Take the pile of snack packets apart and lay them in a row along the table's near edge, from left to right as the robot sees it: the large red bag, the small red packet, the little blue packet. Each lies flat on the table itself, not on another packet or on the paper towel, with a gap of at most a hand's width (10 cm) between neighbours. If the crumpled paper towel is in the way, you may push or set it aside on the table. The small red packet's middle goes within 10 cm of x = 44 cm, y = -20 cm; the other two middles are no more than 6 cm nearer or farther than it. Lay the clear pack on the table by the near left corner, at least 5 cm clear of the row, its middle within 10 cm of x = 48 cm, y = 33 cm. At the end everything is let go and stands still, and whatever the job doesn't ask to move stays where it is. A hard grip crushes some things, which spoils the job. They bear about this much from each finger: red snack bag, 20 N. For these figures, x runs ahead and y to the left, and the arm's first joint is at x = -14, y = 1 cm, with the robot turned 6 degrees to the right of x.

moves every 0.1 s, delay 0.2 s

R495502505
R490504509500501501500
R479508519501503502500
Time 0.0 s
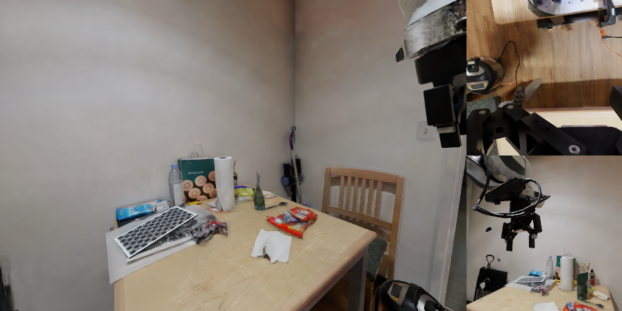C509 R602513332522597495413518454088e640446229

R469512526501504503500
R470510525501504503500
R466509527500505503500
R463509530501506504500
R460509533501506504500
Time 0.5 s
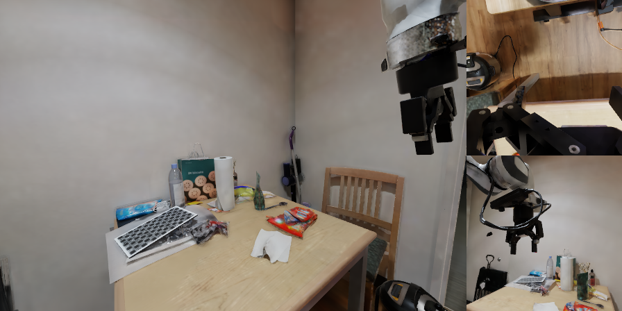C509 R595517339520598496412516456088e636443235

R458510535501506504500
R457511536500506504500
R457511536500506504500
R468507527500505503500
R468507527500505503500
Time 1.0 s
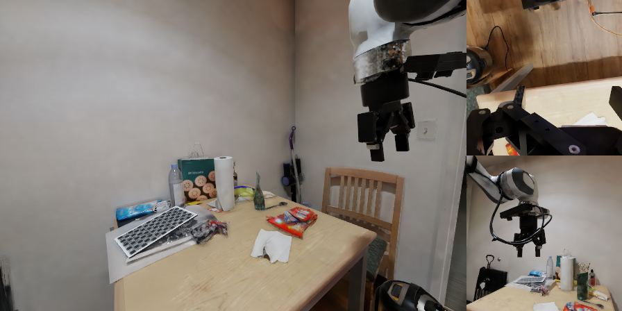C509 R582522350515599497409512461088e630439247

R465507528501505503500
R461508532501506504500
R469506525501505503500
R468508526500505503500
R465508529501505504500
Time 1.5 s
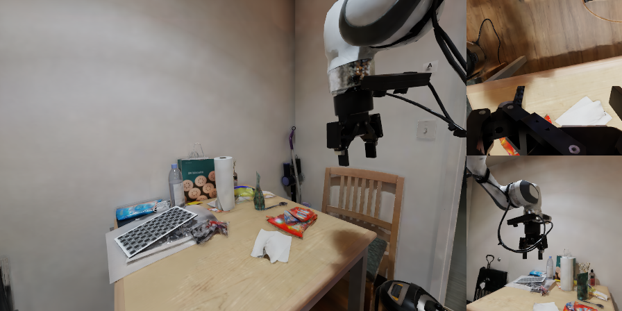C509 R572526359511599497407510465088e623437258

R460509533501506504500
R468507525500505503500
R467508527500505503500
R465509529501505504500
R461510533501506504500
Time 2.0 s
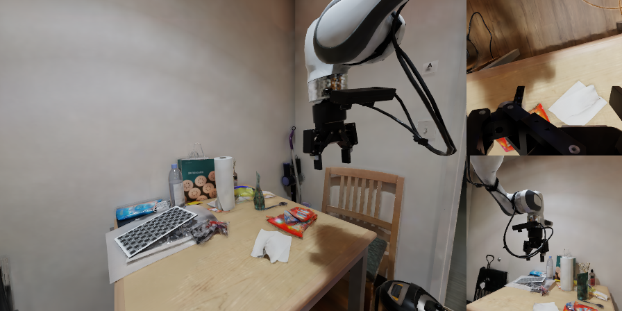C509 R563530367508600498405507470088e617438268

R460511533501506504500
R461511532501506504500
R465509529500505504500
R472506523500504503500
R476503520500504503500
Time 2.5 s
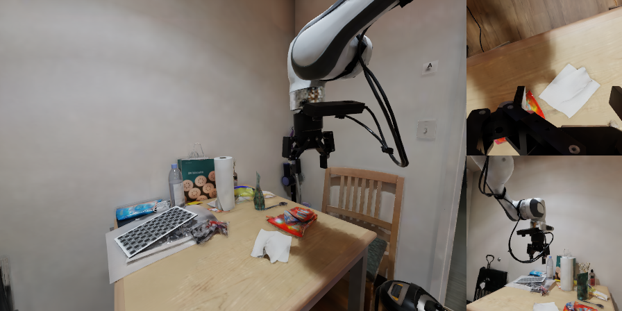C509 R551535377504600499403504474088e611439278

R479502517501504503500
R481501515501504503500
R483500513500503502500
R485499510500503502500
R486499509500503502500
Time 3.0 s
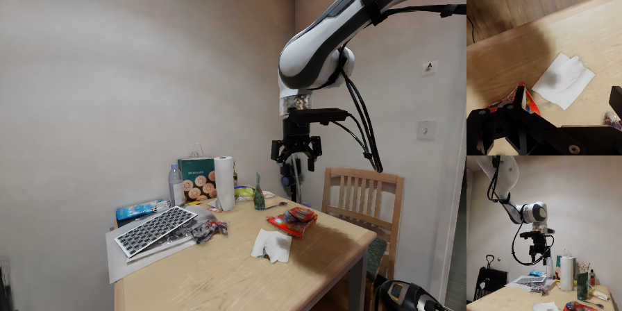C509 R546537382502600500403502477088e607441284

R486500509500503502500
R486500509500502502500
R486500509
R488500508
R490499506
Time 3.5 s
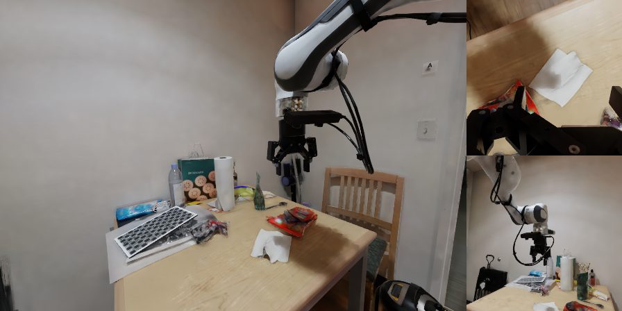C509 R543538384501600500403501478088e606442286

R491498505
R492498504
R492497503
R492497503
R494498502
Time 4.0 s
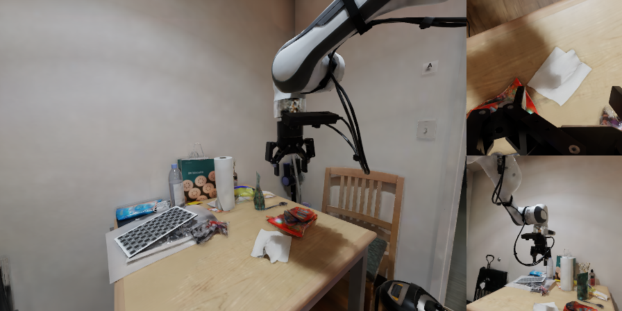C509 R542538385501600500403501478088e605443287

R496499502
hold
hold
hold
hold
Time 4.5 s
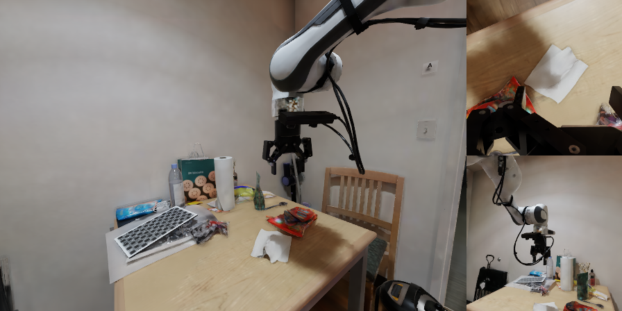C509 R541538386500600500402500479088e605443288

hold
R499505501500503500500
R498510502500505500500
R493523506500510500500
R489535510500513500500
R491531509500511500500
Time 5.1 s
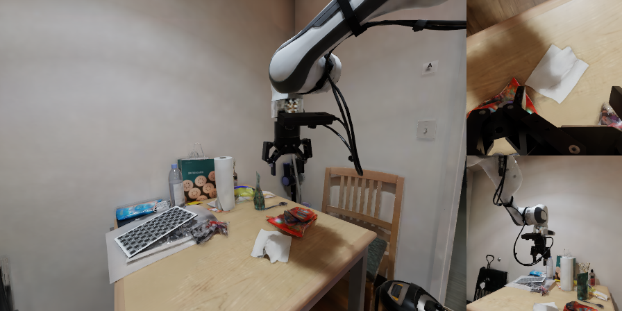C509 R540540387500600500401500484088e604444289

R490535510500512500500
R489536512501515500500
R488534513501515500500
R487537514501516500500
R487540515500517499500
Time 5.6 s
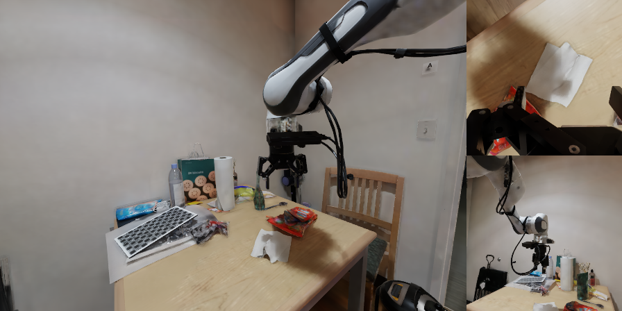C509 R536553389499600500400499502088e599448295

R488538515500516499500
R487540516500516500500
R486541517501517500500
R487538516501516500500
R488536515501514500500
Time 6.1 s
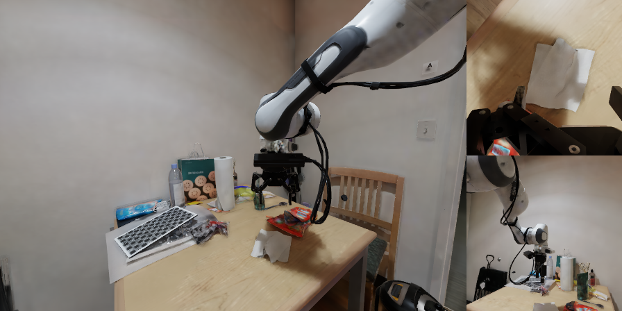C509 R531568394500600499403500523088e593455303

R489533513501513500500
R491529512501511500500
R493522510500509500500
R495518509500506500500
R497514508501505500500
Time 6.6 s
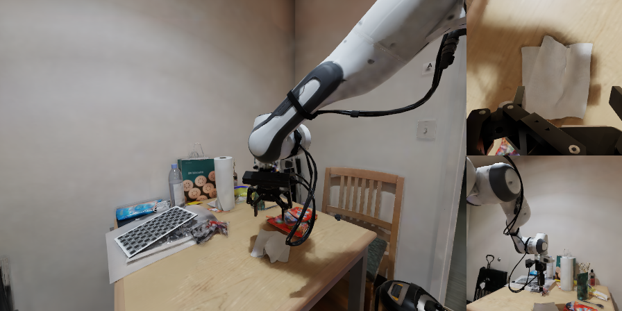C509 R527581397500600499408500539088e588461308

R498512507501504500500
R498511505501503499500
R498510504
R499508504501502500500
R500508504
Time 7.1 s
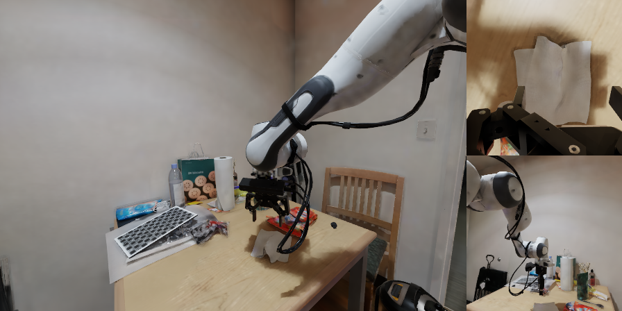C509 R526586398500600499410500543088e586465311

R501508504
R502507503
R501504503
R501502502
R501500502
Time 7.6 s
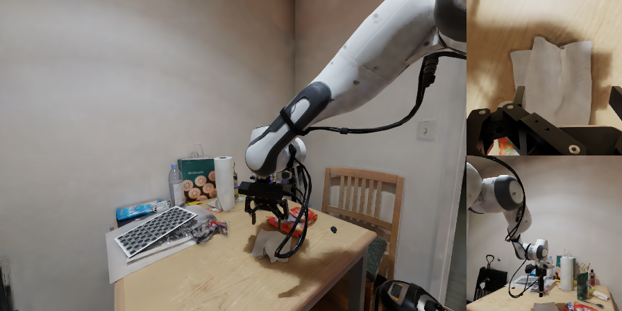C509 R525589399500600500410500544088e585466312

R501500502
R501500502
hold
hold
hold
hold
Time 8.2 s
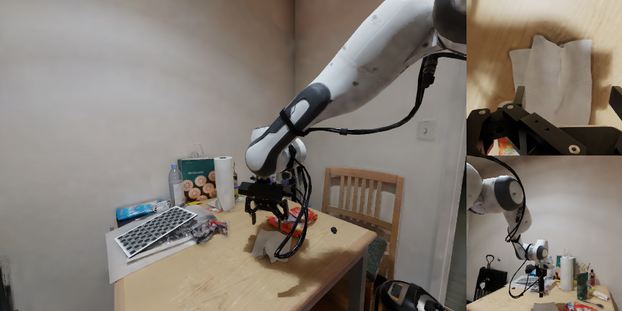C509 R526589399500600500410500545088e585467312

R503505503500498500500
R506510506500497500500
R505519506500497500500
R504527505
R502534503
R501536503
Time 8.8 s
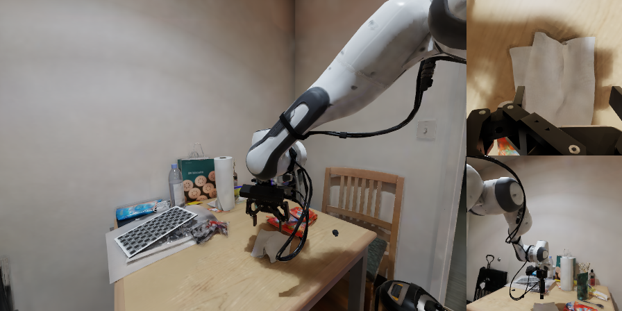C509 R527593400500600501410500544088e584469313

R500528503
R499524503
R499519503
R499514503
R499512502
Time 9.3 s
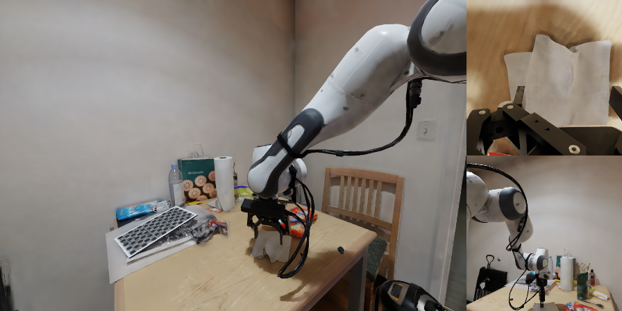C509 R527605400501600501410500544088e582474316

R499511502
R499510502
R499509502
R499509501
R499507501
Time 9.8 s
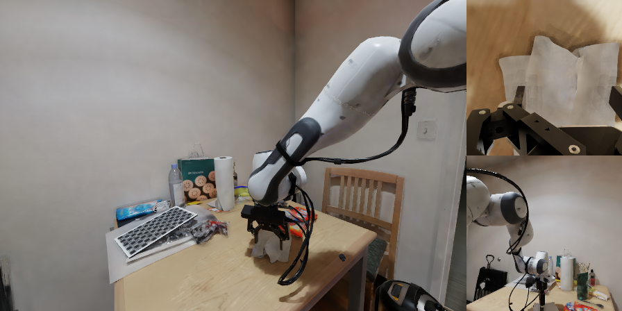C509 R527609401501600501410500544088e581477318

R499506501
R499504501
R499503501
R499503501
R500501500
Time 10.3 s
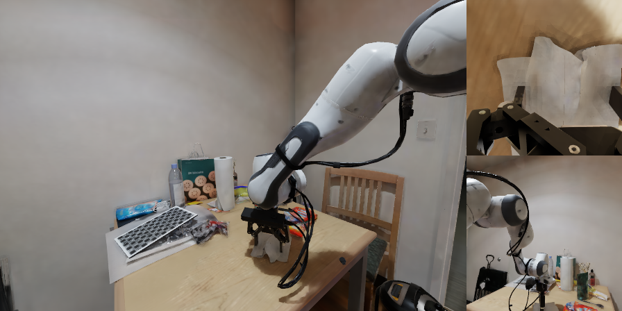C509 R527611401501600501410500544088e580478318

R500500500
R500500500499498501460
R500500500499498501460
R500501500499498501460
R502503497498498500460
R503504496498498500460
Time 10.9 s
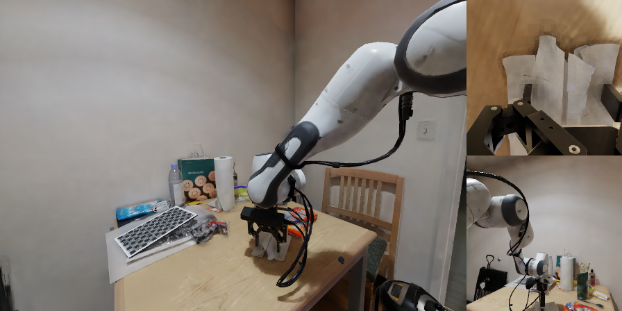C509 R526610402500600502410499544065e580478318

R505506494497498500460
R506507493497498499460
R506509492497499499464
R506508492497499499464
R506508492497499499464
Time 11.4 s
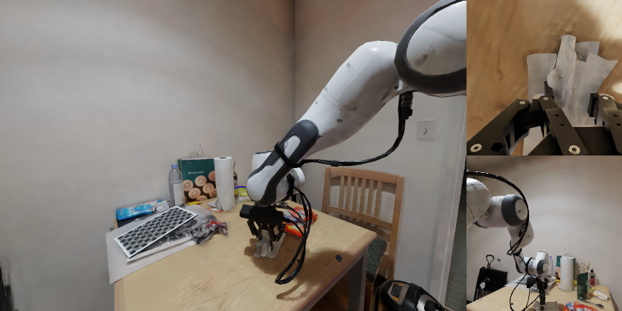C509 R525609403499600503410498543036e580478318

R506508492497499499490
R506508492497499499490
R506508492497499499490
R506508492497499499490
R506508492497499499490
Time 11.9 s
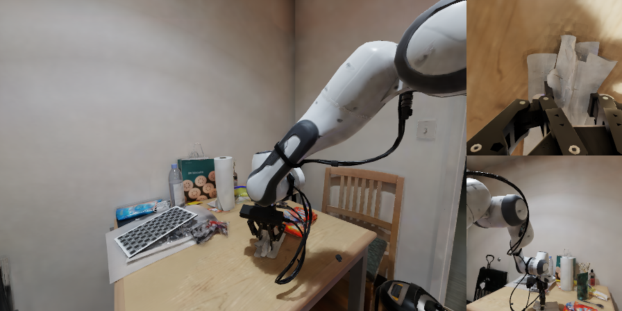C509 R525609403499600503410498543036e580478318

R506508492497499499490
R506508492497499499490
R506508492497499499490
R506508492497499499490
R506508492497499499490
R506508492497499499490
R506508492497499499490
R506508492497499499490
R506508492497499499490
R506508492497499499490
R506508492497499499490
R506506492497499499490
R506503492497499499490
R506495492497499499490
R506487492497499499490
R506474492497499499490
R506461492497499499490
R502447491497499499490
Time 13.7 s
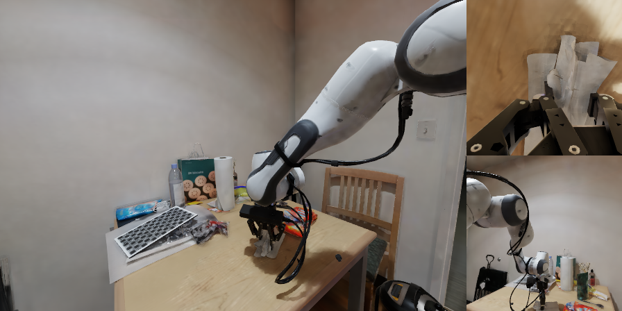C509 R525608403499600503410498543035e581476317

R499437489
R489436485498500500490
R479438482498501500490
R469451478498503500490
R463464477498504499490
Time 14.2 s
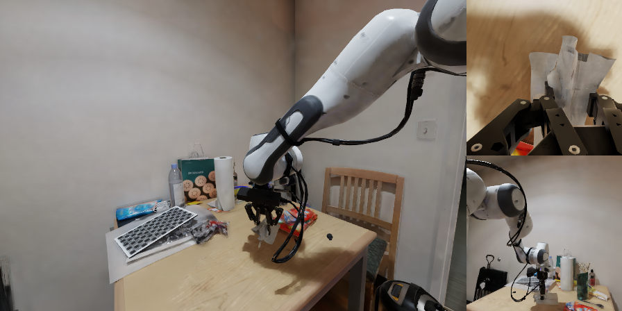C509 R522590402498600502410497543034e582470313

R461474479498504499490
R460484481498505499490
R459489483499505499490
R458494486499505499490
R470497491499504499490
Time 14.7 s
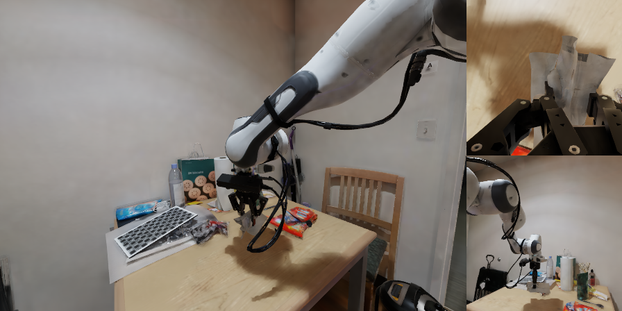C509 R506580395497600503411496546034e579468309

R469499492499504499490
R466499492499505499490
R460498490499505499490
R469497492499504499490
R467498492499504499490
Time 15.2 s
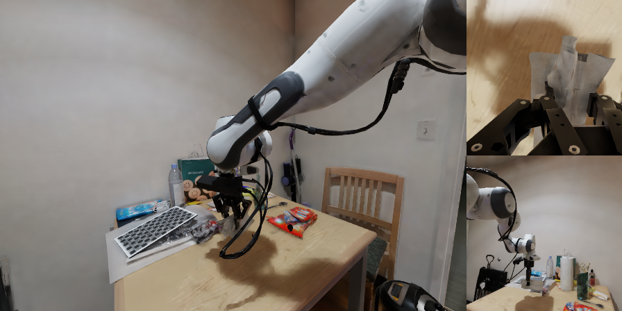C509 R492580391496600503413495549034e573472308

R465499492499505499490
R460499491499505499490
R469499493499504499471
R467504493499504499474
R466508494499505499474
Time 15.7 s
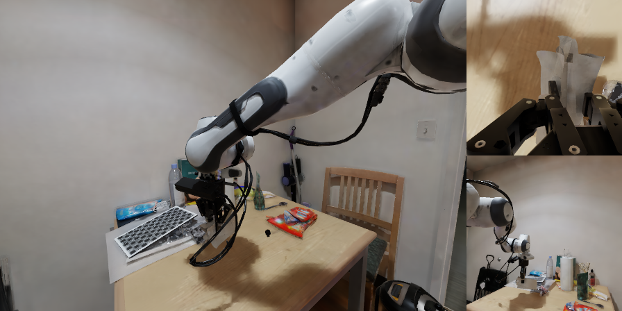C509 R478580386495600503415494552026e567480307

R465510494499505499474
R467521495500504499490
R471530496500504499490
R480527499500504499490
R489531503500503499490
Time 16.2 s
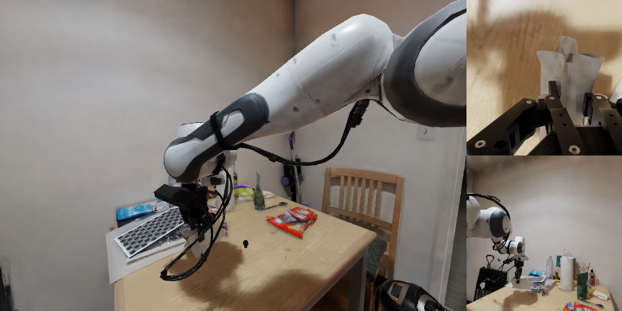C509 R466586382495600503417494555026e561490307

R496530506
R499528507
R499524508
R498520508
R498515508
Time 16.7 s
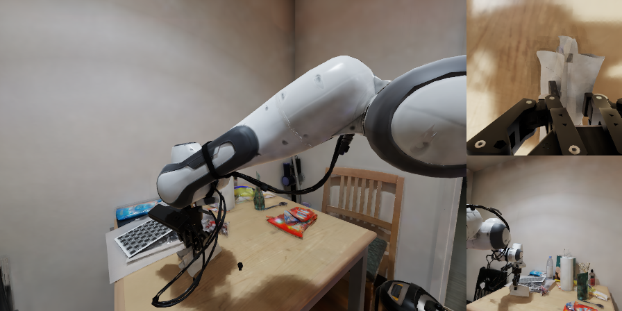C509 R464599380496600502417496556026e558500308

R498510508
R498507508
R499505508
R499505507
R499504507
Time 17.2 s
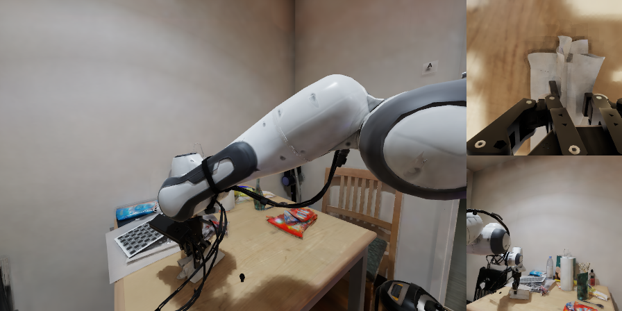C509 R463605381496600503417496555026e557504309

R499504507
R499505507
R499503507
R499501507
R500500507
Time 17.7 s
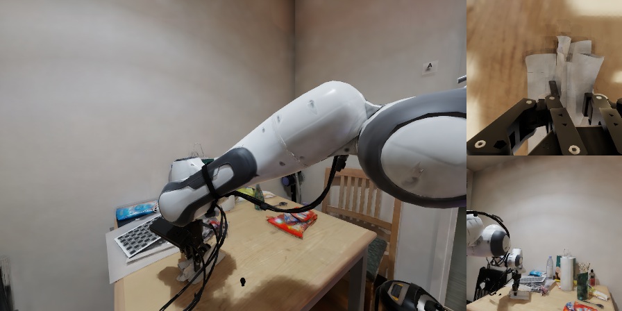C509 R463607381496600503417495555026e557506309

R500500507
R500500506
R500500506
R501500506
R501500505500501500540
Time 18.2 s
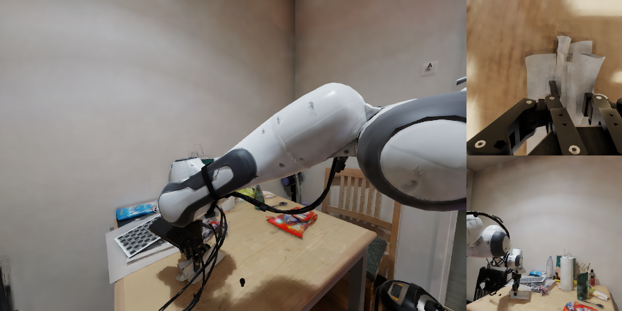C509 R463607381496600503417495556026e557507309

R501500504500501500540
R501500501500500500540
R501500499500500499531
R500498498500500500522
R499497498500500500512
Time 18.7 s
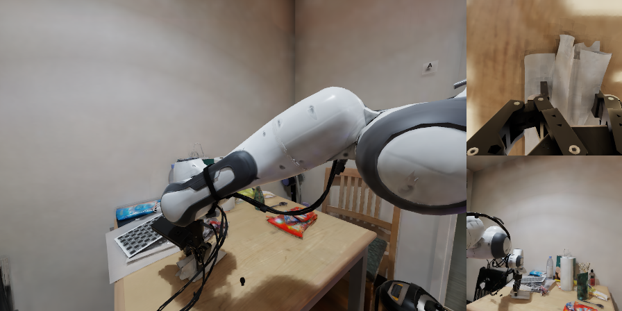C509 R463608383496600503418495557053e557508310

R500498499
R501498500
R501498500
R501498500
R501498499
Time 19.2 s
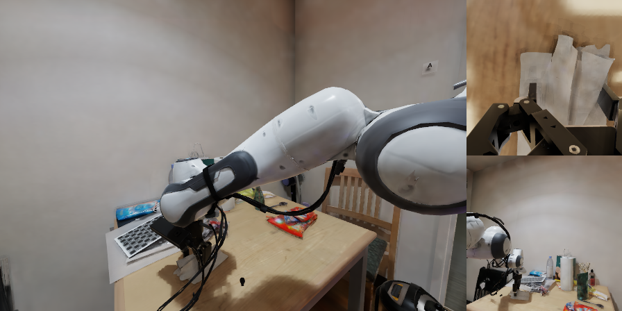C509 R463608383496600504418494557066e557508310

R501499499
R501499499
R501499499
R501499499
R501499499
R501499499
R501499499
R502499499
R502500499
R502500499
R502501498
R502500499
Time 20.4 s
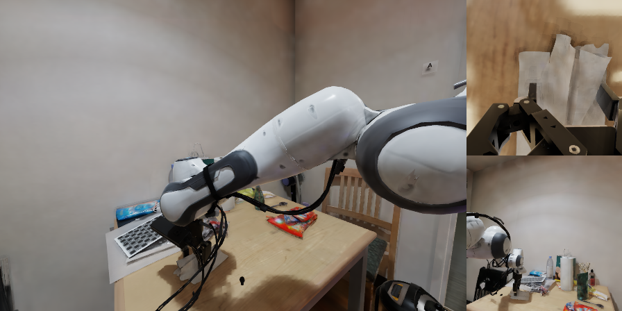C509 R463608383495600504418494557066e557508310

hold
hold
hold
hold
hold
hold
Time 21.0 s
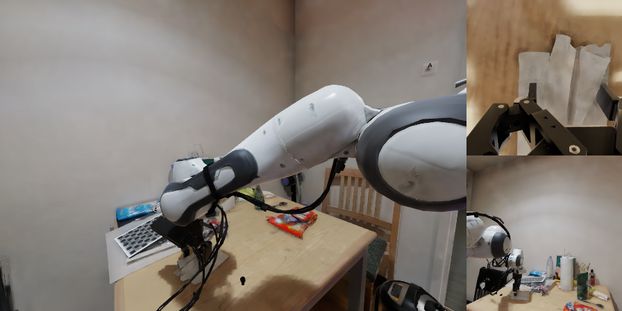C509 R463607382496600503418495557066e557507310

hold
R500493500
R500486500
R500466500
R501448500
R509433502
R517425504500500498500
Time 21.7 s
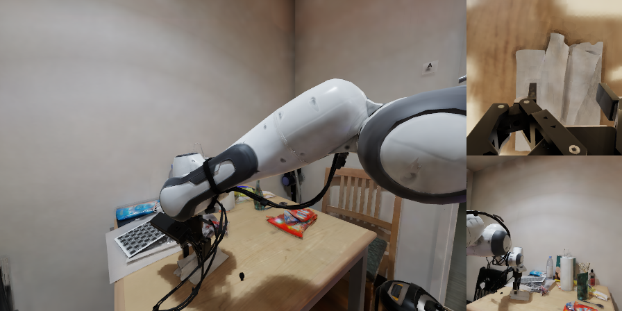C509 R462601383495600504418493557066e559502309

R535432512501500496500
R549442518501499495500
R555464521501499495500
R555481521501498495500
R553492519502498495500
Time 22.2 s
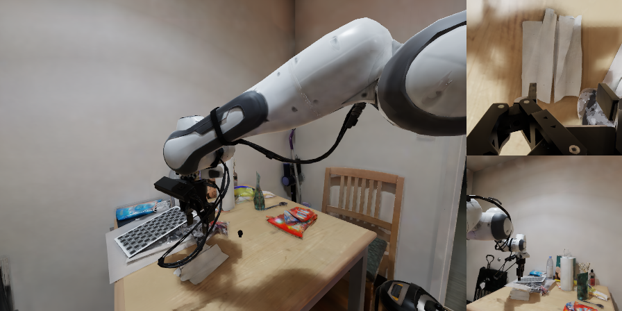C509 R471575389496600507419493559066e563487308

R538498513502498497500
R535500514503498498500
R535500517503498498500
R539500521504498498500
R532499519503498499500
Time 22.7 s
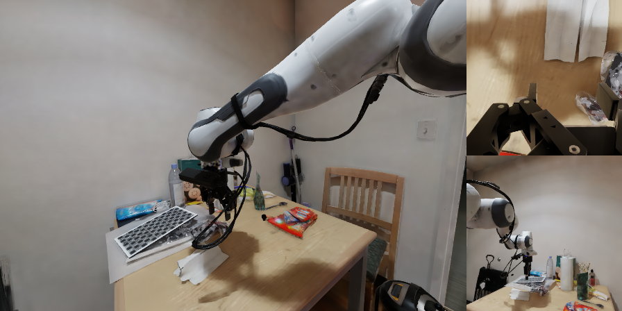C509 R488573396502600508419497559066e570478309

R533498520504498499500
R535498521504498499500
R539498524504498498500
R531498520503498499500
R532498521504498499500
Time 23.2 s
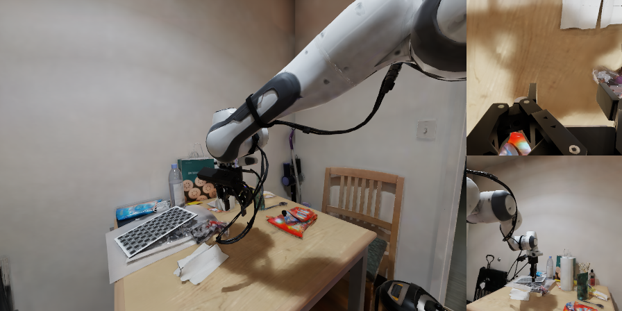C509 R502574403505599511419498559066e574473309

R533498523504498499500
R537498525504497498500
R531498521504497499500
R532497522504498499500
R533497523504498499500
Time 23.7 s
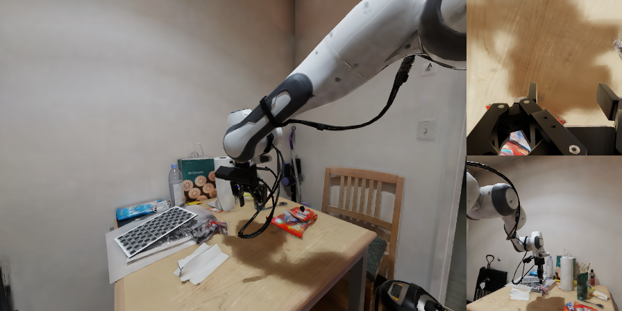C509 R516574411508599513419498559066e578470310

R537497525504498499500
R530497522504498499500
R531497523504498499500
R533497524504497498500
R536497527504497498500
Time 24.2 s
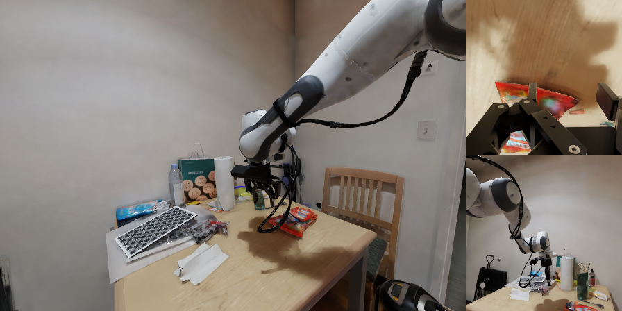C509 R529574417510598516419498559066e582468311

R530497523504498499500
R531497524504498499500
R533497525505498498500
R537497527505497498500
R530497524504497498500
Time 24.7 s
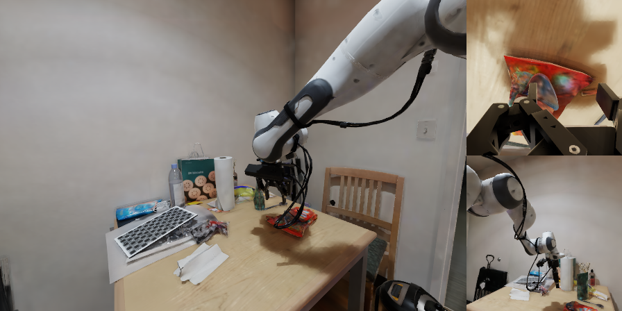C509 R542574425513597519419499559066e586467313

R531496524504497499500
R533496526504498498500
R537496528505498498500
R530496525504498498500
R531497526504497498500
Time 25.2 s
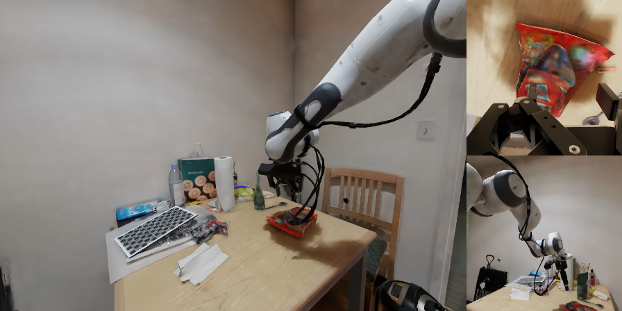C509 R556574432515596522419499559066e589467315

R529497526504497498500
R529498526504497498500
R524499524504497498500
R520499522504497498500
R516500521504498499500
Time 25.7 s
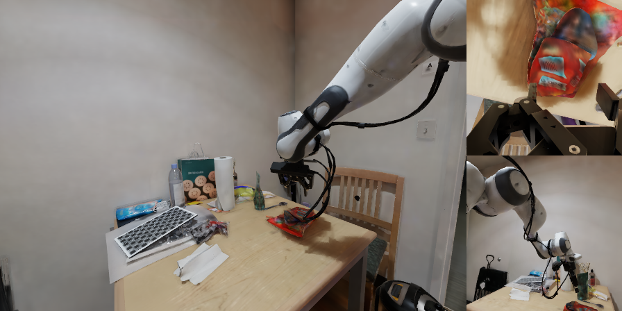C509 R568573438517595524419499559066e592466316

R513501520503498499500
R511501519503497499500
R508501518503497499500
R506501518503497499500
R506502518503498498500
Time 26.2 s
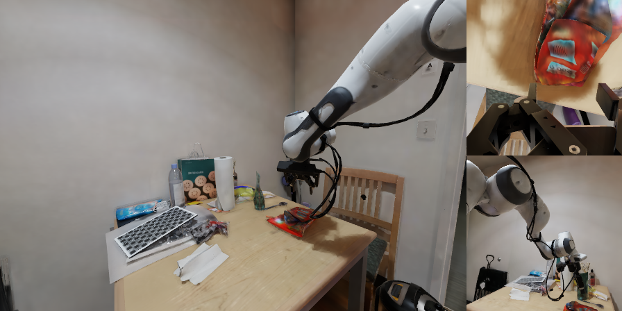C509 R574572441518595525419499559066e594466317

R507502518503498498500
R508502519503497498500
R507501519503497499500
R504501518503497499500
R502501517503498499500
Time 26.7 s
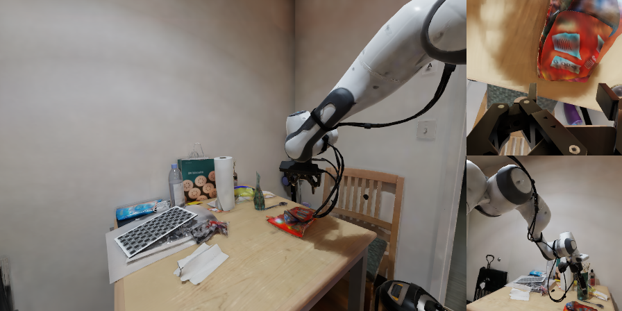C509 R577573442518595526419500559066e594467318

R499501516503498499500
R499501515503498499500
R499501515503498499500
R499501514502498499500
R499501511
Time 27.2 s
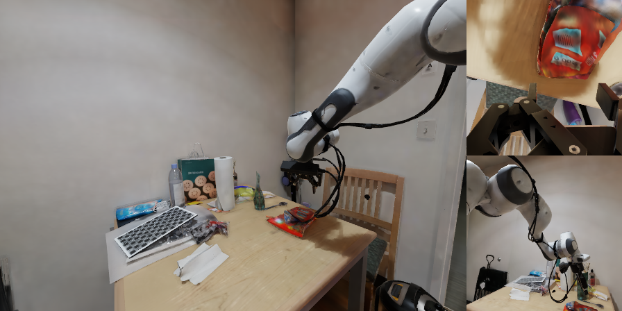C509 R578573443518595527419499559066e595467318

R498500508
R498500504
R499499501
hold
R500499498
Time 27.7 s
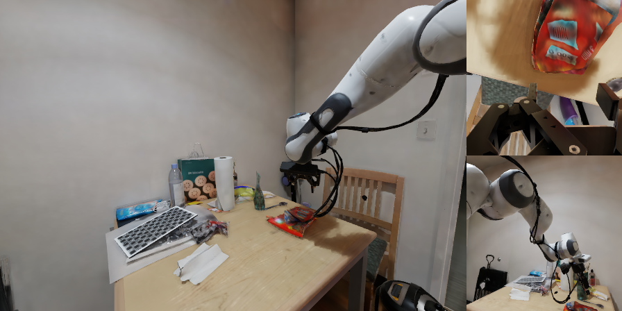C509 R577573446519594529418499557066e594469320

R500499497
R500500497
R499500497
R500500497
R500500497
R500500497
R500500497
R500500497
R500500497
R500500497
R500500497
R500500497
R501500498
R501499498
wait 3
R503503504
R506506510
R512514521500498500500
R518521532
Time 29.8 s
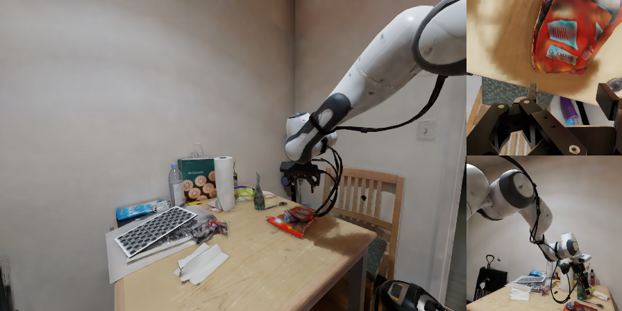C509 R578573446519594528418499558066e594470321

R520526541
R520530548501498500500
R518533551
R516534552501497501500
R510528544
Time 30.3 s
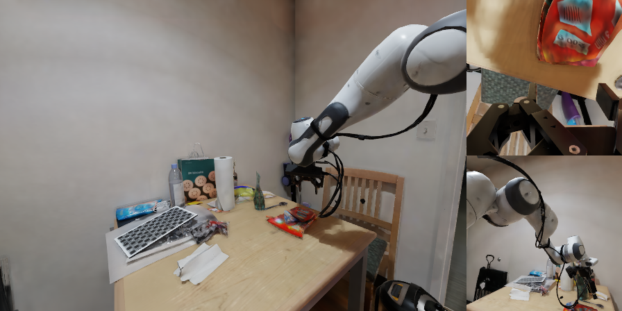C509 R586579454519594528417500556066e596477326

R508532540
R507537537
R505535532
R504541526
R502542520
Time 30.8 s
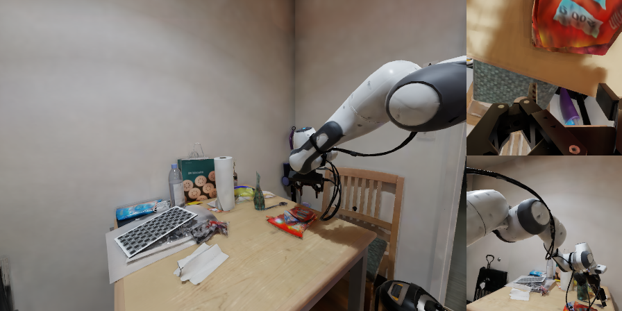C509 R591589464519594528416501555066e598490334

R500541517
R499530515
R499526515503499502500
R499522515503499503500
R499521515503500503500
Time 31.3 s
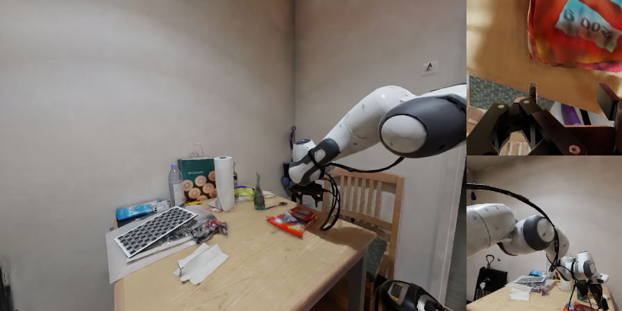C509 R591601466520594527416502554066e598500337

R500520515503500503500
R500519514503500503500
R500518514504500503500
R500517513504500503500
R499517513504500503500
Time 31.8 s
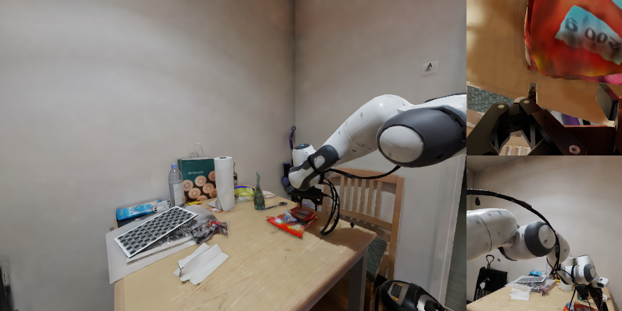C509 R591606466520594526416503554066e599504338

R500517513503500503500
R500514513503500503500
R500511513503501503500
R500509513503501503500
R500507512503501503500
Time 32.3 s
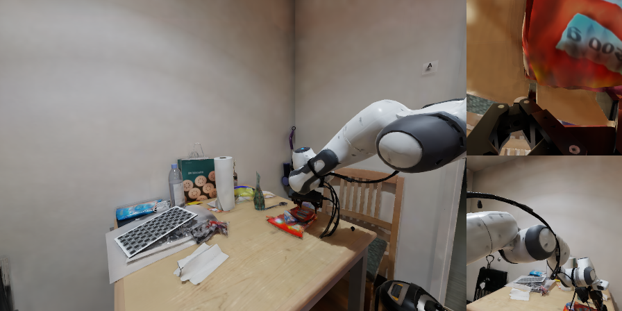C509 R591609467520594527416503554066e599507339

R500507511503501503500
R500507511503501503500
R501507510503501503500
R500504509503500502500
R499501506
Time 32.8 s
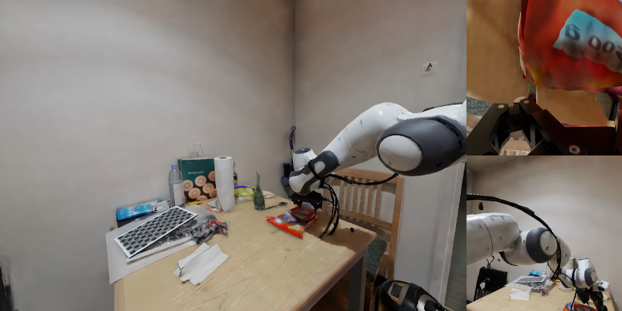C509 R591611468518594528416500554066e600509339

R498499503
R497498501
R499498499
hold
R501499498
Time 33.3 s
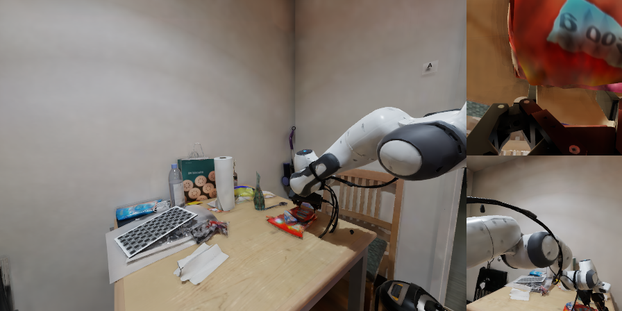C509 R591611470516594530416498554066e601511340

R501499498
R501499498
R501499498
R501499498
R501499498
R501500498
R501500498
R501500498
R501499498
hold
R501498499
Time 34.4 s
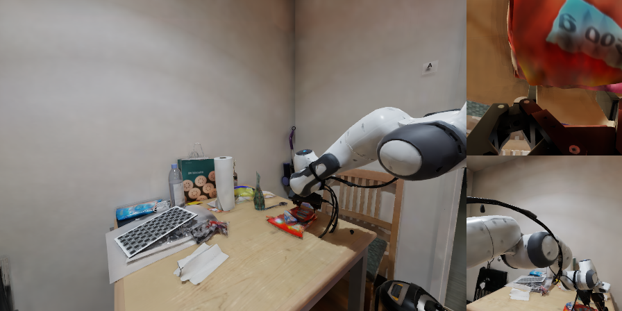C509 R591611470517594530416498554066e601511340

R501498499
R501498499
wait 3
R499502499
R499503498
R498505497
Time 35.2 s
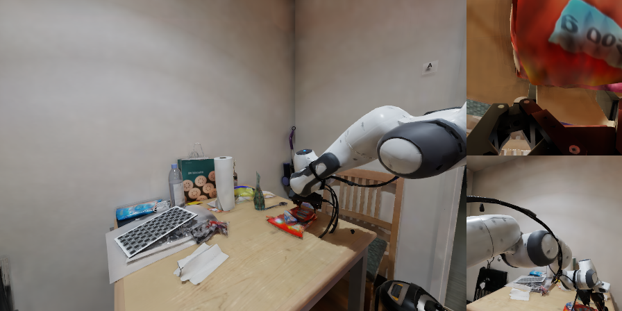C509 R591611469517594529416499554066e600510340

R497506497
R496505495
R496505494
R492505488
R489505483
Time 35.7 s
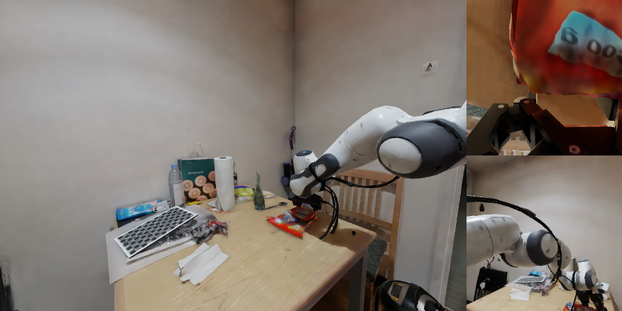C509 R590612469517594530416498554066e599509339

R486505477
R485505473
R484505469
R483506467
R482506465
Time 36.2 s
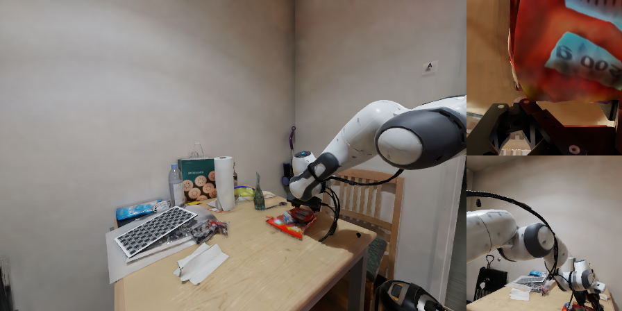C509 R587612464517593532416497554066e596503337

R482506464497501500500
R482506464497501500500
R482506465
R482506465
R482506465
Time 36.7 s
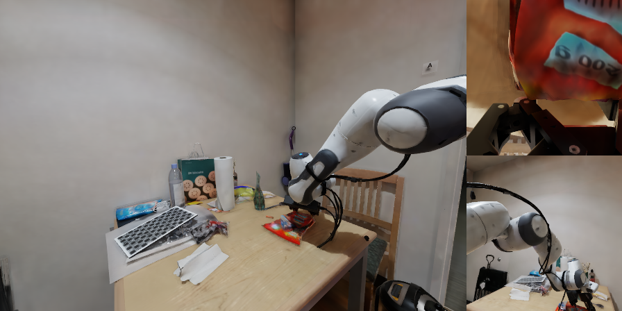C509 R581611455518593531416498555066e592495333

R482506465
R481507465
R481507465
R480507466
R480507466
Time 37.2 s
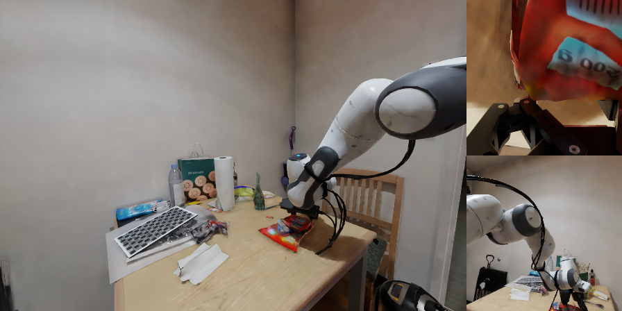C509 R576611446518593531417498555066e588489329

R480507467
R480507467
R480506467
R480506468
R480506468
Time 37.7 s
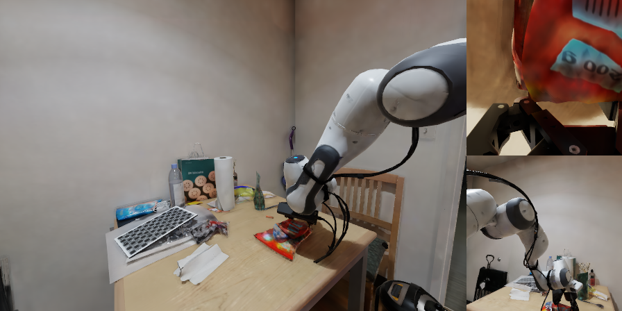C509 R570612436518593531417498555066e584484324

R480506469
R480505469498500500500
R480505469
R480505469
R479505469
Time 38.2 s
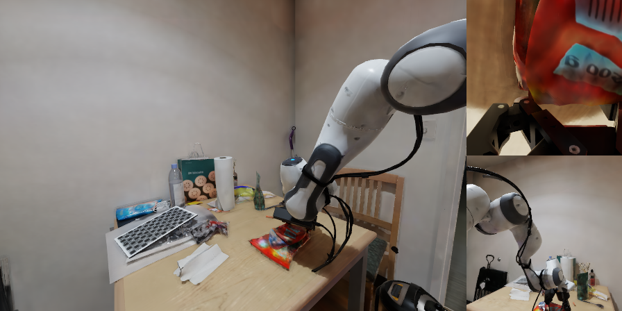C509 R564612427518594530417498556066e580480319

R479505470
R479506470
R479506470
R479506470
R479506470
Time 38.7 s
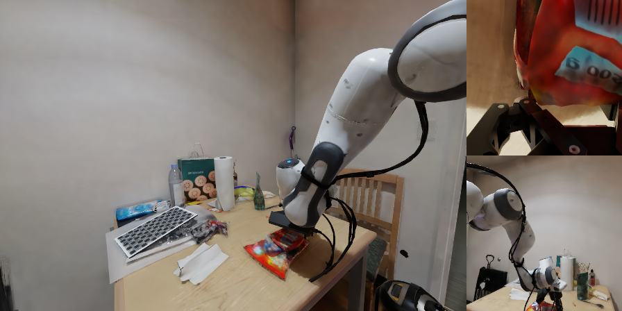C509 R559611417518594530417498556066e577476314

R478506470
R478506470
R478506470499499500500
R478506470
R477506470
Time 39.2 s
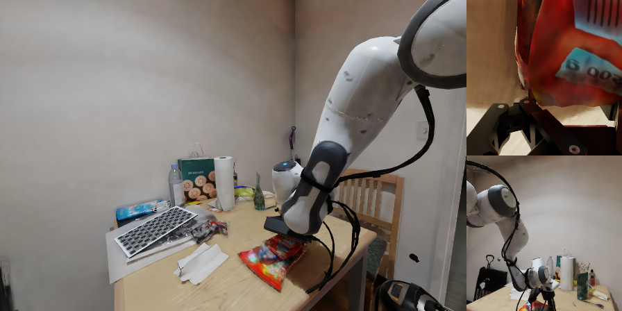C509 R553611408518594530418498557066e574474309

R478506471
R482506478
R483506480
R484506482
R485506483
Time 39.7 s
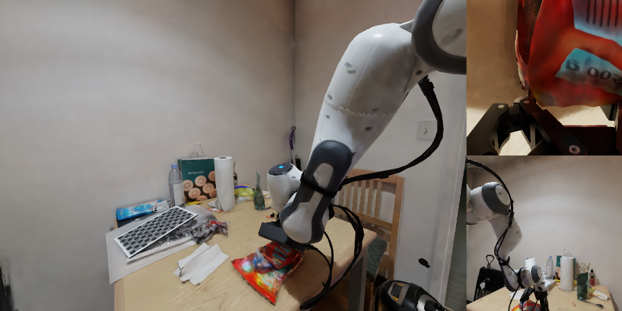C509 R548611400518594530418497557066e571472304

R486506485499499499500
R486505486
R486505487
R486505487
R486505487
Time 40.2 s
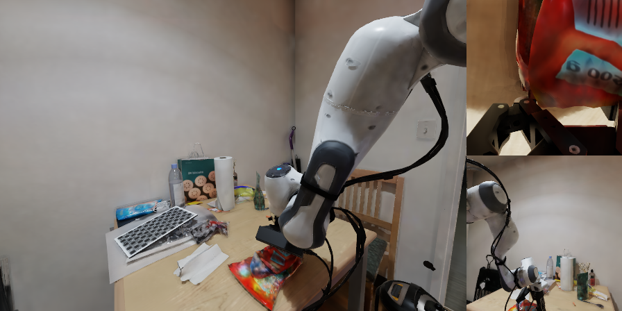C509 R546612396518594530418498557066e570471302

R487505488
R488505490
R490505493
R491504494
R491504495
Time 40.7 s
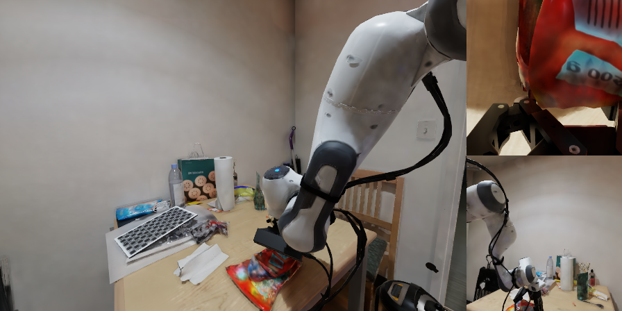C509 R544612394518594530418498557066e569470301

R491504496
R492504496
R492504496
R492504497
R493504497
R494504498
R495504498
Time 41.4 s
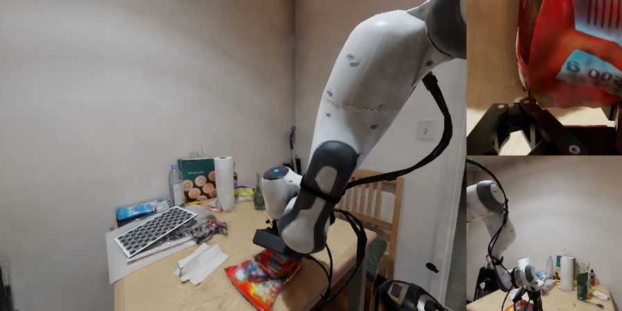C509 R543612393518594530418498557066e569470300

R495504499
R496504499
R496504499
R497497499
R497491500
R499471501
R501451503
R498434500497502501500
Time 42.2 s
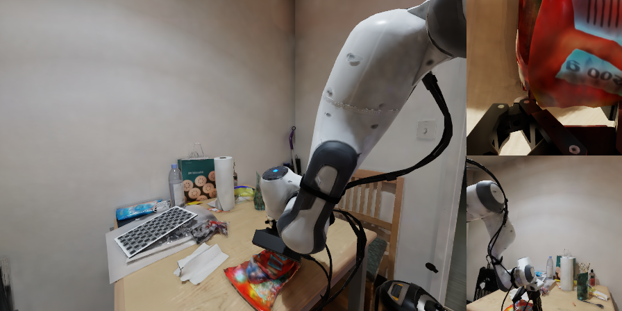C509 R542611392518594530417498556066e570468299

R497424497496504503500
R490434488493506506506
R484448479490507508506
R483467478490507508506
R478483476488508509517
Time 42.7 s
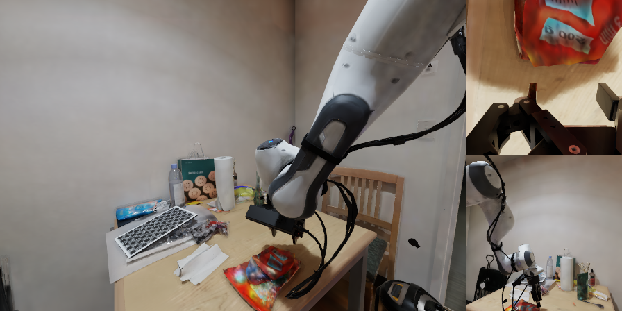C509 R538590389516596525421498561071e577459294

R474493475487509510516
R474496478488509510513
R473501482489508510500
R474503486490508509500
R477504490490507508500
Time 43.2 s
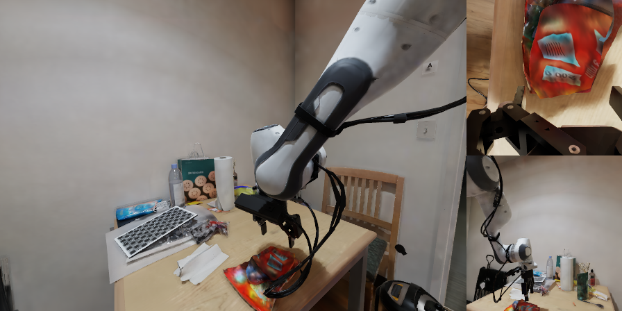C509 R528588376508599510429499570088e581455292

R483502498493505506500
R488506505495504505500
R491510509496503504500
R492513511497502503500
R492513513498501503500
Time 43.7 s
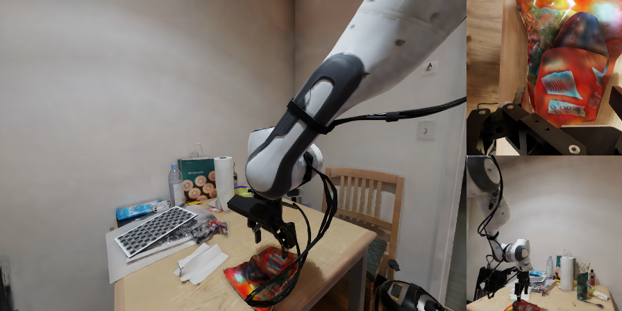C509 R523590370503600502433500575088e581456292

R492512514498501503500
R491509516499501504500
R492509517499501504500
R492509518500500504500
R492509518500500504500
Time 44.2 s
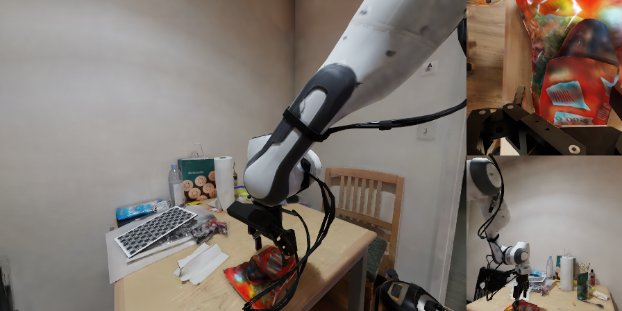C509 R523594368503600500434502575088e579457294

R492507518501500504500
R492504518501500504500
R492502518501500504500
R492501518500500504500
R493500518500500504500
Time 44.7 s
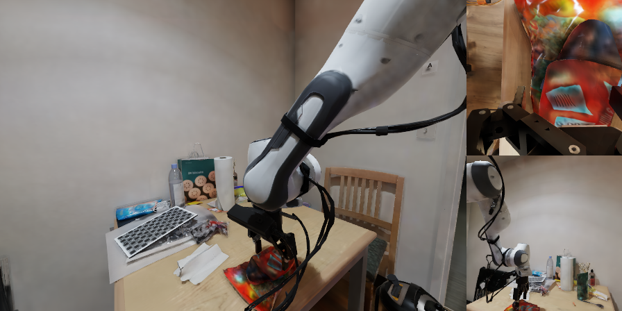C509 R523596368503600500434502575088e578458295

R493500518500500504500
R494501516
R496502511
R497502505
R498501501
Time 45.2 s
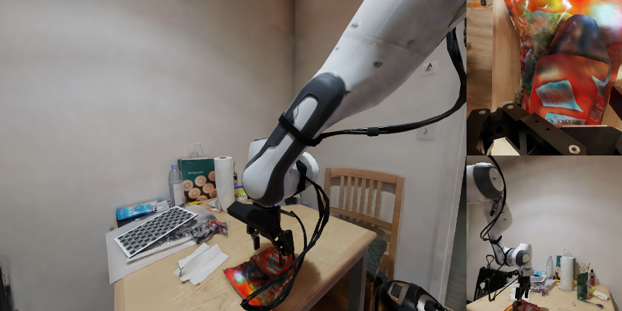C509 R522596373500600500434500575088e578459296

R499500499
R500499498
R501498499
R501498499
R501498499
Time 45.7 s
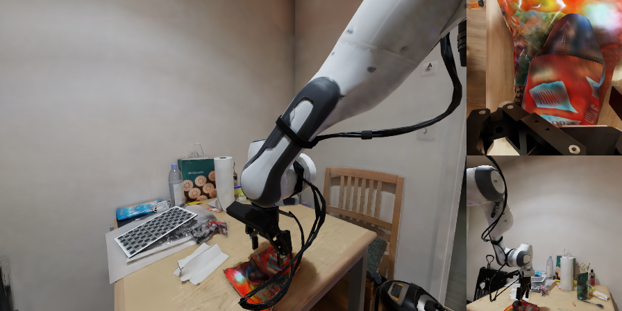C509 R521596373500600500434500575088e578460297

R501498499
R501498499
R501498499
R501498499
R501498499
R501498499
R501499499
R501499499
R501499499
R502499499
R502500498
R502500498
R502500498
R501509497
R499517496500502499500
R499522497
R497526499
R495522501
R494521502
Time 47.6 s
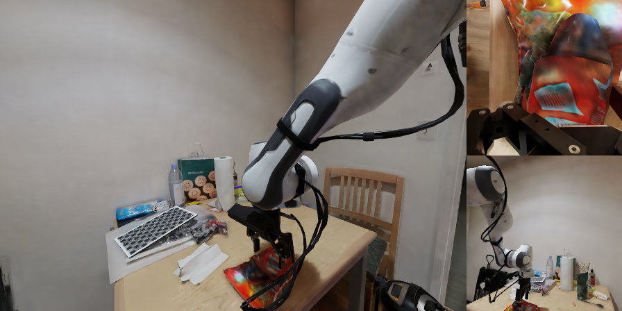C509 R522600372500600499435501576088e577461297

R494519502
R493515503
R493515503
R493516503
R493516503
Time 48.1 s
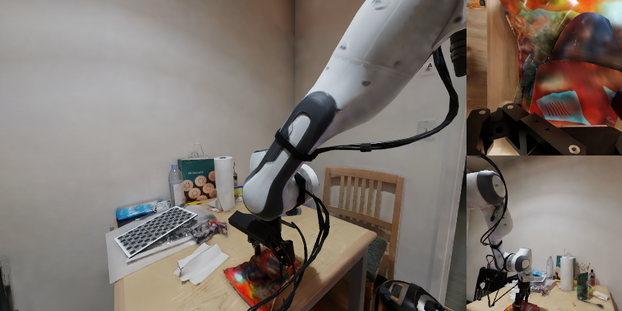C509 R523604371501600500435501576088e575463298

R493517503
R494518503
R494519502
R494518502
R495517502
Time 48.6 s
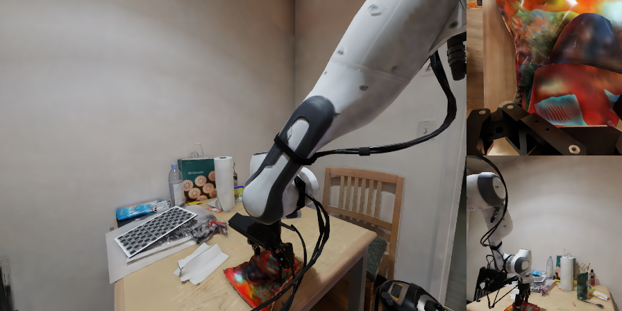C509 R522605372500600500435500576088e575464299

R495515502
R495515502
R495515502
R495514502
R497513501
R497508502
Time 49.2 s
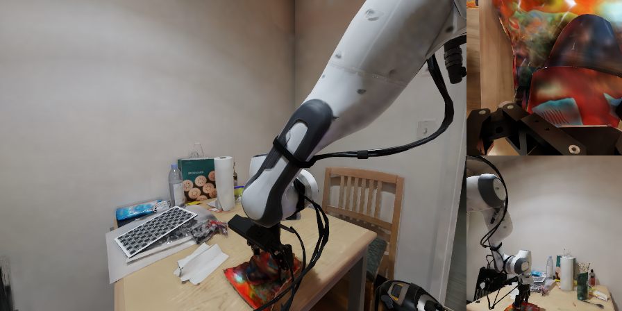C509 R521608371500600500435500576088e574465299

R497504503
R497504503
R497501503
R497499503
R497498503500500501493
R497497503500500501493
R498497502500500501490
hold
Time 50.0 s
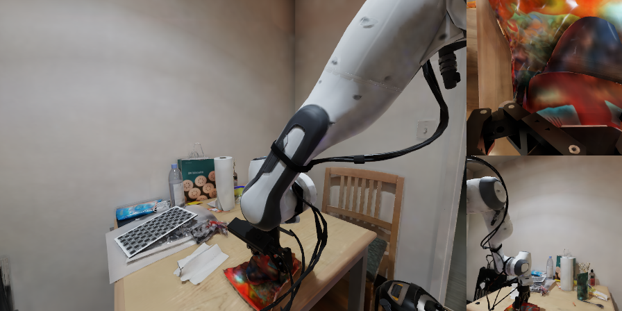C509 R521608372500600500435500576081e573466300

R499499501500500500489
R500500500500500500492
R500501500500500500460
R501502499499500500460
R501502499499500500460
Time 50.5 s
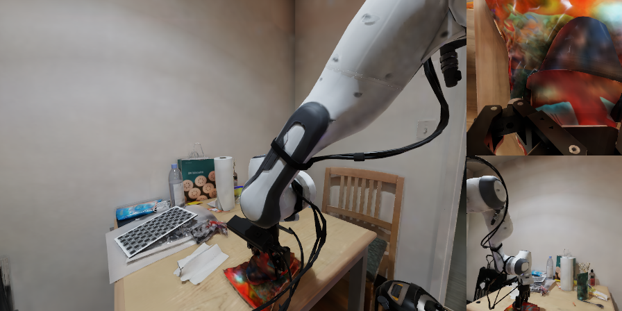C509 R521607372500600501435499576075e574465300

R501502499499500500460
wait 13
R501499499
R501496499
R501488499
R501480499
R502468501
R504456502
R513455510500501499490
R523457517500502499490
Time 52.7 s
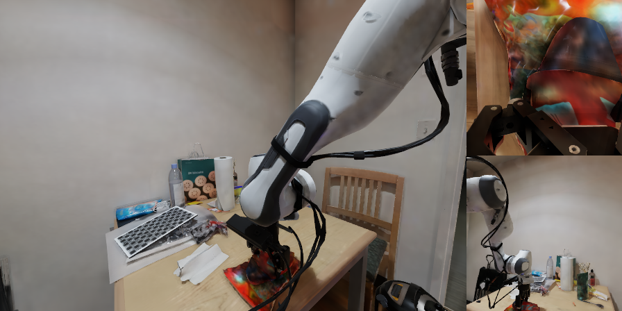C509 R520605373499600500435499576075e575464300

R533468525500503498490
R540477529500503498490
R536483526
R536486527499501498490
R534486528499501498490
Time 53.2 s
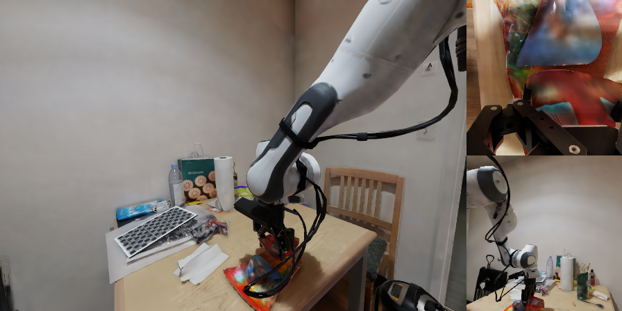C509 R529598382499600501440499580075e579461300

R535486531499502499490
R526487524
R526489525499501499490
R527491527499501499490
R530492532499502499490
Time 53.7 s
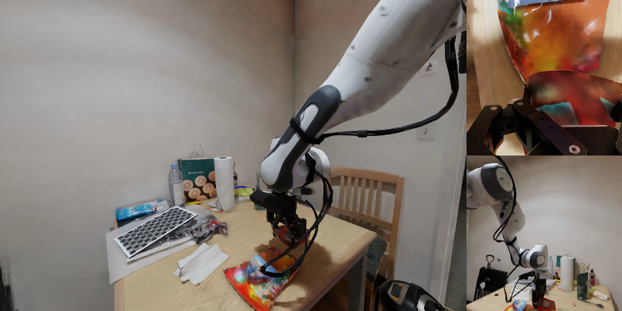C509 R541596391499600501444499583075e583462304

R523492525
R524496527499501500490
R524500528499501500490
R520500523
R516509519499500500490
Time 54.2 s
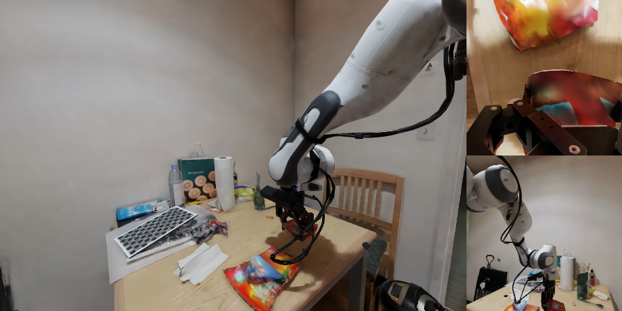C509 R551597401500600501447499585075e585464309

R510516514
R505515510
R501516508
R498513508
R496510508
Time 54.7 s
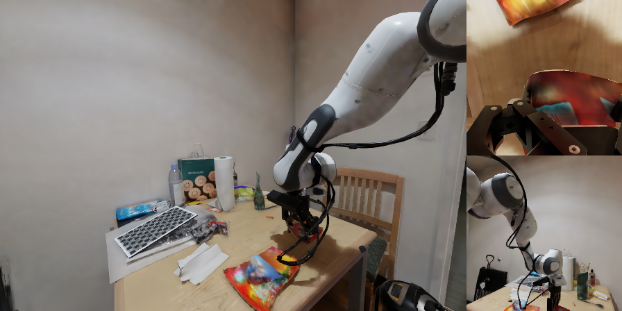C509 R556605404501600499449501586075e584469314

R496506509
R497503509
R498501509
R498500508
R498498508
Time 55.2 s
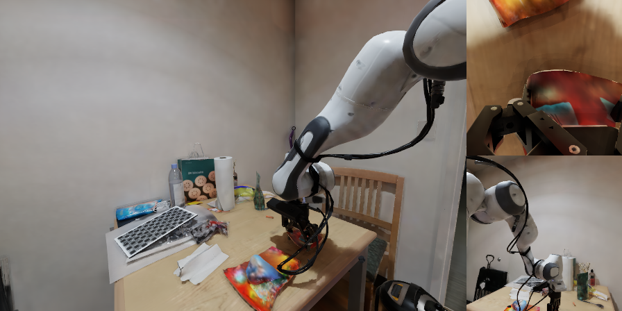C509 R556611404501600499448502586075e583472316

R497499508
R497499508
R497498508
R500500500500500500490
hold
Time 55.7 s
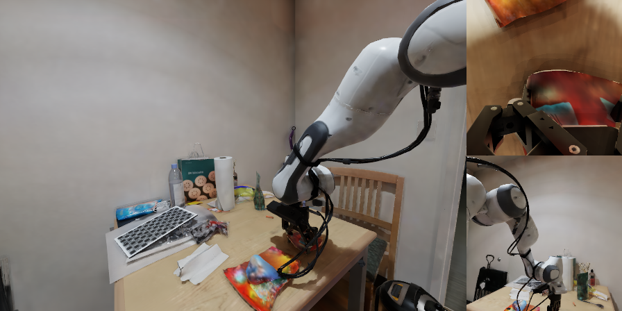C509 R556613404501600499448502586075e582474317

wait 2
R500500500500500500514
R500500500500500500514
R500500500500500500514
R500499501500500500507
R499495502
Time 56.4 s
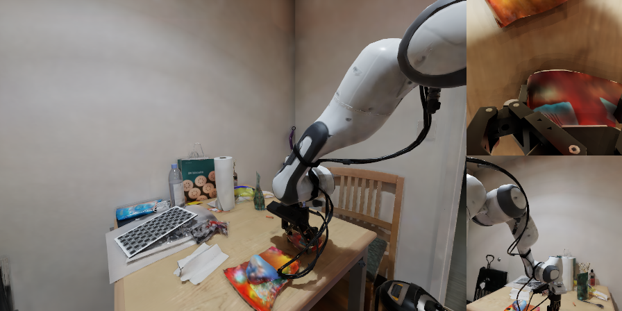C509 R556614404502600498448502586089e582474317

R500500500
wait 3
R500493500
R500486500
R500466500
R500446500
R497431495500493500500
R495423487499487499500
R493432479499480498500
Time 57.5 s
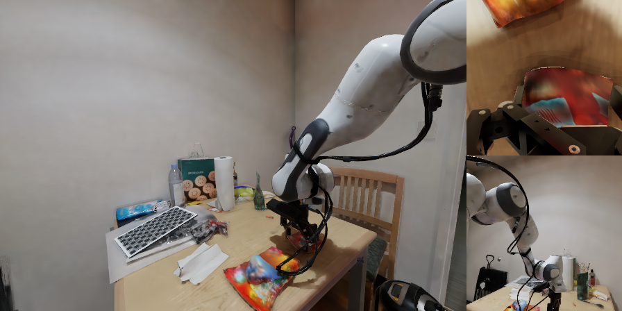C509 R555607406500600500448500585088e584471315

R493445473499475498500
R494461470498472497500
R494471470498471497500
R493478471499471498495
R493480473499471498495
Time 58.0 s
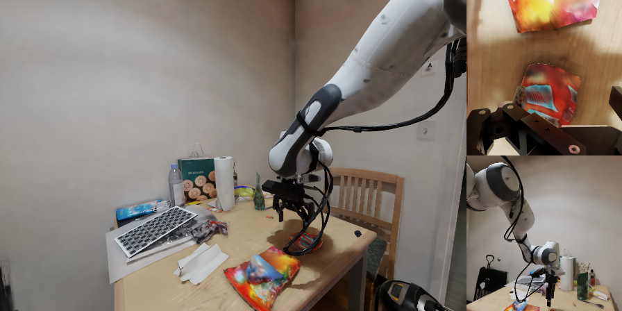C509 R548591401500600499427500568088e587462308

R493482473499470498495
R492483475500470498500
R492484475500470498500
R492485476501470498500
R492486477501470499500
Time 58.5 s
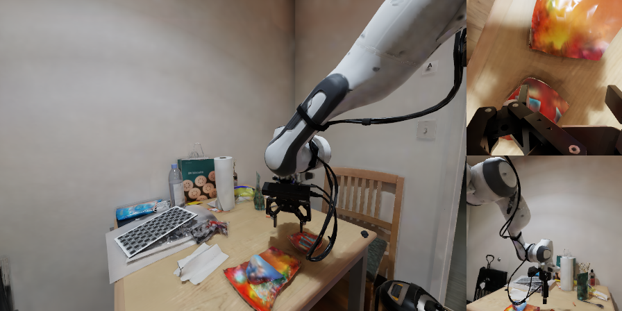C509 R542589393500600498408501538082e588459305

R492487478501470499500
R493487480502470499500
R493487481502470499500
R493487481502470500484
R492487481502470500484
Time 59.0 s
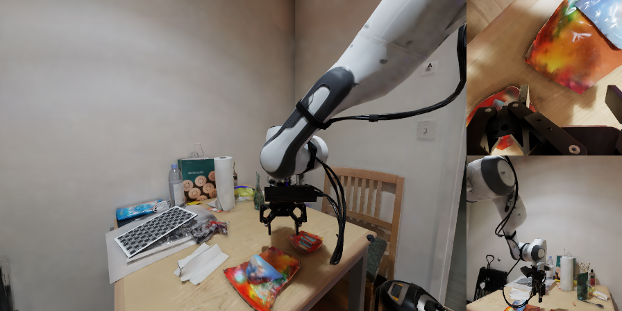C509 R535588386501600497400501503082e588457303

R493487482502470500487
R493488482503470500500
R494488483503470500500
R494488483503471499500
R494488483502471499500
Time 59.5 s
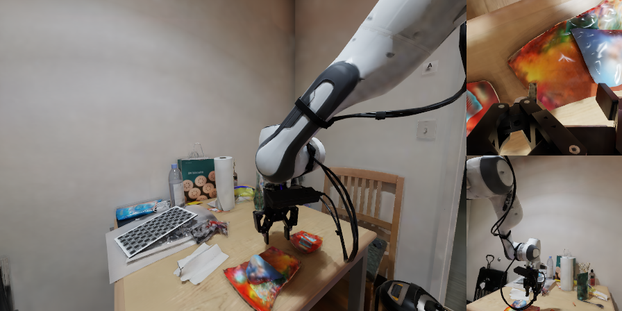C509 R529588379500600498405499468065e588456301

R493487483502470499500
R493488484503470500500
R494488484503470500500
R494489484503470500500
R494490484503470500500
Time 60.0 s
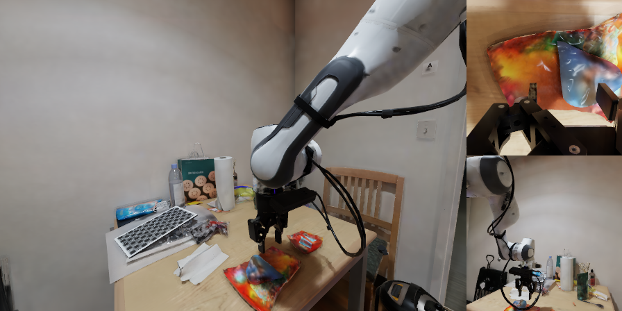C509 R522588372500600497422498437065e588456300

R494491485503470500500
R494493485503470500500
R495495487503472499500
R496497489503475499500
R499497494503482499500
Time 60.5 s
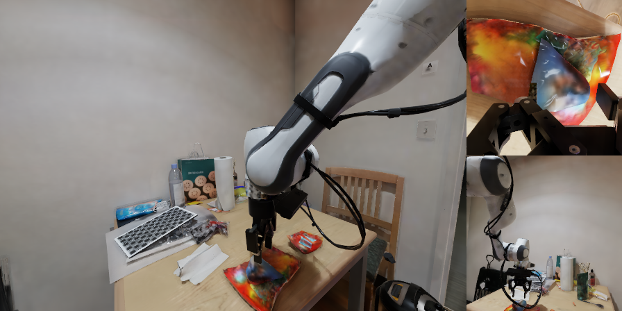C509 R516589365499600497449497414065e587455299

R501500498503487500500
R503503501503490500500
R504505503503491499500
R504506503503492499500
R503504503503494499500
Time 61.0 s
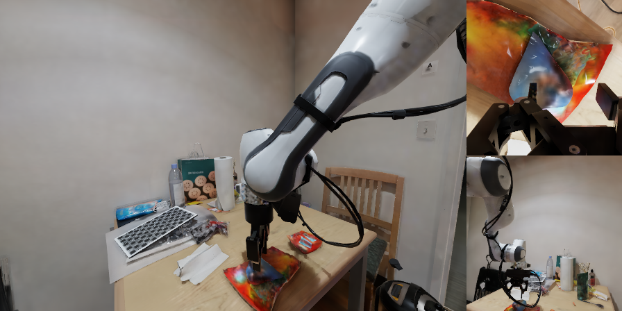C509 R515591362499600497462497407065e587456299

R503503504503495500500
R503503504503496500500
R504503505503496499500
R505501505503497499500
R504498505503497499500
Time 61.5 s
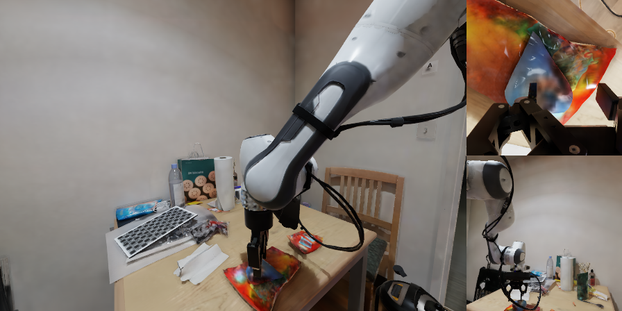C509 R514594361499600497465497406065e586457301

R504496505503497500500
R504494505503497500500
R504494505503497499500
R504494505503497499500
R504495503502498499500
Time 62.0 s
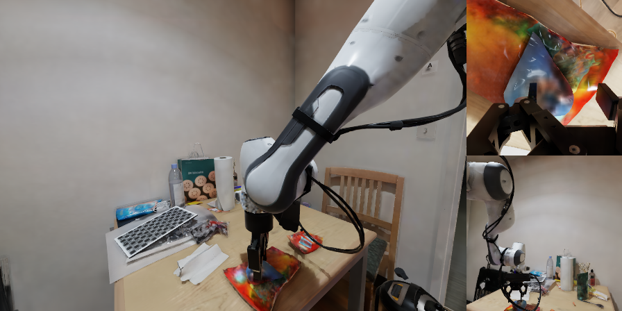C509 R514595361499600498466498406065e585458301

R503495502
R503495501
R502495500
R502496499
R502498498
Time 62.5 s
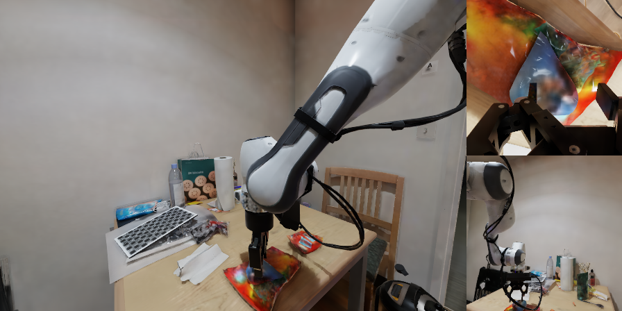C509 R515594363500600500468500405065e586457301

R502500498
R501500498
hold
hold
hold
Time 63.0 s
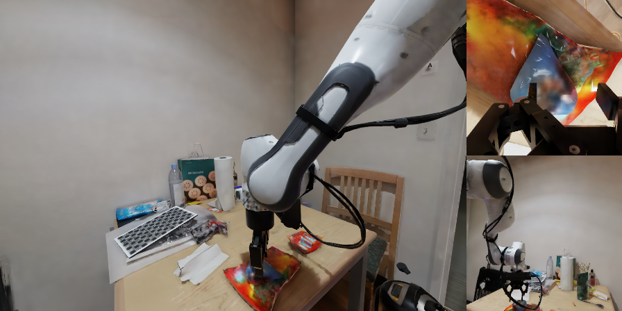C509 R515594362500600500468500405065e586457301

R500510498
R500518496
R499520497
R496523499
R494523501
R494521502
R494520503
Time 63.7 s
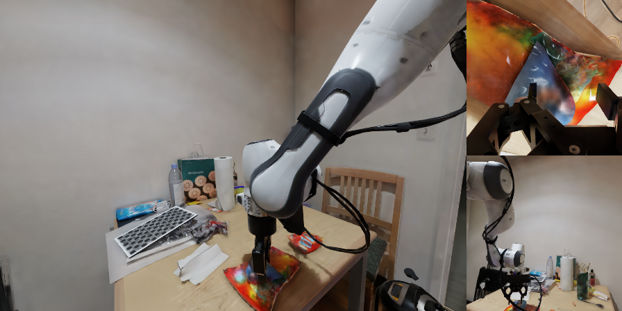C509 R517598361501600499468499405065e585458301

R493518504
R493517504
R493516505
R493516505
R493514505
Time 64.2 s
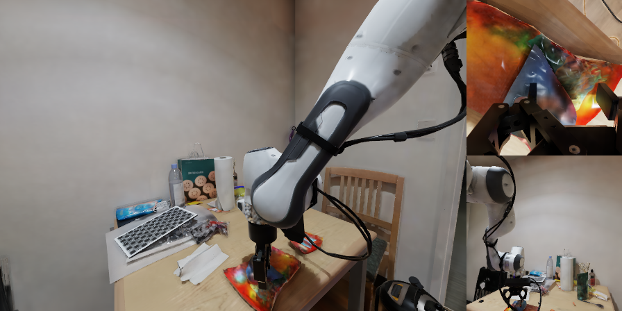C509 R517602360501600498468499405065e584460303

R493513505
R493511506501502501494
R493509506501502501494
R493509506501502501495
R493508506
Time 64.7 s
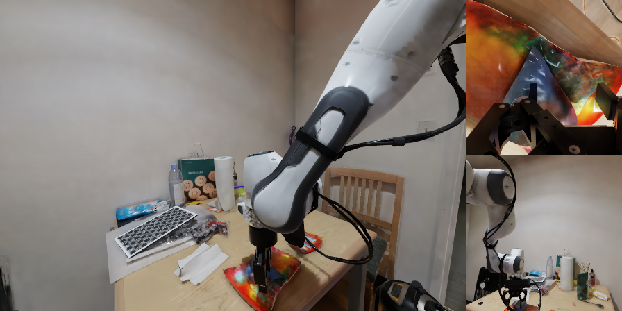C509 R517604360501600498468499405059e583461304

R493508506
R494507506
R495506505
R497503504
R498501502
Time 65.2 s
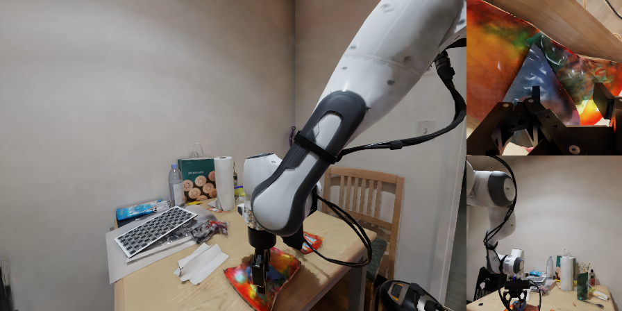C509 R516606361500600499467499406059e583462305

hold
R500500500501500500488
R501500500500500500488
R501500499500500500479
R503502497500500499488
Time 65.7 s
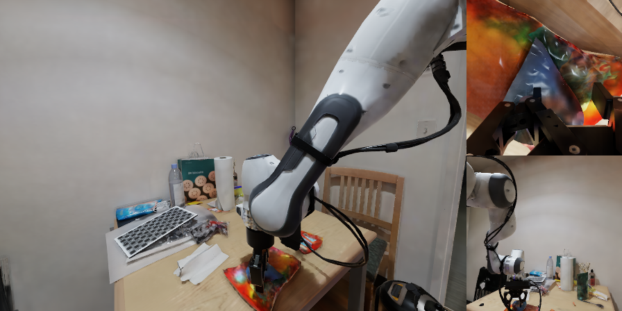C509 R515605362499600500467500406047e582462305

R503502497500500499489
R504503496
R504503496
R504503496
R504502496
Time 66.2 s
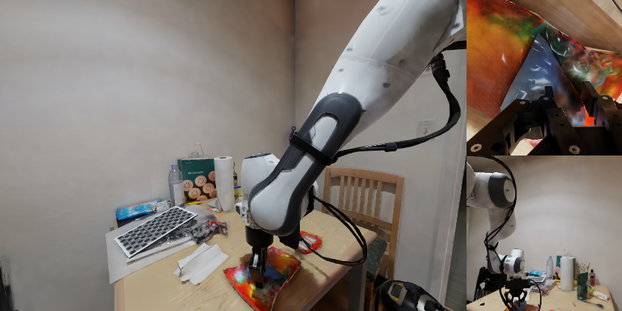C509 R514605362500600500467500406035e582462305

R503502496
R503502496
R503502496
R503502496499500500464
R503502496499500500464
R503502496499500500467
R504502496499500500470
R504502496499500500470
R504502496499500500470
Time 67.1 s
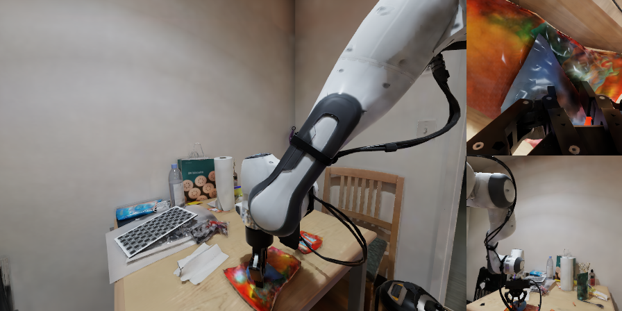C509 R514605362500600501467500406030e582462304

R504502496
R504502496
R504502496
R504502496
R504502496
R504502496
R504502496
R504502496
R504502496
R504502496
R504502496
R504502496
R504499496
R504496496
R504487496
R504479496
R506468498
R508459500
R517460508499502500490
R526465516499504500490
R535474523498506500490
R540480527498507501490
R534484522498505501490
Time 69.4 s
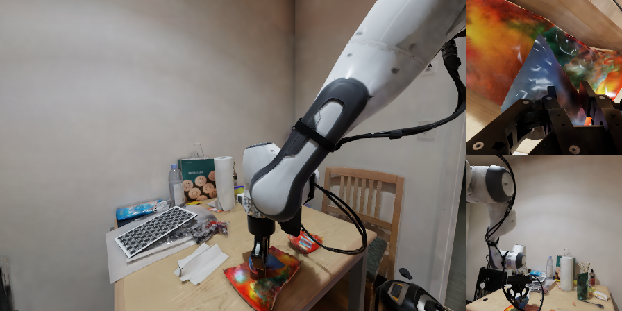C509 R519598367501600502463502407030e585459303

R533485522498505502490
R532484522498505502490
R534484525498505502490
R525484518498503502490
R525484520498504502490
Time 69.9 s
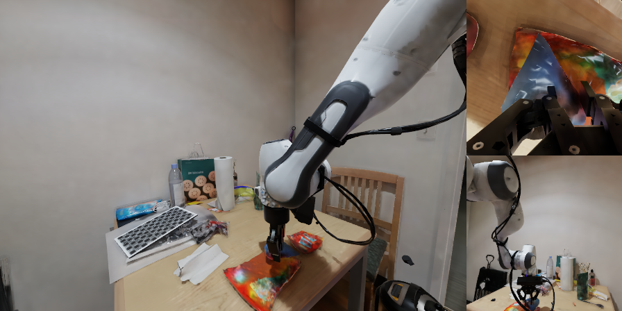C509 R533598378502600502455502411030e590459306

R526484522498504503490
R529484527498505503490
R523484523498504503490
R524485525498504503490
R524486526497504502490
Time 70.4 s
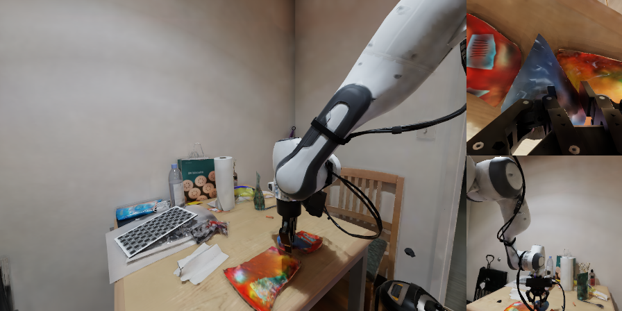C509 R544597387502600502448503415030e593459309

R528487530497505502490
R521488526498504503490
R522490528498504503490
R523491529498504503490
R526491533498505503490
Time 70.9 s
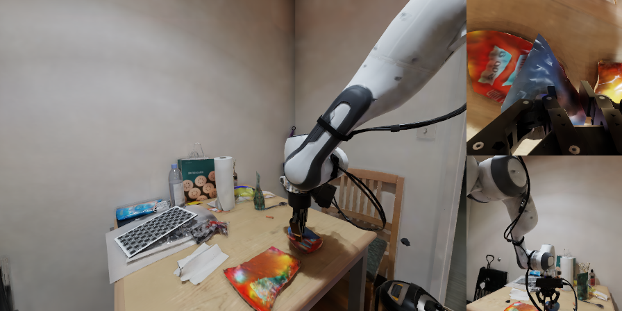C509 R555596396502600502442503419030e597459311

R520491527497503503490
R521491529497504503490
R522491531498504503490
R526491534498505503490
R520491528498504504490
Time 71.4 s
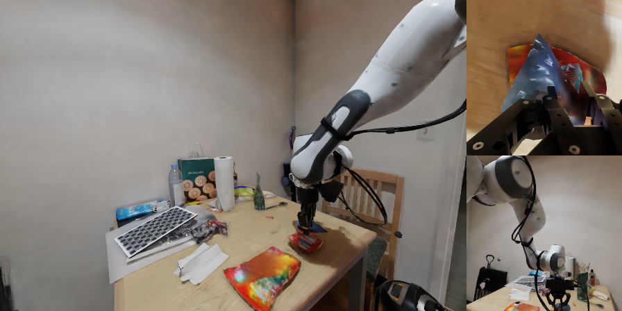C509 R566596406503600501436503423030e600462315

R521492529498504504490
R522491531498504504490
R526491535498505504490
R520491529498503504490
R521492530498504504490
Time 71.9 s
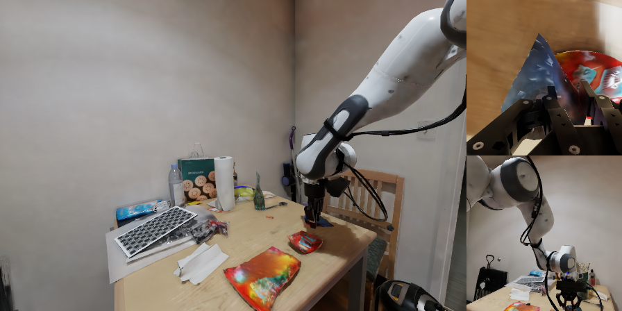C509 R577596416503600501430503428030e603465320

R522494531498504504490
R519494530498504504490
R516503527498503504490
R512511523498502504490
R505510517499501504490
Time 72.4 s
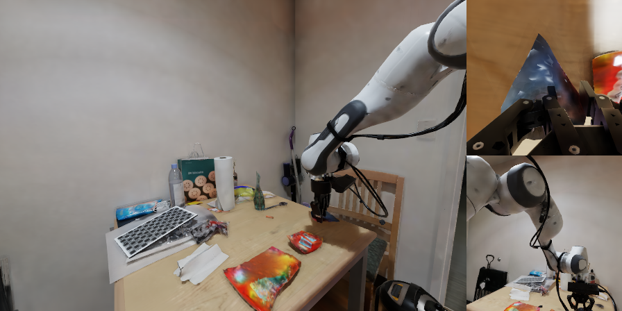C509 R588597425503600501425503433030e605470324

R500512513499500504490
R497510511499499504490
R495509510500499505490
R495506510500499505490
R495503511501499505490
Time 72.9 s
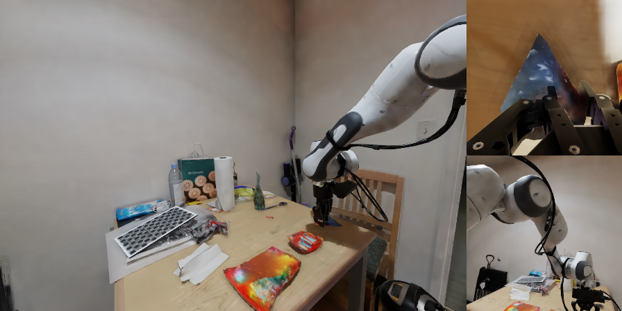C509 R590605427504600499424502435030e606475328

R495501511501499505490
R495500511502499505490
R495498511502499505490
R495498511502499505490
R495499510501499505490
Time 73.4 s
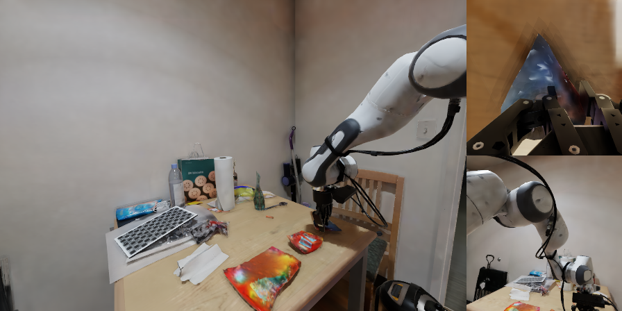C509 R590610427504600498424502435030e605478330

R495498510501499505490
R495495511501499505490
R495494511501499505490
R495494510501499505490
R495494509501499505490
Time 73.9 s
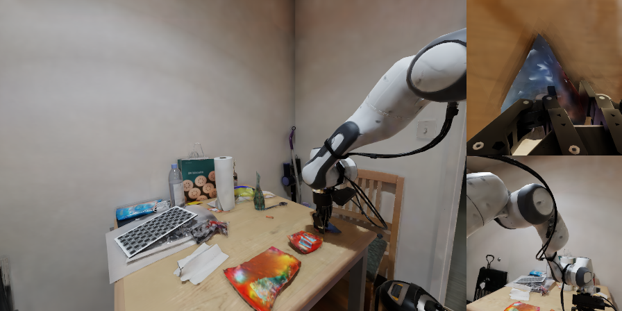C509 R590611427504600498424502435030e605479331

R495494509501499505490
R496494508501499504490
R497495506501499503520
R497496503501500502520
R498498500500500501520
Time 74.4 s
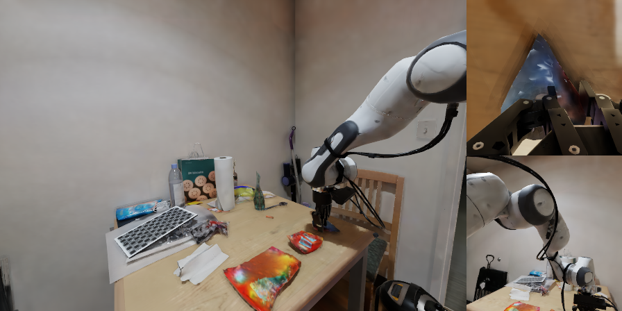C509 R590610429501600499425500434030e606479331

R498499499500500501513
hold
hold
hold
hold
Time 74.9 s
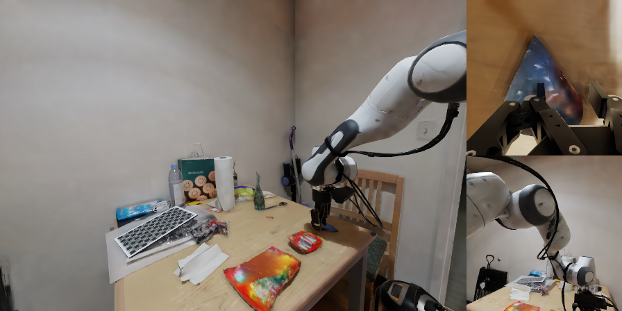C509 R589610429499600500425499434050e606478331

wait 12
R501493499
R501486499
R500467499
R500451498
R493441495500498501500
R486437492500496502500
R474450490501493504505
R464465489501491506505
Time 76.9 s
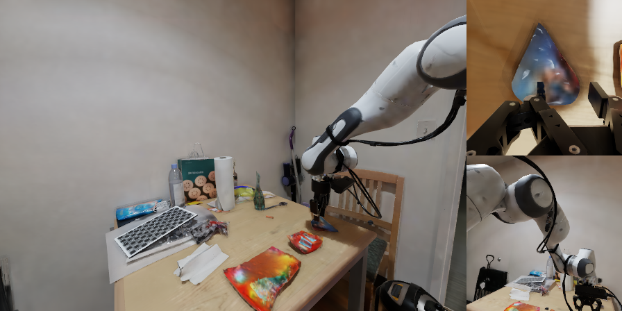C509 R587595432498600504426501433050e607473327

R465480490501491506500
R462491492502490506500
R460497496504490507500
R457500498505489508500
R469501499504492506500
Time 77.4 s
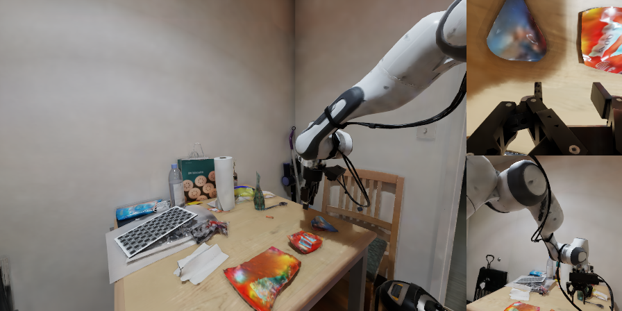C509 R572585430489599507435498424055e607467323

R469500500504492506509
R465501502505491507509
R458501503506489508506
R468503503504492506500
R466504504504492506524
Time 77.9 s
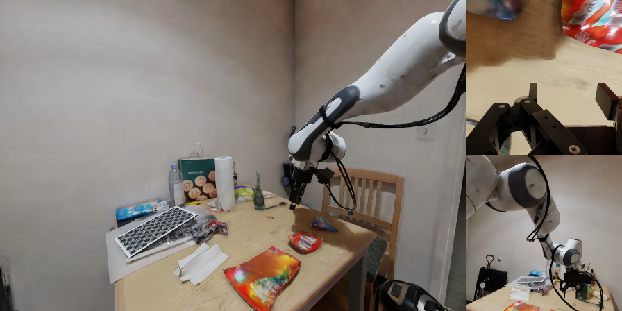C509 R557584430478597511445497417065e606467323

R463505505505491507524
R456505506506489509523
R466505506504492507514
R465506507504492507500
R461505510505491507500
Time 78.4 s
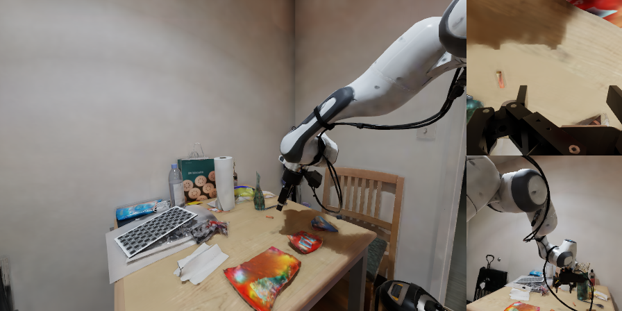C509 R543584428468594514456498410088e605469324

R453504511506489509500
R463504511505492507500
R461505512505492508500
R459505512505491508500
R452504512505490510500
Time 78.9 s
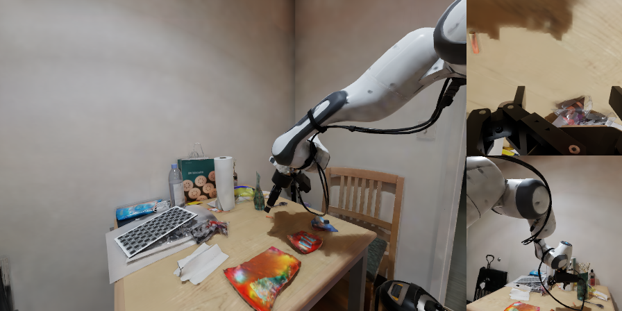C509 R529584428459590516466501406088e605472326

R463505512504492508500
R461506513504492508500
R459506513505491509500
R452505513506490510500
R462505512505493508500
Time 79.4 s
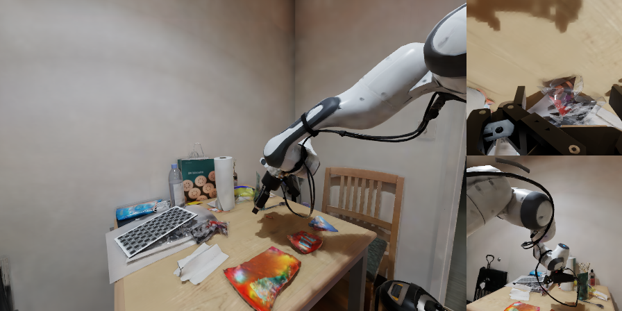C509 R515584428449585515478504403088e604478330

R463507513504493508500
R466508512504493507500
R466507512504493507500
R470508512504494506500
R475510512503495505500
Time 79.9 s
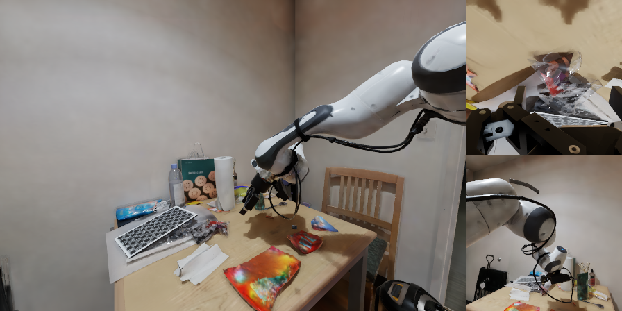C509 R502584429440579514488508401088e603485333

R479512511503496504500
R482513510502497504500
R484513510502498503500
R485512509502498502500
R488510509
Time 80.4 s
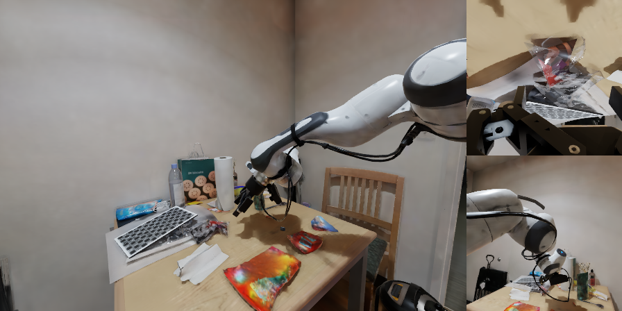C509 R495585429436576513493510401088e601491335

R490512509
R492514508
R493515507
R494513507
R494511507
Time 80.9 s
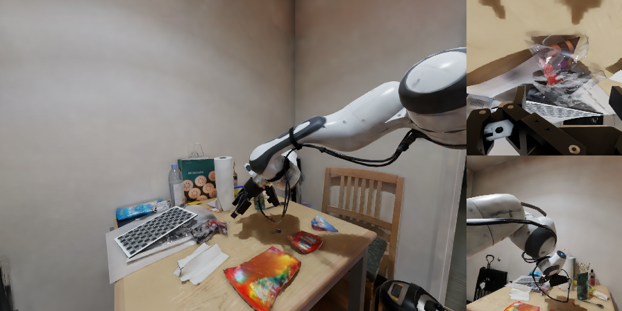C509 R494587430434575512494511401088e601494336

R494508507
R494507507
R495507507
R496507506
R498506505
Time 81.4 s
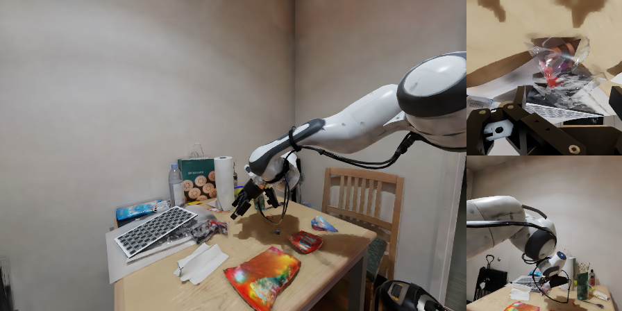C509 R493588430434574513494511401088e600496337

R500504504
R501502502
hold
R502499499
R502499499
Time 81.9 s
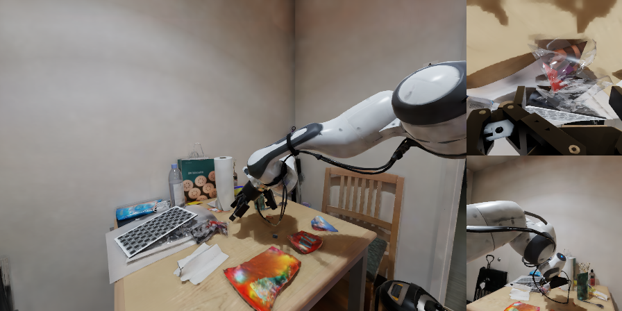C509 R492590432434574513494512401088e599498337

R502499498
R501499498
R501499497
R501499497
R501499498
R501499498
R501499498
R501499498
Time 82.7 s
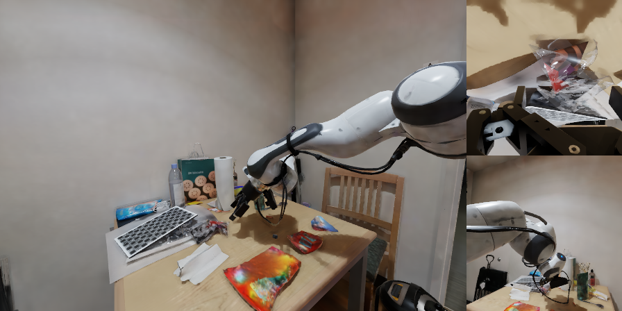C509 R492590432435574514493512401088e599498337

R501499498
R501499498
R501499498
R501500498
R501500498
R501501498
hold
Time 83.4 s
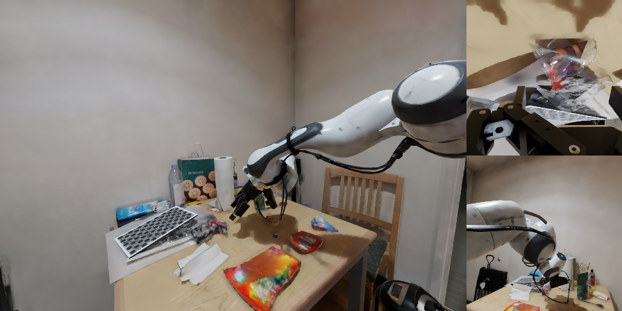C509 R492590432435575513494512401088e599498337

hold
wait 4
R498505501
R495511500499501499500
R490520501498502499500
R484528502498502498500
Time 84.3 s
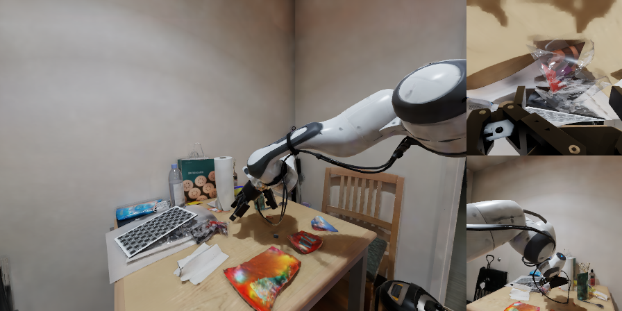C509 R492590431435575513494511401088e598498337

R478531505
R475532509
R474531512
R476529513
R480524514
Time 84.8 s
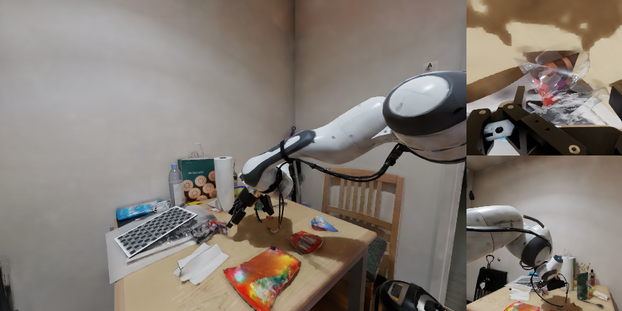C509 R488599429438578512493509401088e593503336

R483521514
R485519513
R487517513
R488516512
R489516511
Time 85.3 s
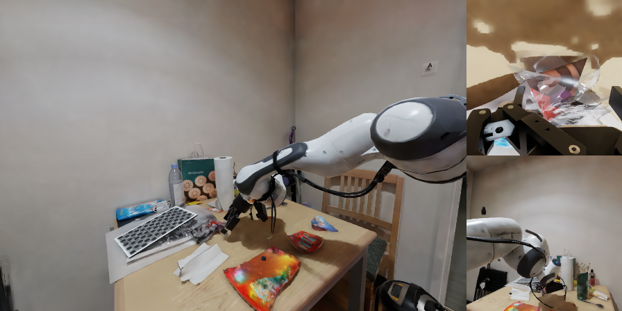C509 R482604431438577511493509401088e588512335

R490516510
R491516509
R492515509
R494513509
R497511508
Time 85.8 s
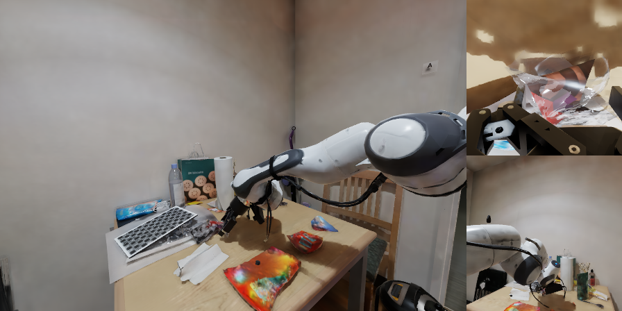C509 R479607431438577511493509401088e585518334

R498510508
R499509507
R500509506
R500507507
R500501509
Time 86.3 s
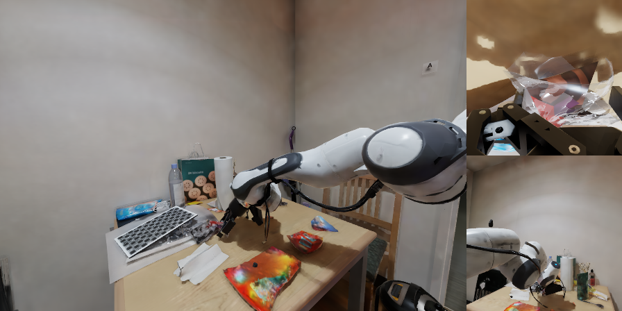C509 R479609431438577511494509401088e584521333

R500495510
R500500500500500500500
hold
hold
hold
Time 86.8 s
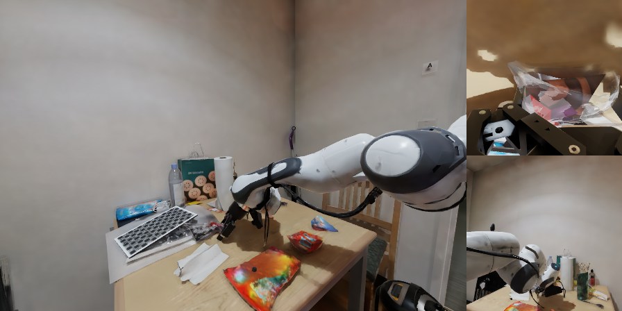C509 R478611431438577511493508401088e583524333

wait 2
R501497502501500500500
R502494505501501501500
R502493507
R503492509
R503492509501501501490
R502492509501501501490
R502493507501501501492
R502495505
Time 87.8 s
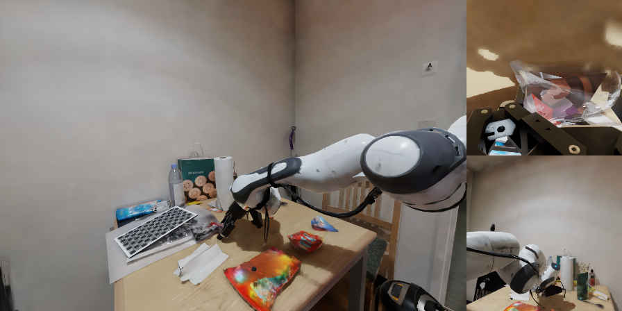C509 R478610432437577511493509401077e583524333

R502496505
R502495505
R501495505
R501496504
R501497503
R501499501
R500499500500500500488
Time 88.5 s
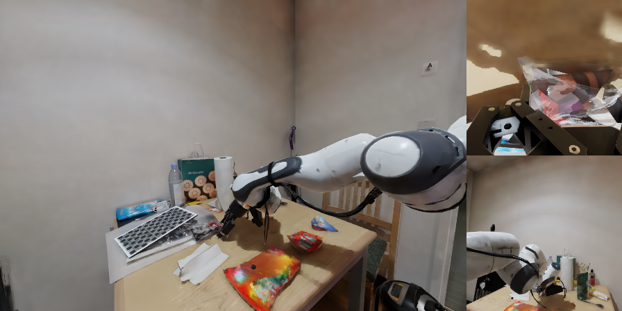C509 R479609434437577512492509401078e583524333

R500499500500500500488
R499499499500500500490
hold
hold
hold
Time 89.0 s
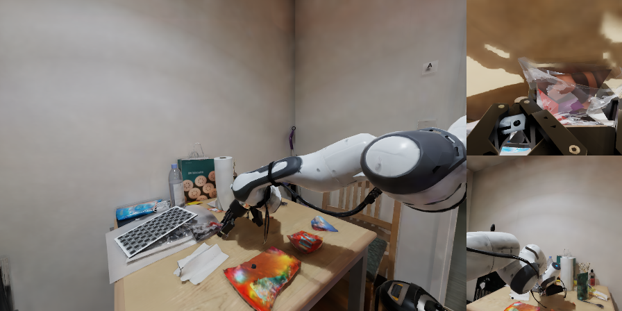C509 R479609434437577513492509401065e583524333

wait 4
R499500499500500500460
R499500499500500500460
R499500499500500500460
R499500499500500500460
R500500499500500500460
R500500500500500500460
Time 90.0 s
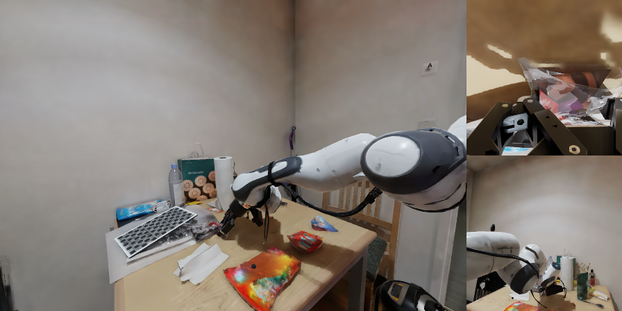C509 R479609434437577512492509401060e583524333

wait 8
R501497500
R501494500
R501485500
R501477499
R501464498
R503455497
R503447489499496499490
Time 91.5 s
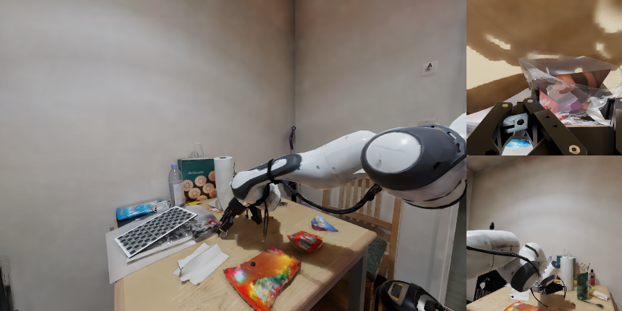C509 R478604434437576513491510401060e584520333

R503443480499493499490
R501448462498486498490
R499456447498480497490
R500471439498476497490
R501483438499476497490
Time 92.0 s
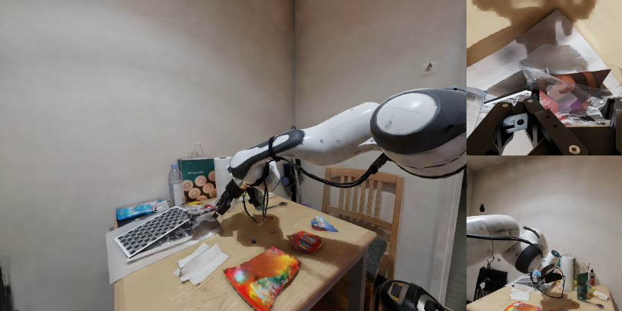C509 R475584429435575509499511401060e587506334

R503493444499477497490
R502498445500477497490
R501499446500477498490
R500498450500478499490
R500497450500478499490
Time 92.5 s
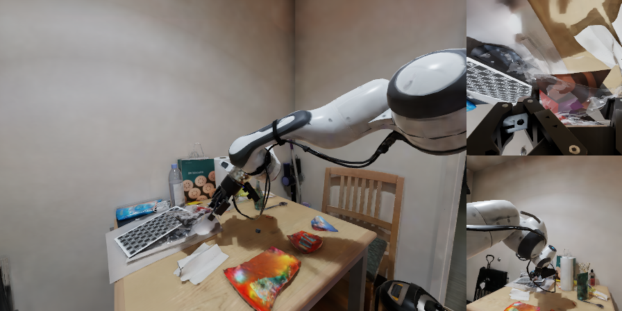C509 R472581409437577492525510404060e591495333

R500496450500478499490
R500495453500478499490
R499495452501478499490
R499494452501477499490
R499494454501479499490
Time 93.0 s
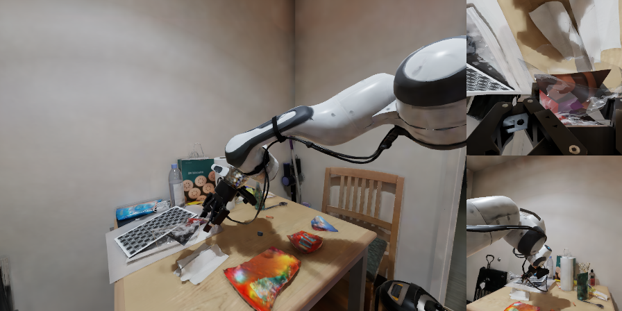C509 R469581391441578476548509413060e592492332

R499494454501478500490
R498495453501478500490
R498495456501479500490
R497496455501478500490
R496495454501477499490
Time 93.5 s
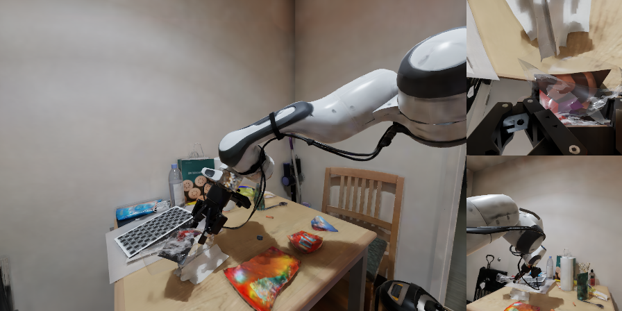C509 R466581374449578463568509427060e590490331

R495495456501478500490
R494497456501478500490
R494499457501478500490
R494500461501480500490
R493508464501481501490
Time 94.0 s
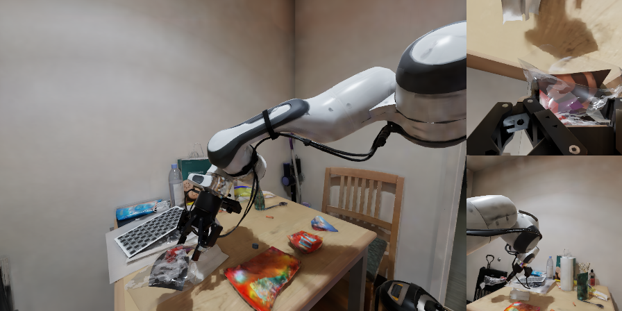C509 R464582356461579452584508446060e587490329

R493516466501481501490
R494516475500484502490
R495527485499489502490
R496535494499492502490
R497534501499494502490
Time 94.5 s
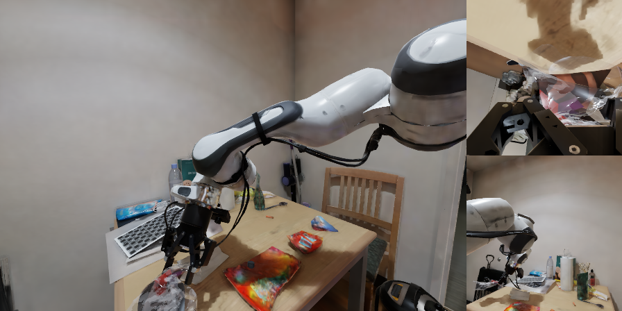C509 R462587342472580447592508463060e582492327

R495534504499496502490
R493530506500497503490
R491525507501498503490
R490522507501498503490
R490519507501498503490
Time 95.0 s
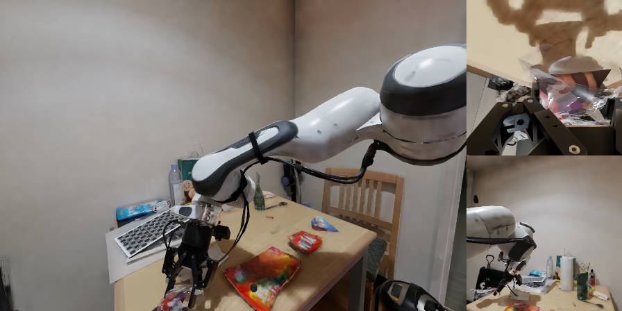C509 R464599341474579444594506466060e580498328

R490514507501498503490
R490512507501498503490
R491512507501499503490
R491512507502499503490
R492510507502498503490
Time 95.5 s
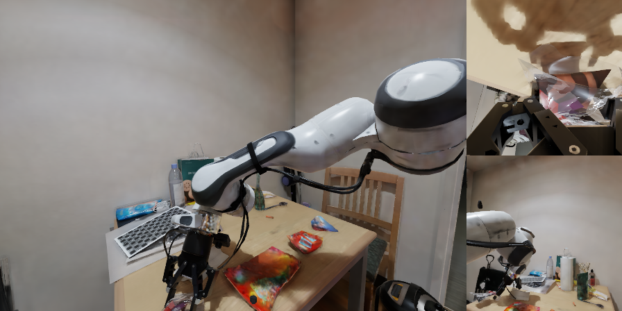C509 R464604341474579444594506466060e579502329

R492511507502498503490
R492511507501498503490
R492510507501498503490
R492508506501498503490
R492506506501499502490
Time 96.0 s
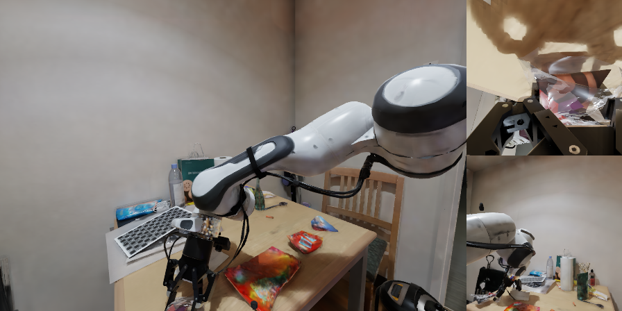C509 R464606341474579444594507466060e578504329

R492504506501499502490
R492503506502499502490
R492503506502499502490
R493503505
R495503504501499502528
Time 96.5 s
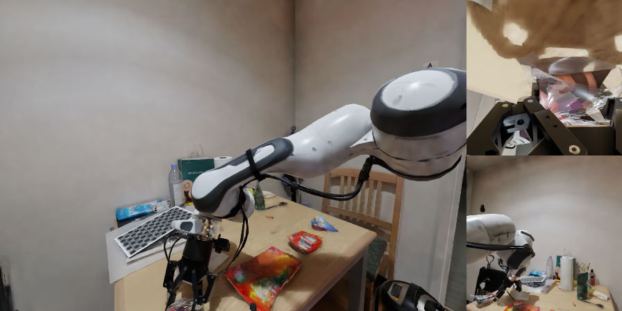C509 R463607341474579445594507466060e578505328

R497502503500499501528
R499501502499500501528
R501499500499500500521
R502498499499500500511
R502498498
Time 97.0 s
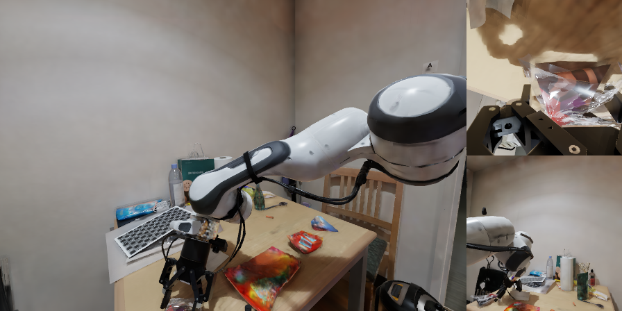C509 R461609343473579445594509467086e576507328

R502498498
R502497498
R502498498
R502498498
R502498498
R502498498
R502498498
R502498498
R501498499
R501498499
R501498499
R501498500
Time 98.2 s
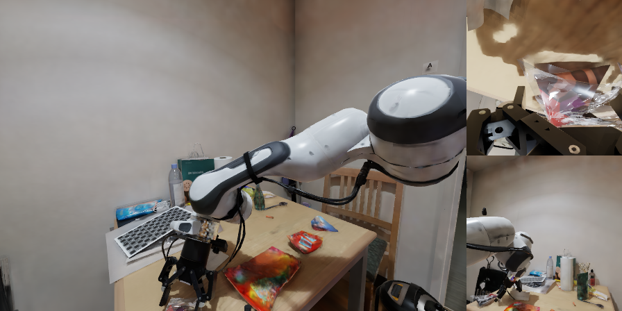C509 R461608343473579445594509467088e576507328

R501498500
R501498499
R501498499
R501499499
hold
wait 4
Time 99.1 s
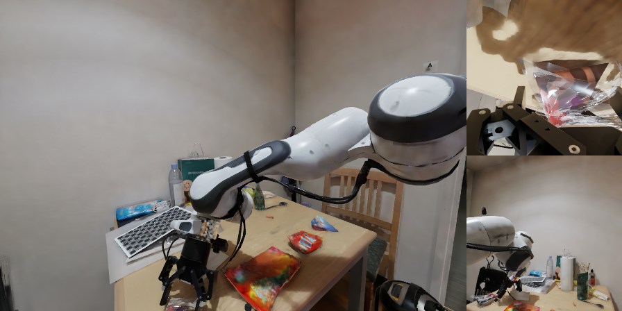C509 R462608342473579445594509467088e577506328

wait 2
R500493502
R501487504
R504468509
R508452513
R513437517500503498500
R518430519500507496500
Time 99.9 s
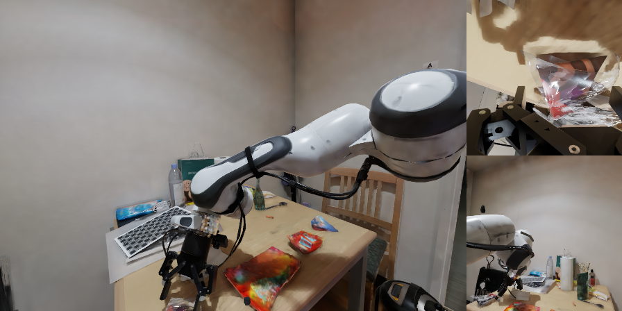C509 R462601344472578444594510467088e579502328

R524431518500514493500
R529436515500520491500
R532447511501524489500
R532456509501526488500
R530465507502527488500
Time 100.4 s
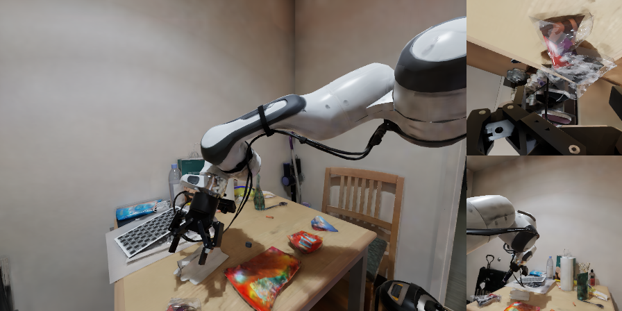C509 R468575352468579448588505453088e587486327

R527470506502528489500
R526474507503529489500
R526475507503529489500
R526476508503529489500
R525476509503529489500
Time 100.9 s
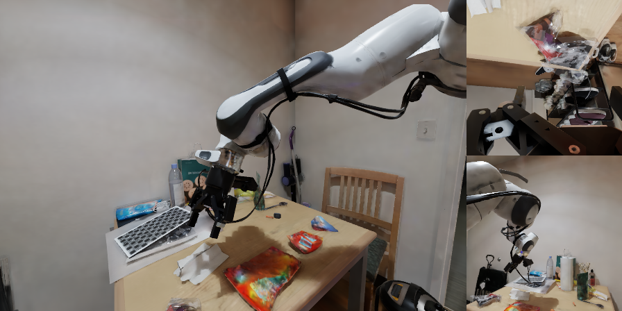C509 R478562355463583459569494428088e596468319

R525476510503529489500
R524475510504529490500
R523474510504529490500
R523473510504529490500
R523473510504529491500
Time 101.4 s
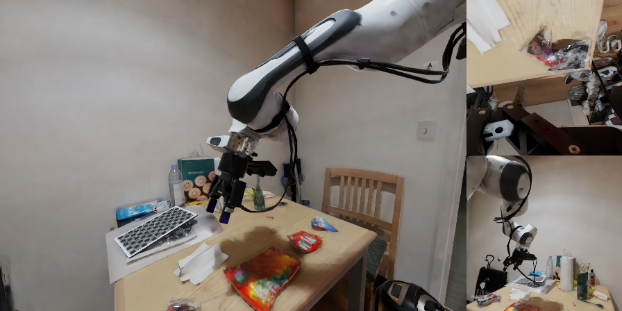C509 R488554357464589471540487409088e601455307

R522472510504529491500
R521472510504529491500
R520472510503529492500
R518472509504529492500
R518472508503528491500
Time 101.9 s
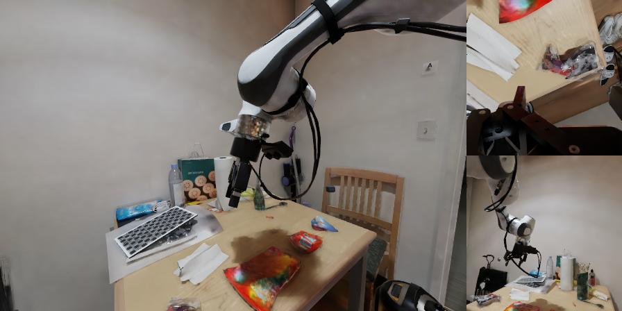C509 R497546360468593484505485401088e603447295

R518472508503528490500
R520472507503527489500
R521472508503527489500
R521472508503527489500
R521471508503527489500
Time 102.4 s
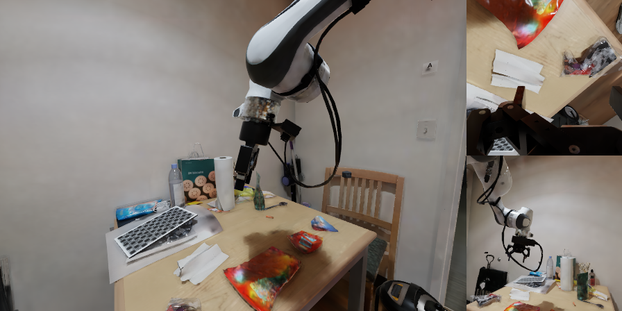C509 R506537363474597495469487406088e605442285

R520471508503526489500
R517472508503525490500
R514472509503524491500
R510475509503520493500
R506479509502516494500
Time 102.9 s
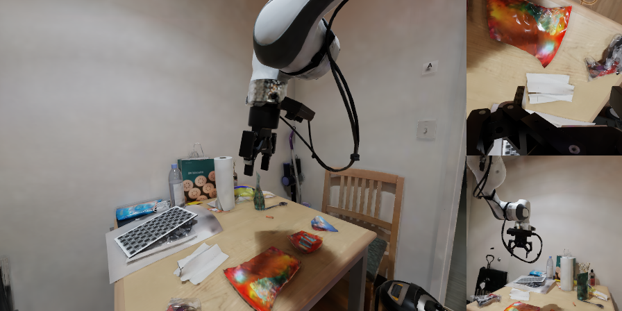C509 R516529365486599502440494420088e607440278

R503482508502512495500
R501484508502510495500
R497487508502507496500
R495489507502504497500
R493491507502503498500
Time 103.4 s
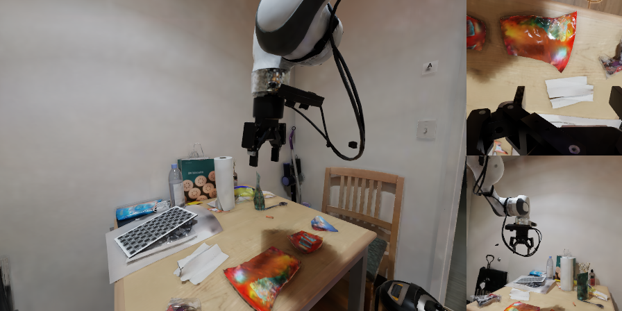C509 R520525365492600504428497431088e607440276

R492492506502502499500
R492492507
R492492506
R492494505
R493497504
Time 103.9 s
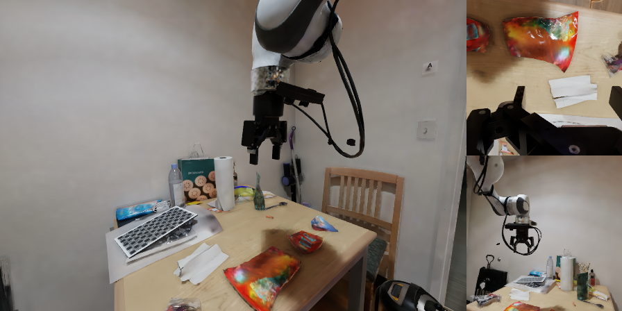C509 R520523366493600506426499432088e607440277

R495501504
R498503503
R499503502
hold
hold
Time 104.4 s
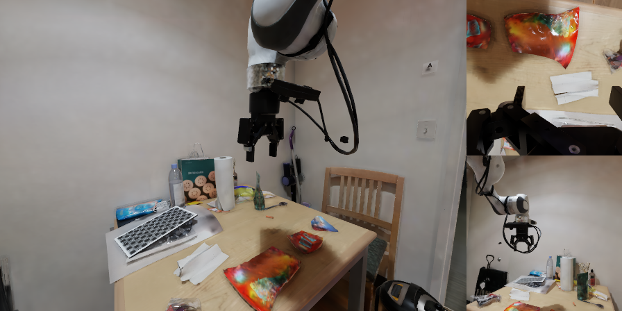C509 R518523367494600506426499433088e606440278

R500498499
R501498499
R501499499
R502499499
R502499499
R502499499
R502499499
R501499499
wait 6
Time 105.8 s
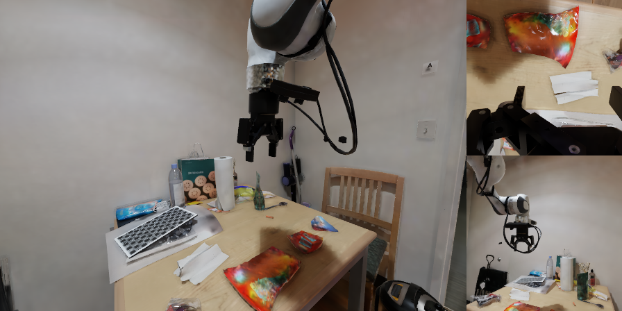C509 R518522367494600506426499433088e606440278

hold
hold
hold
hold
hold
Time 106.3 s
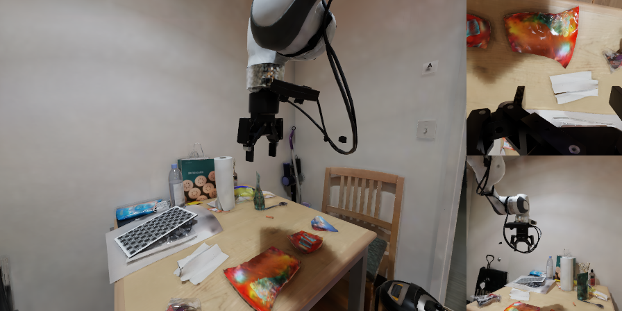C509 R518522367494600506426499433088e606440278

hold
hold
hold
hold
hold
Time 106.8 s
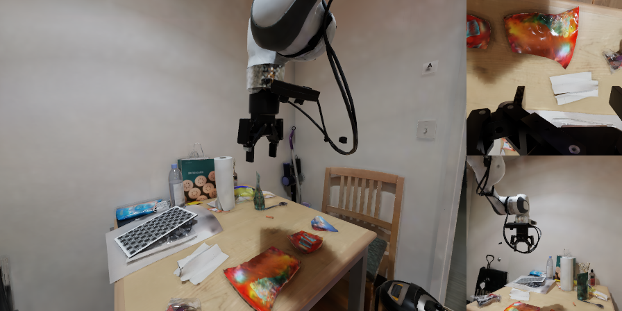C509 R518523367494600506426499433088e606440278

done
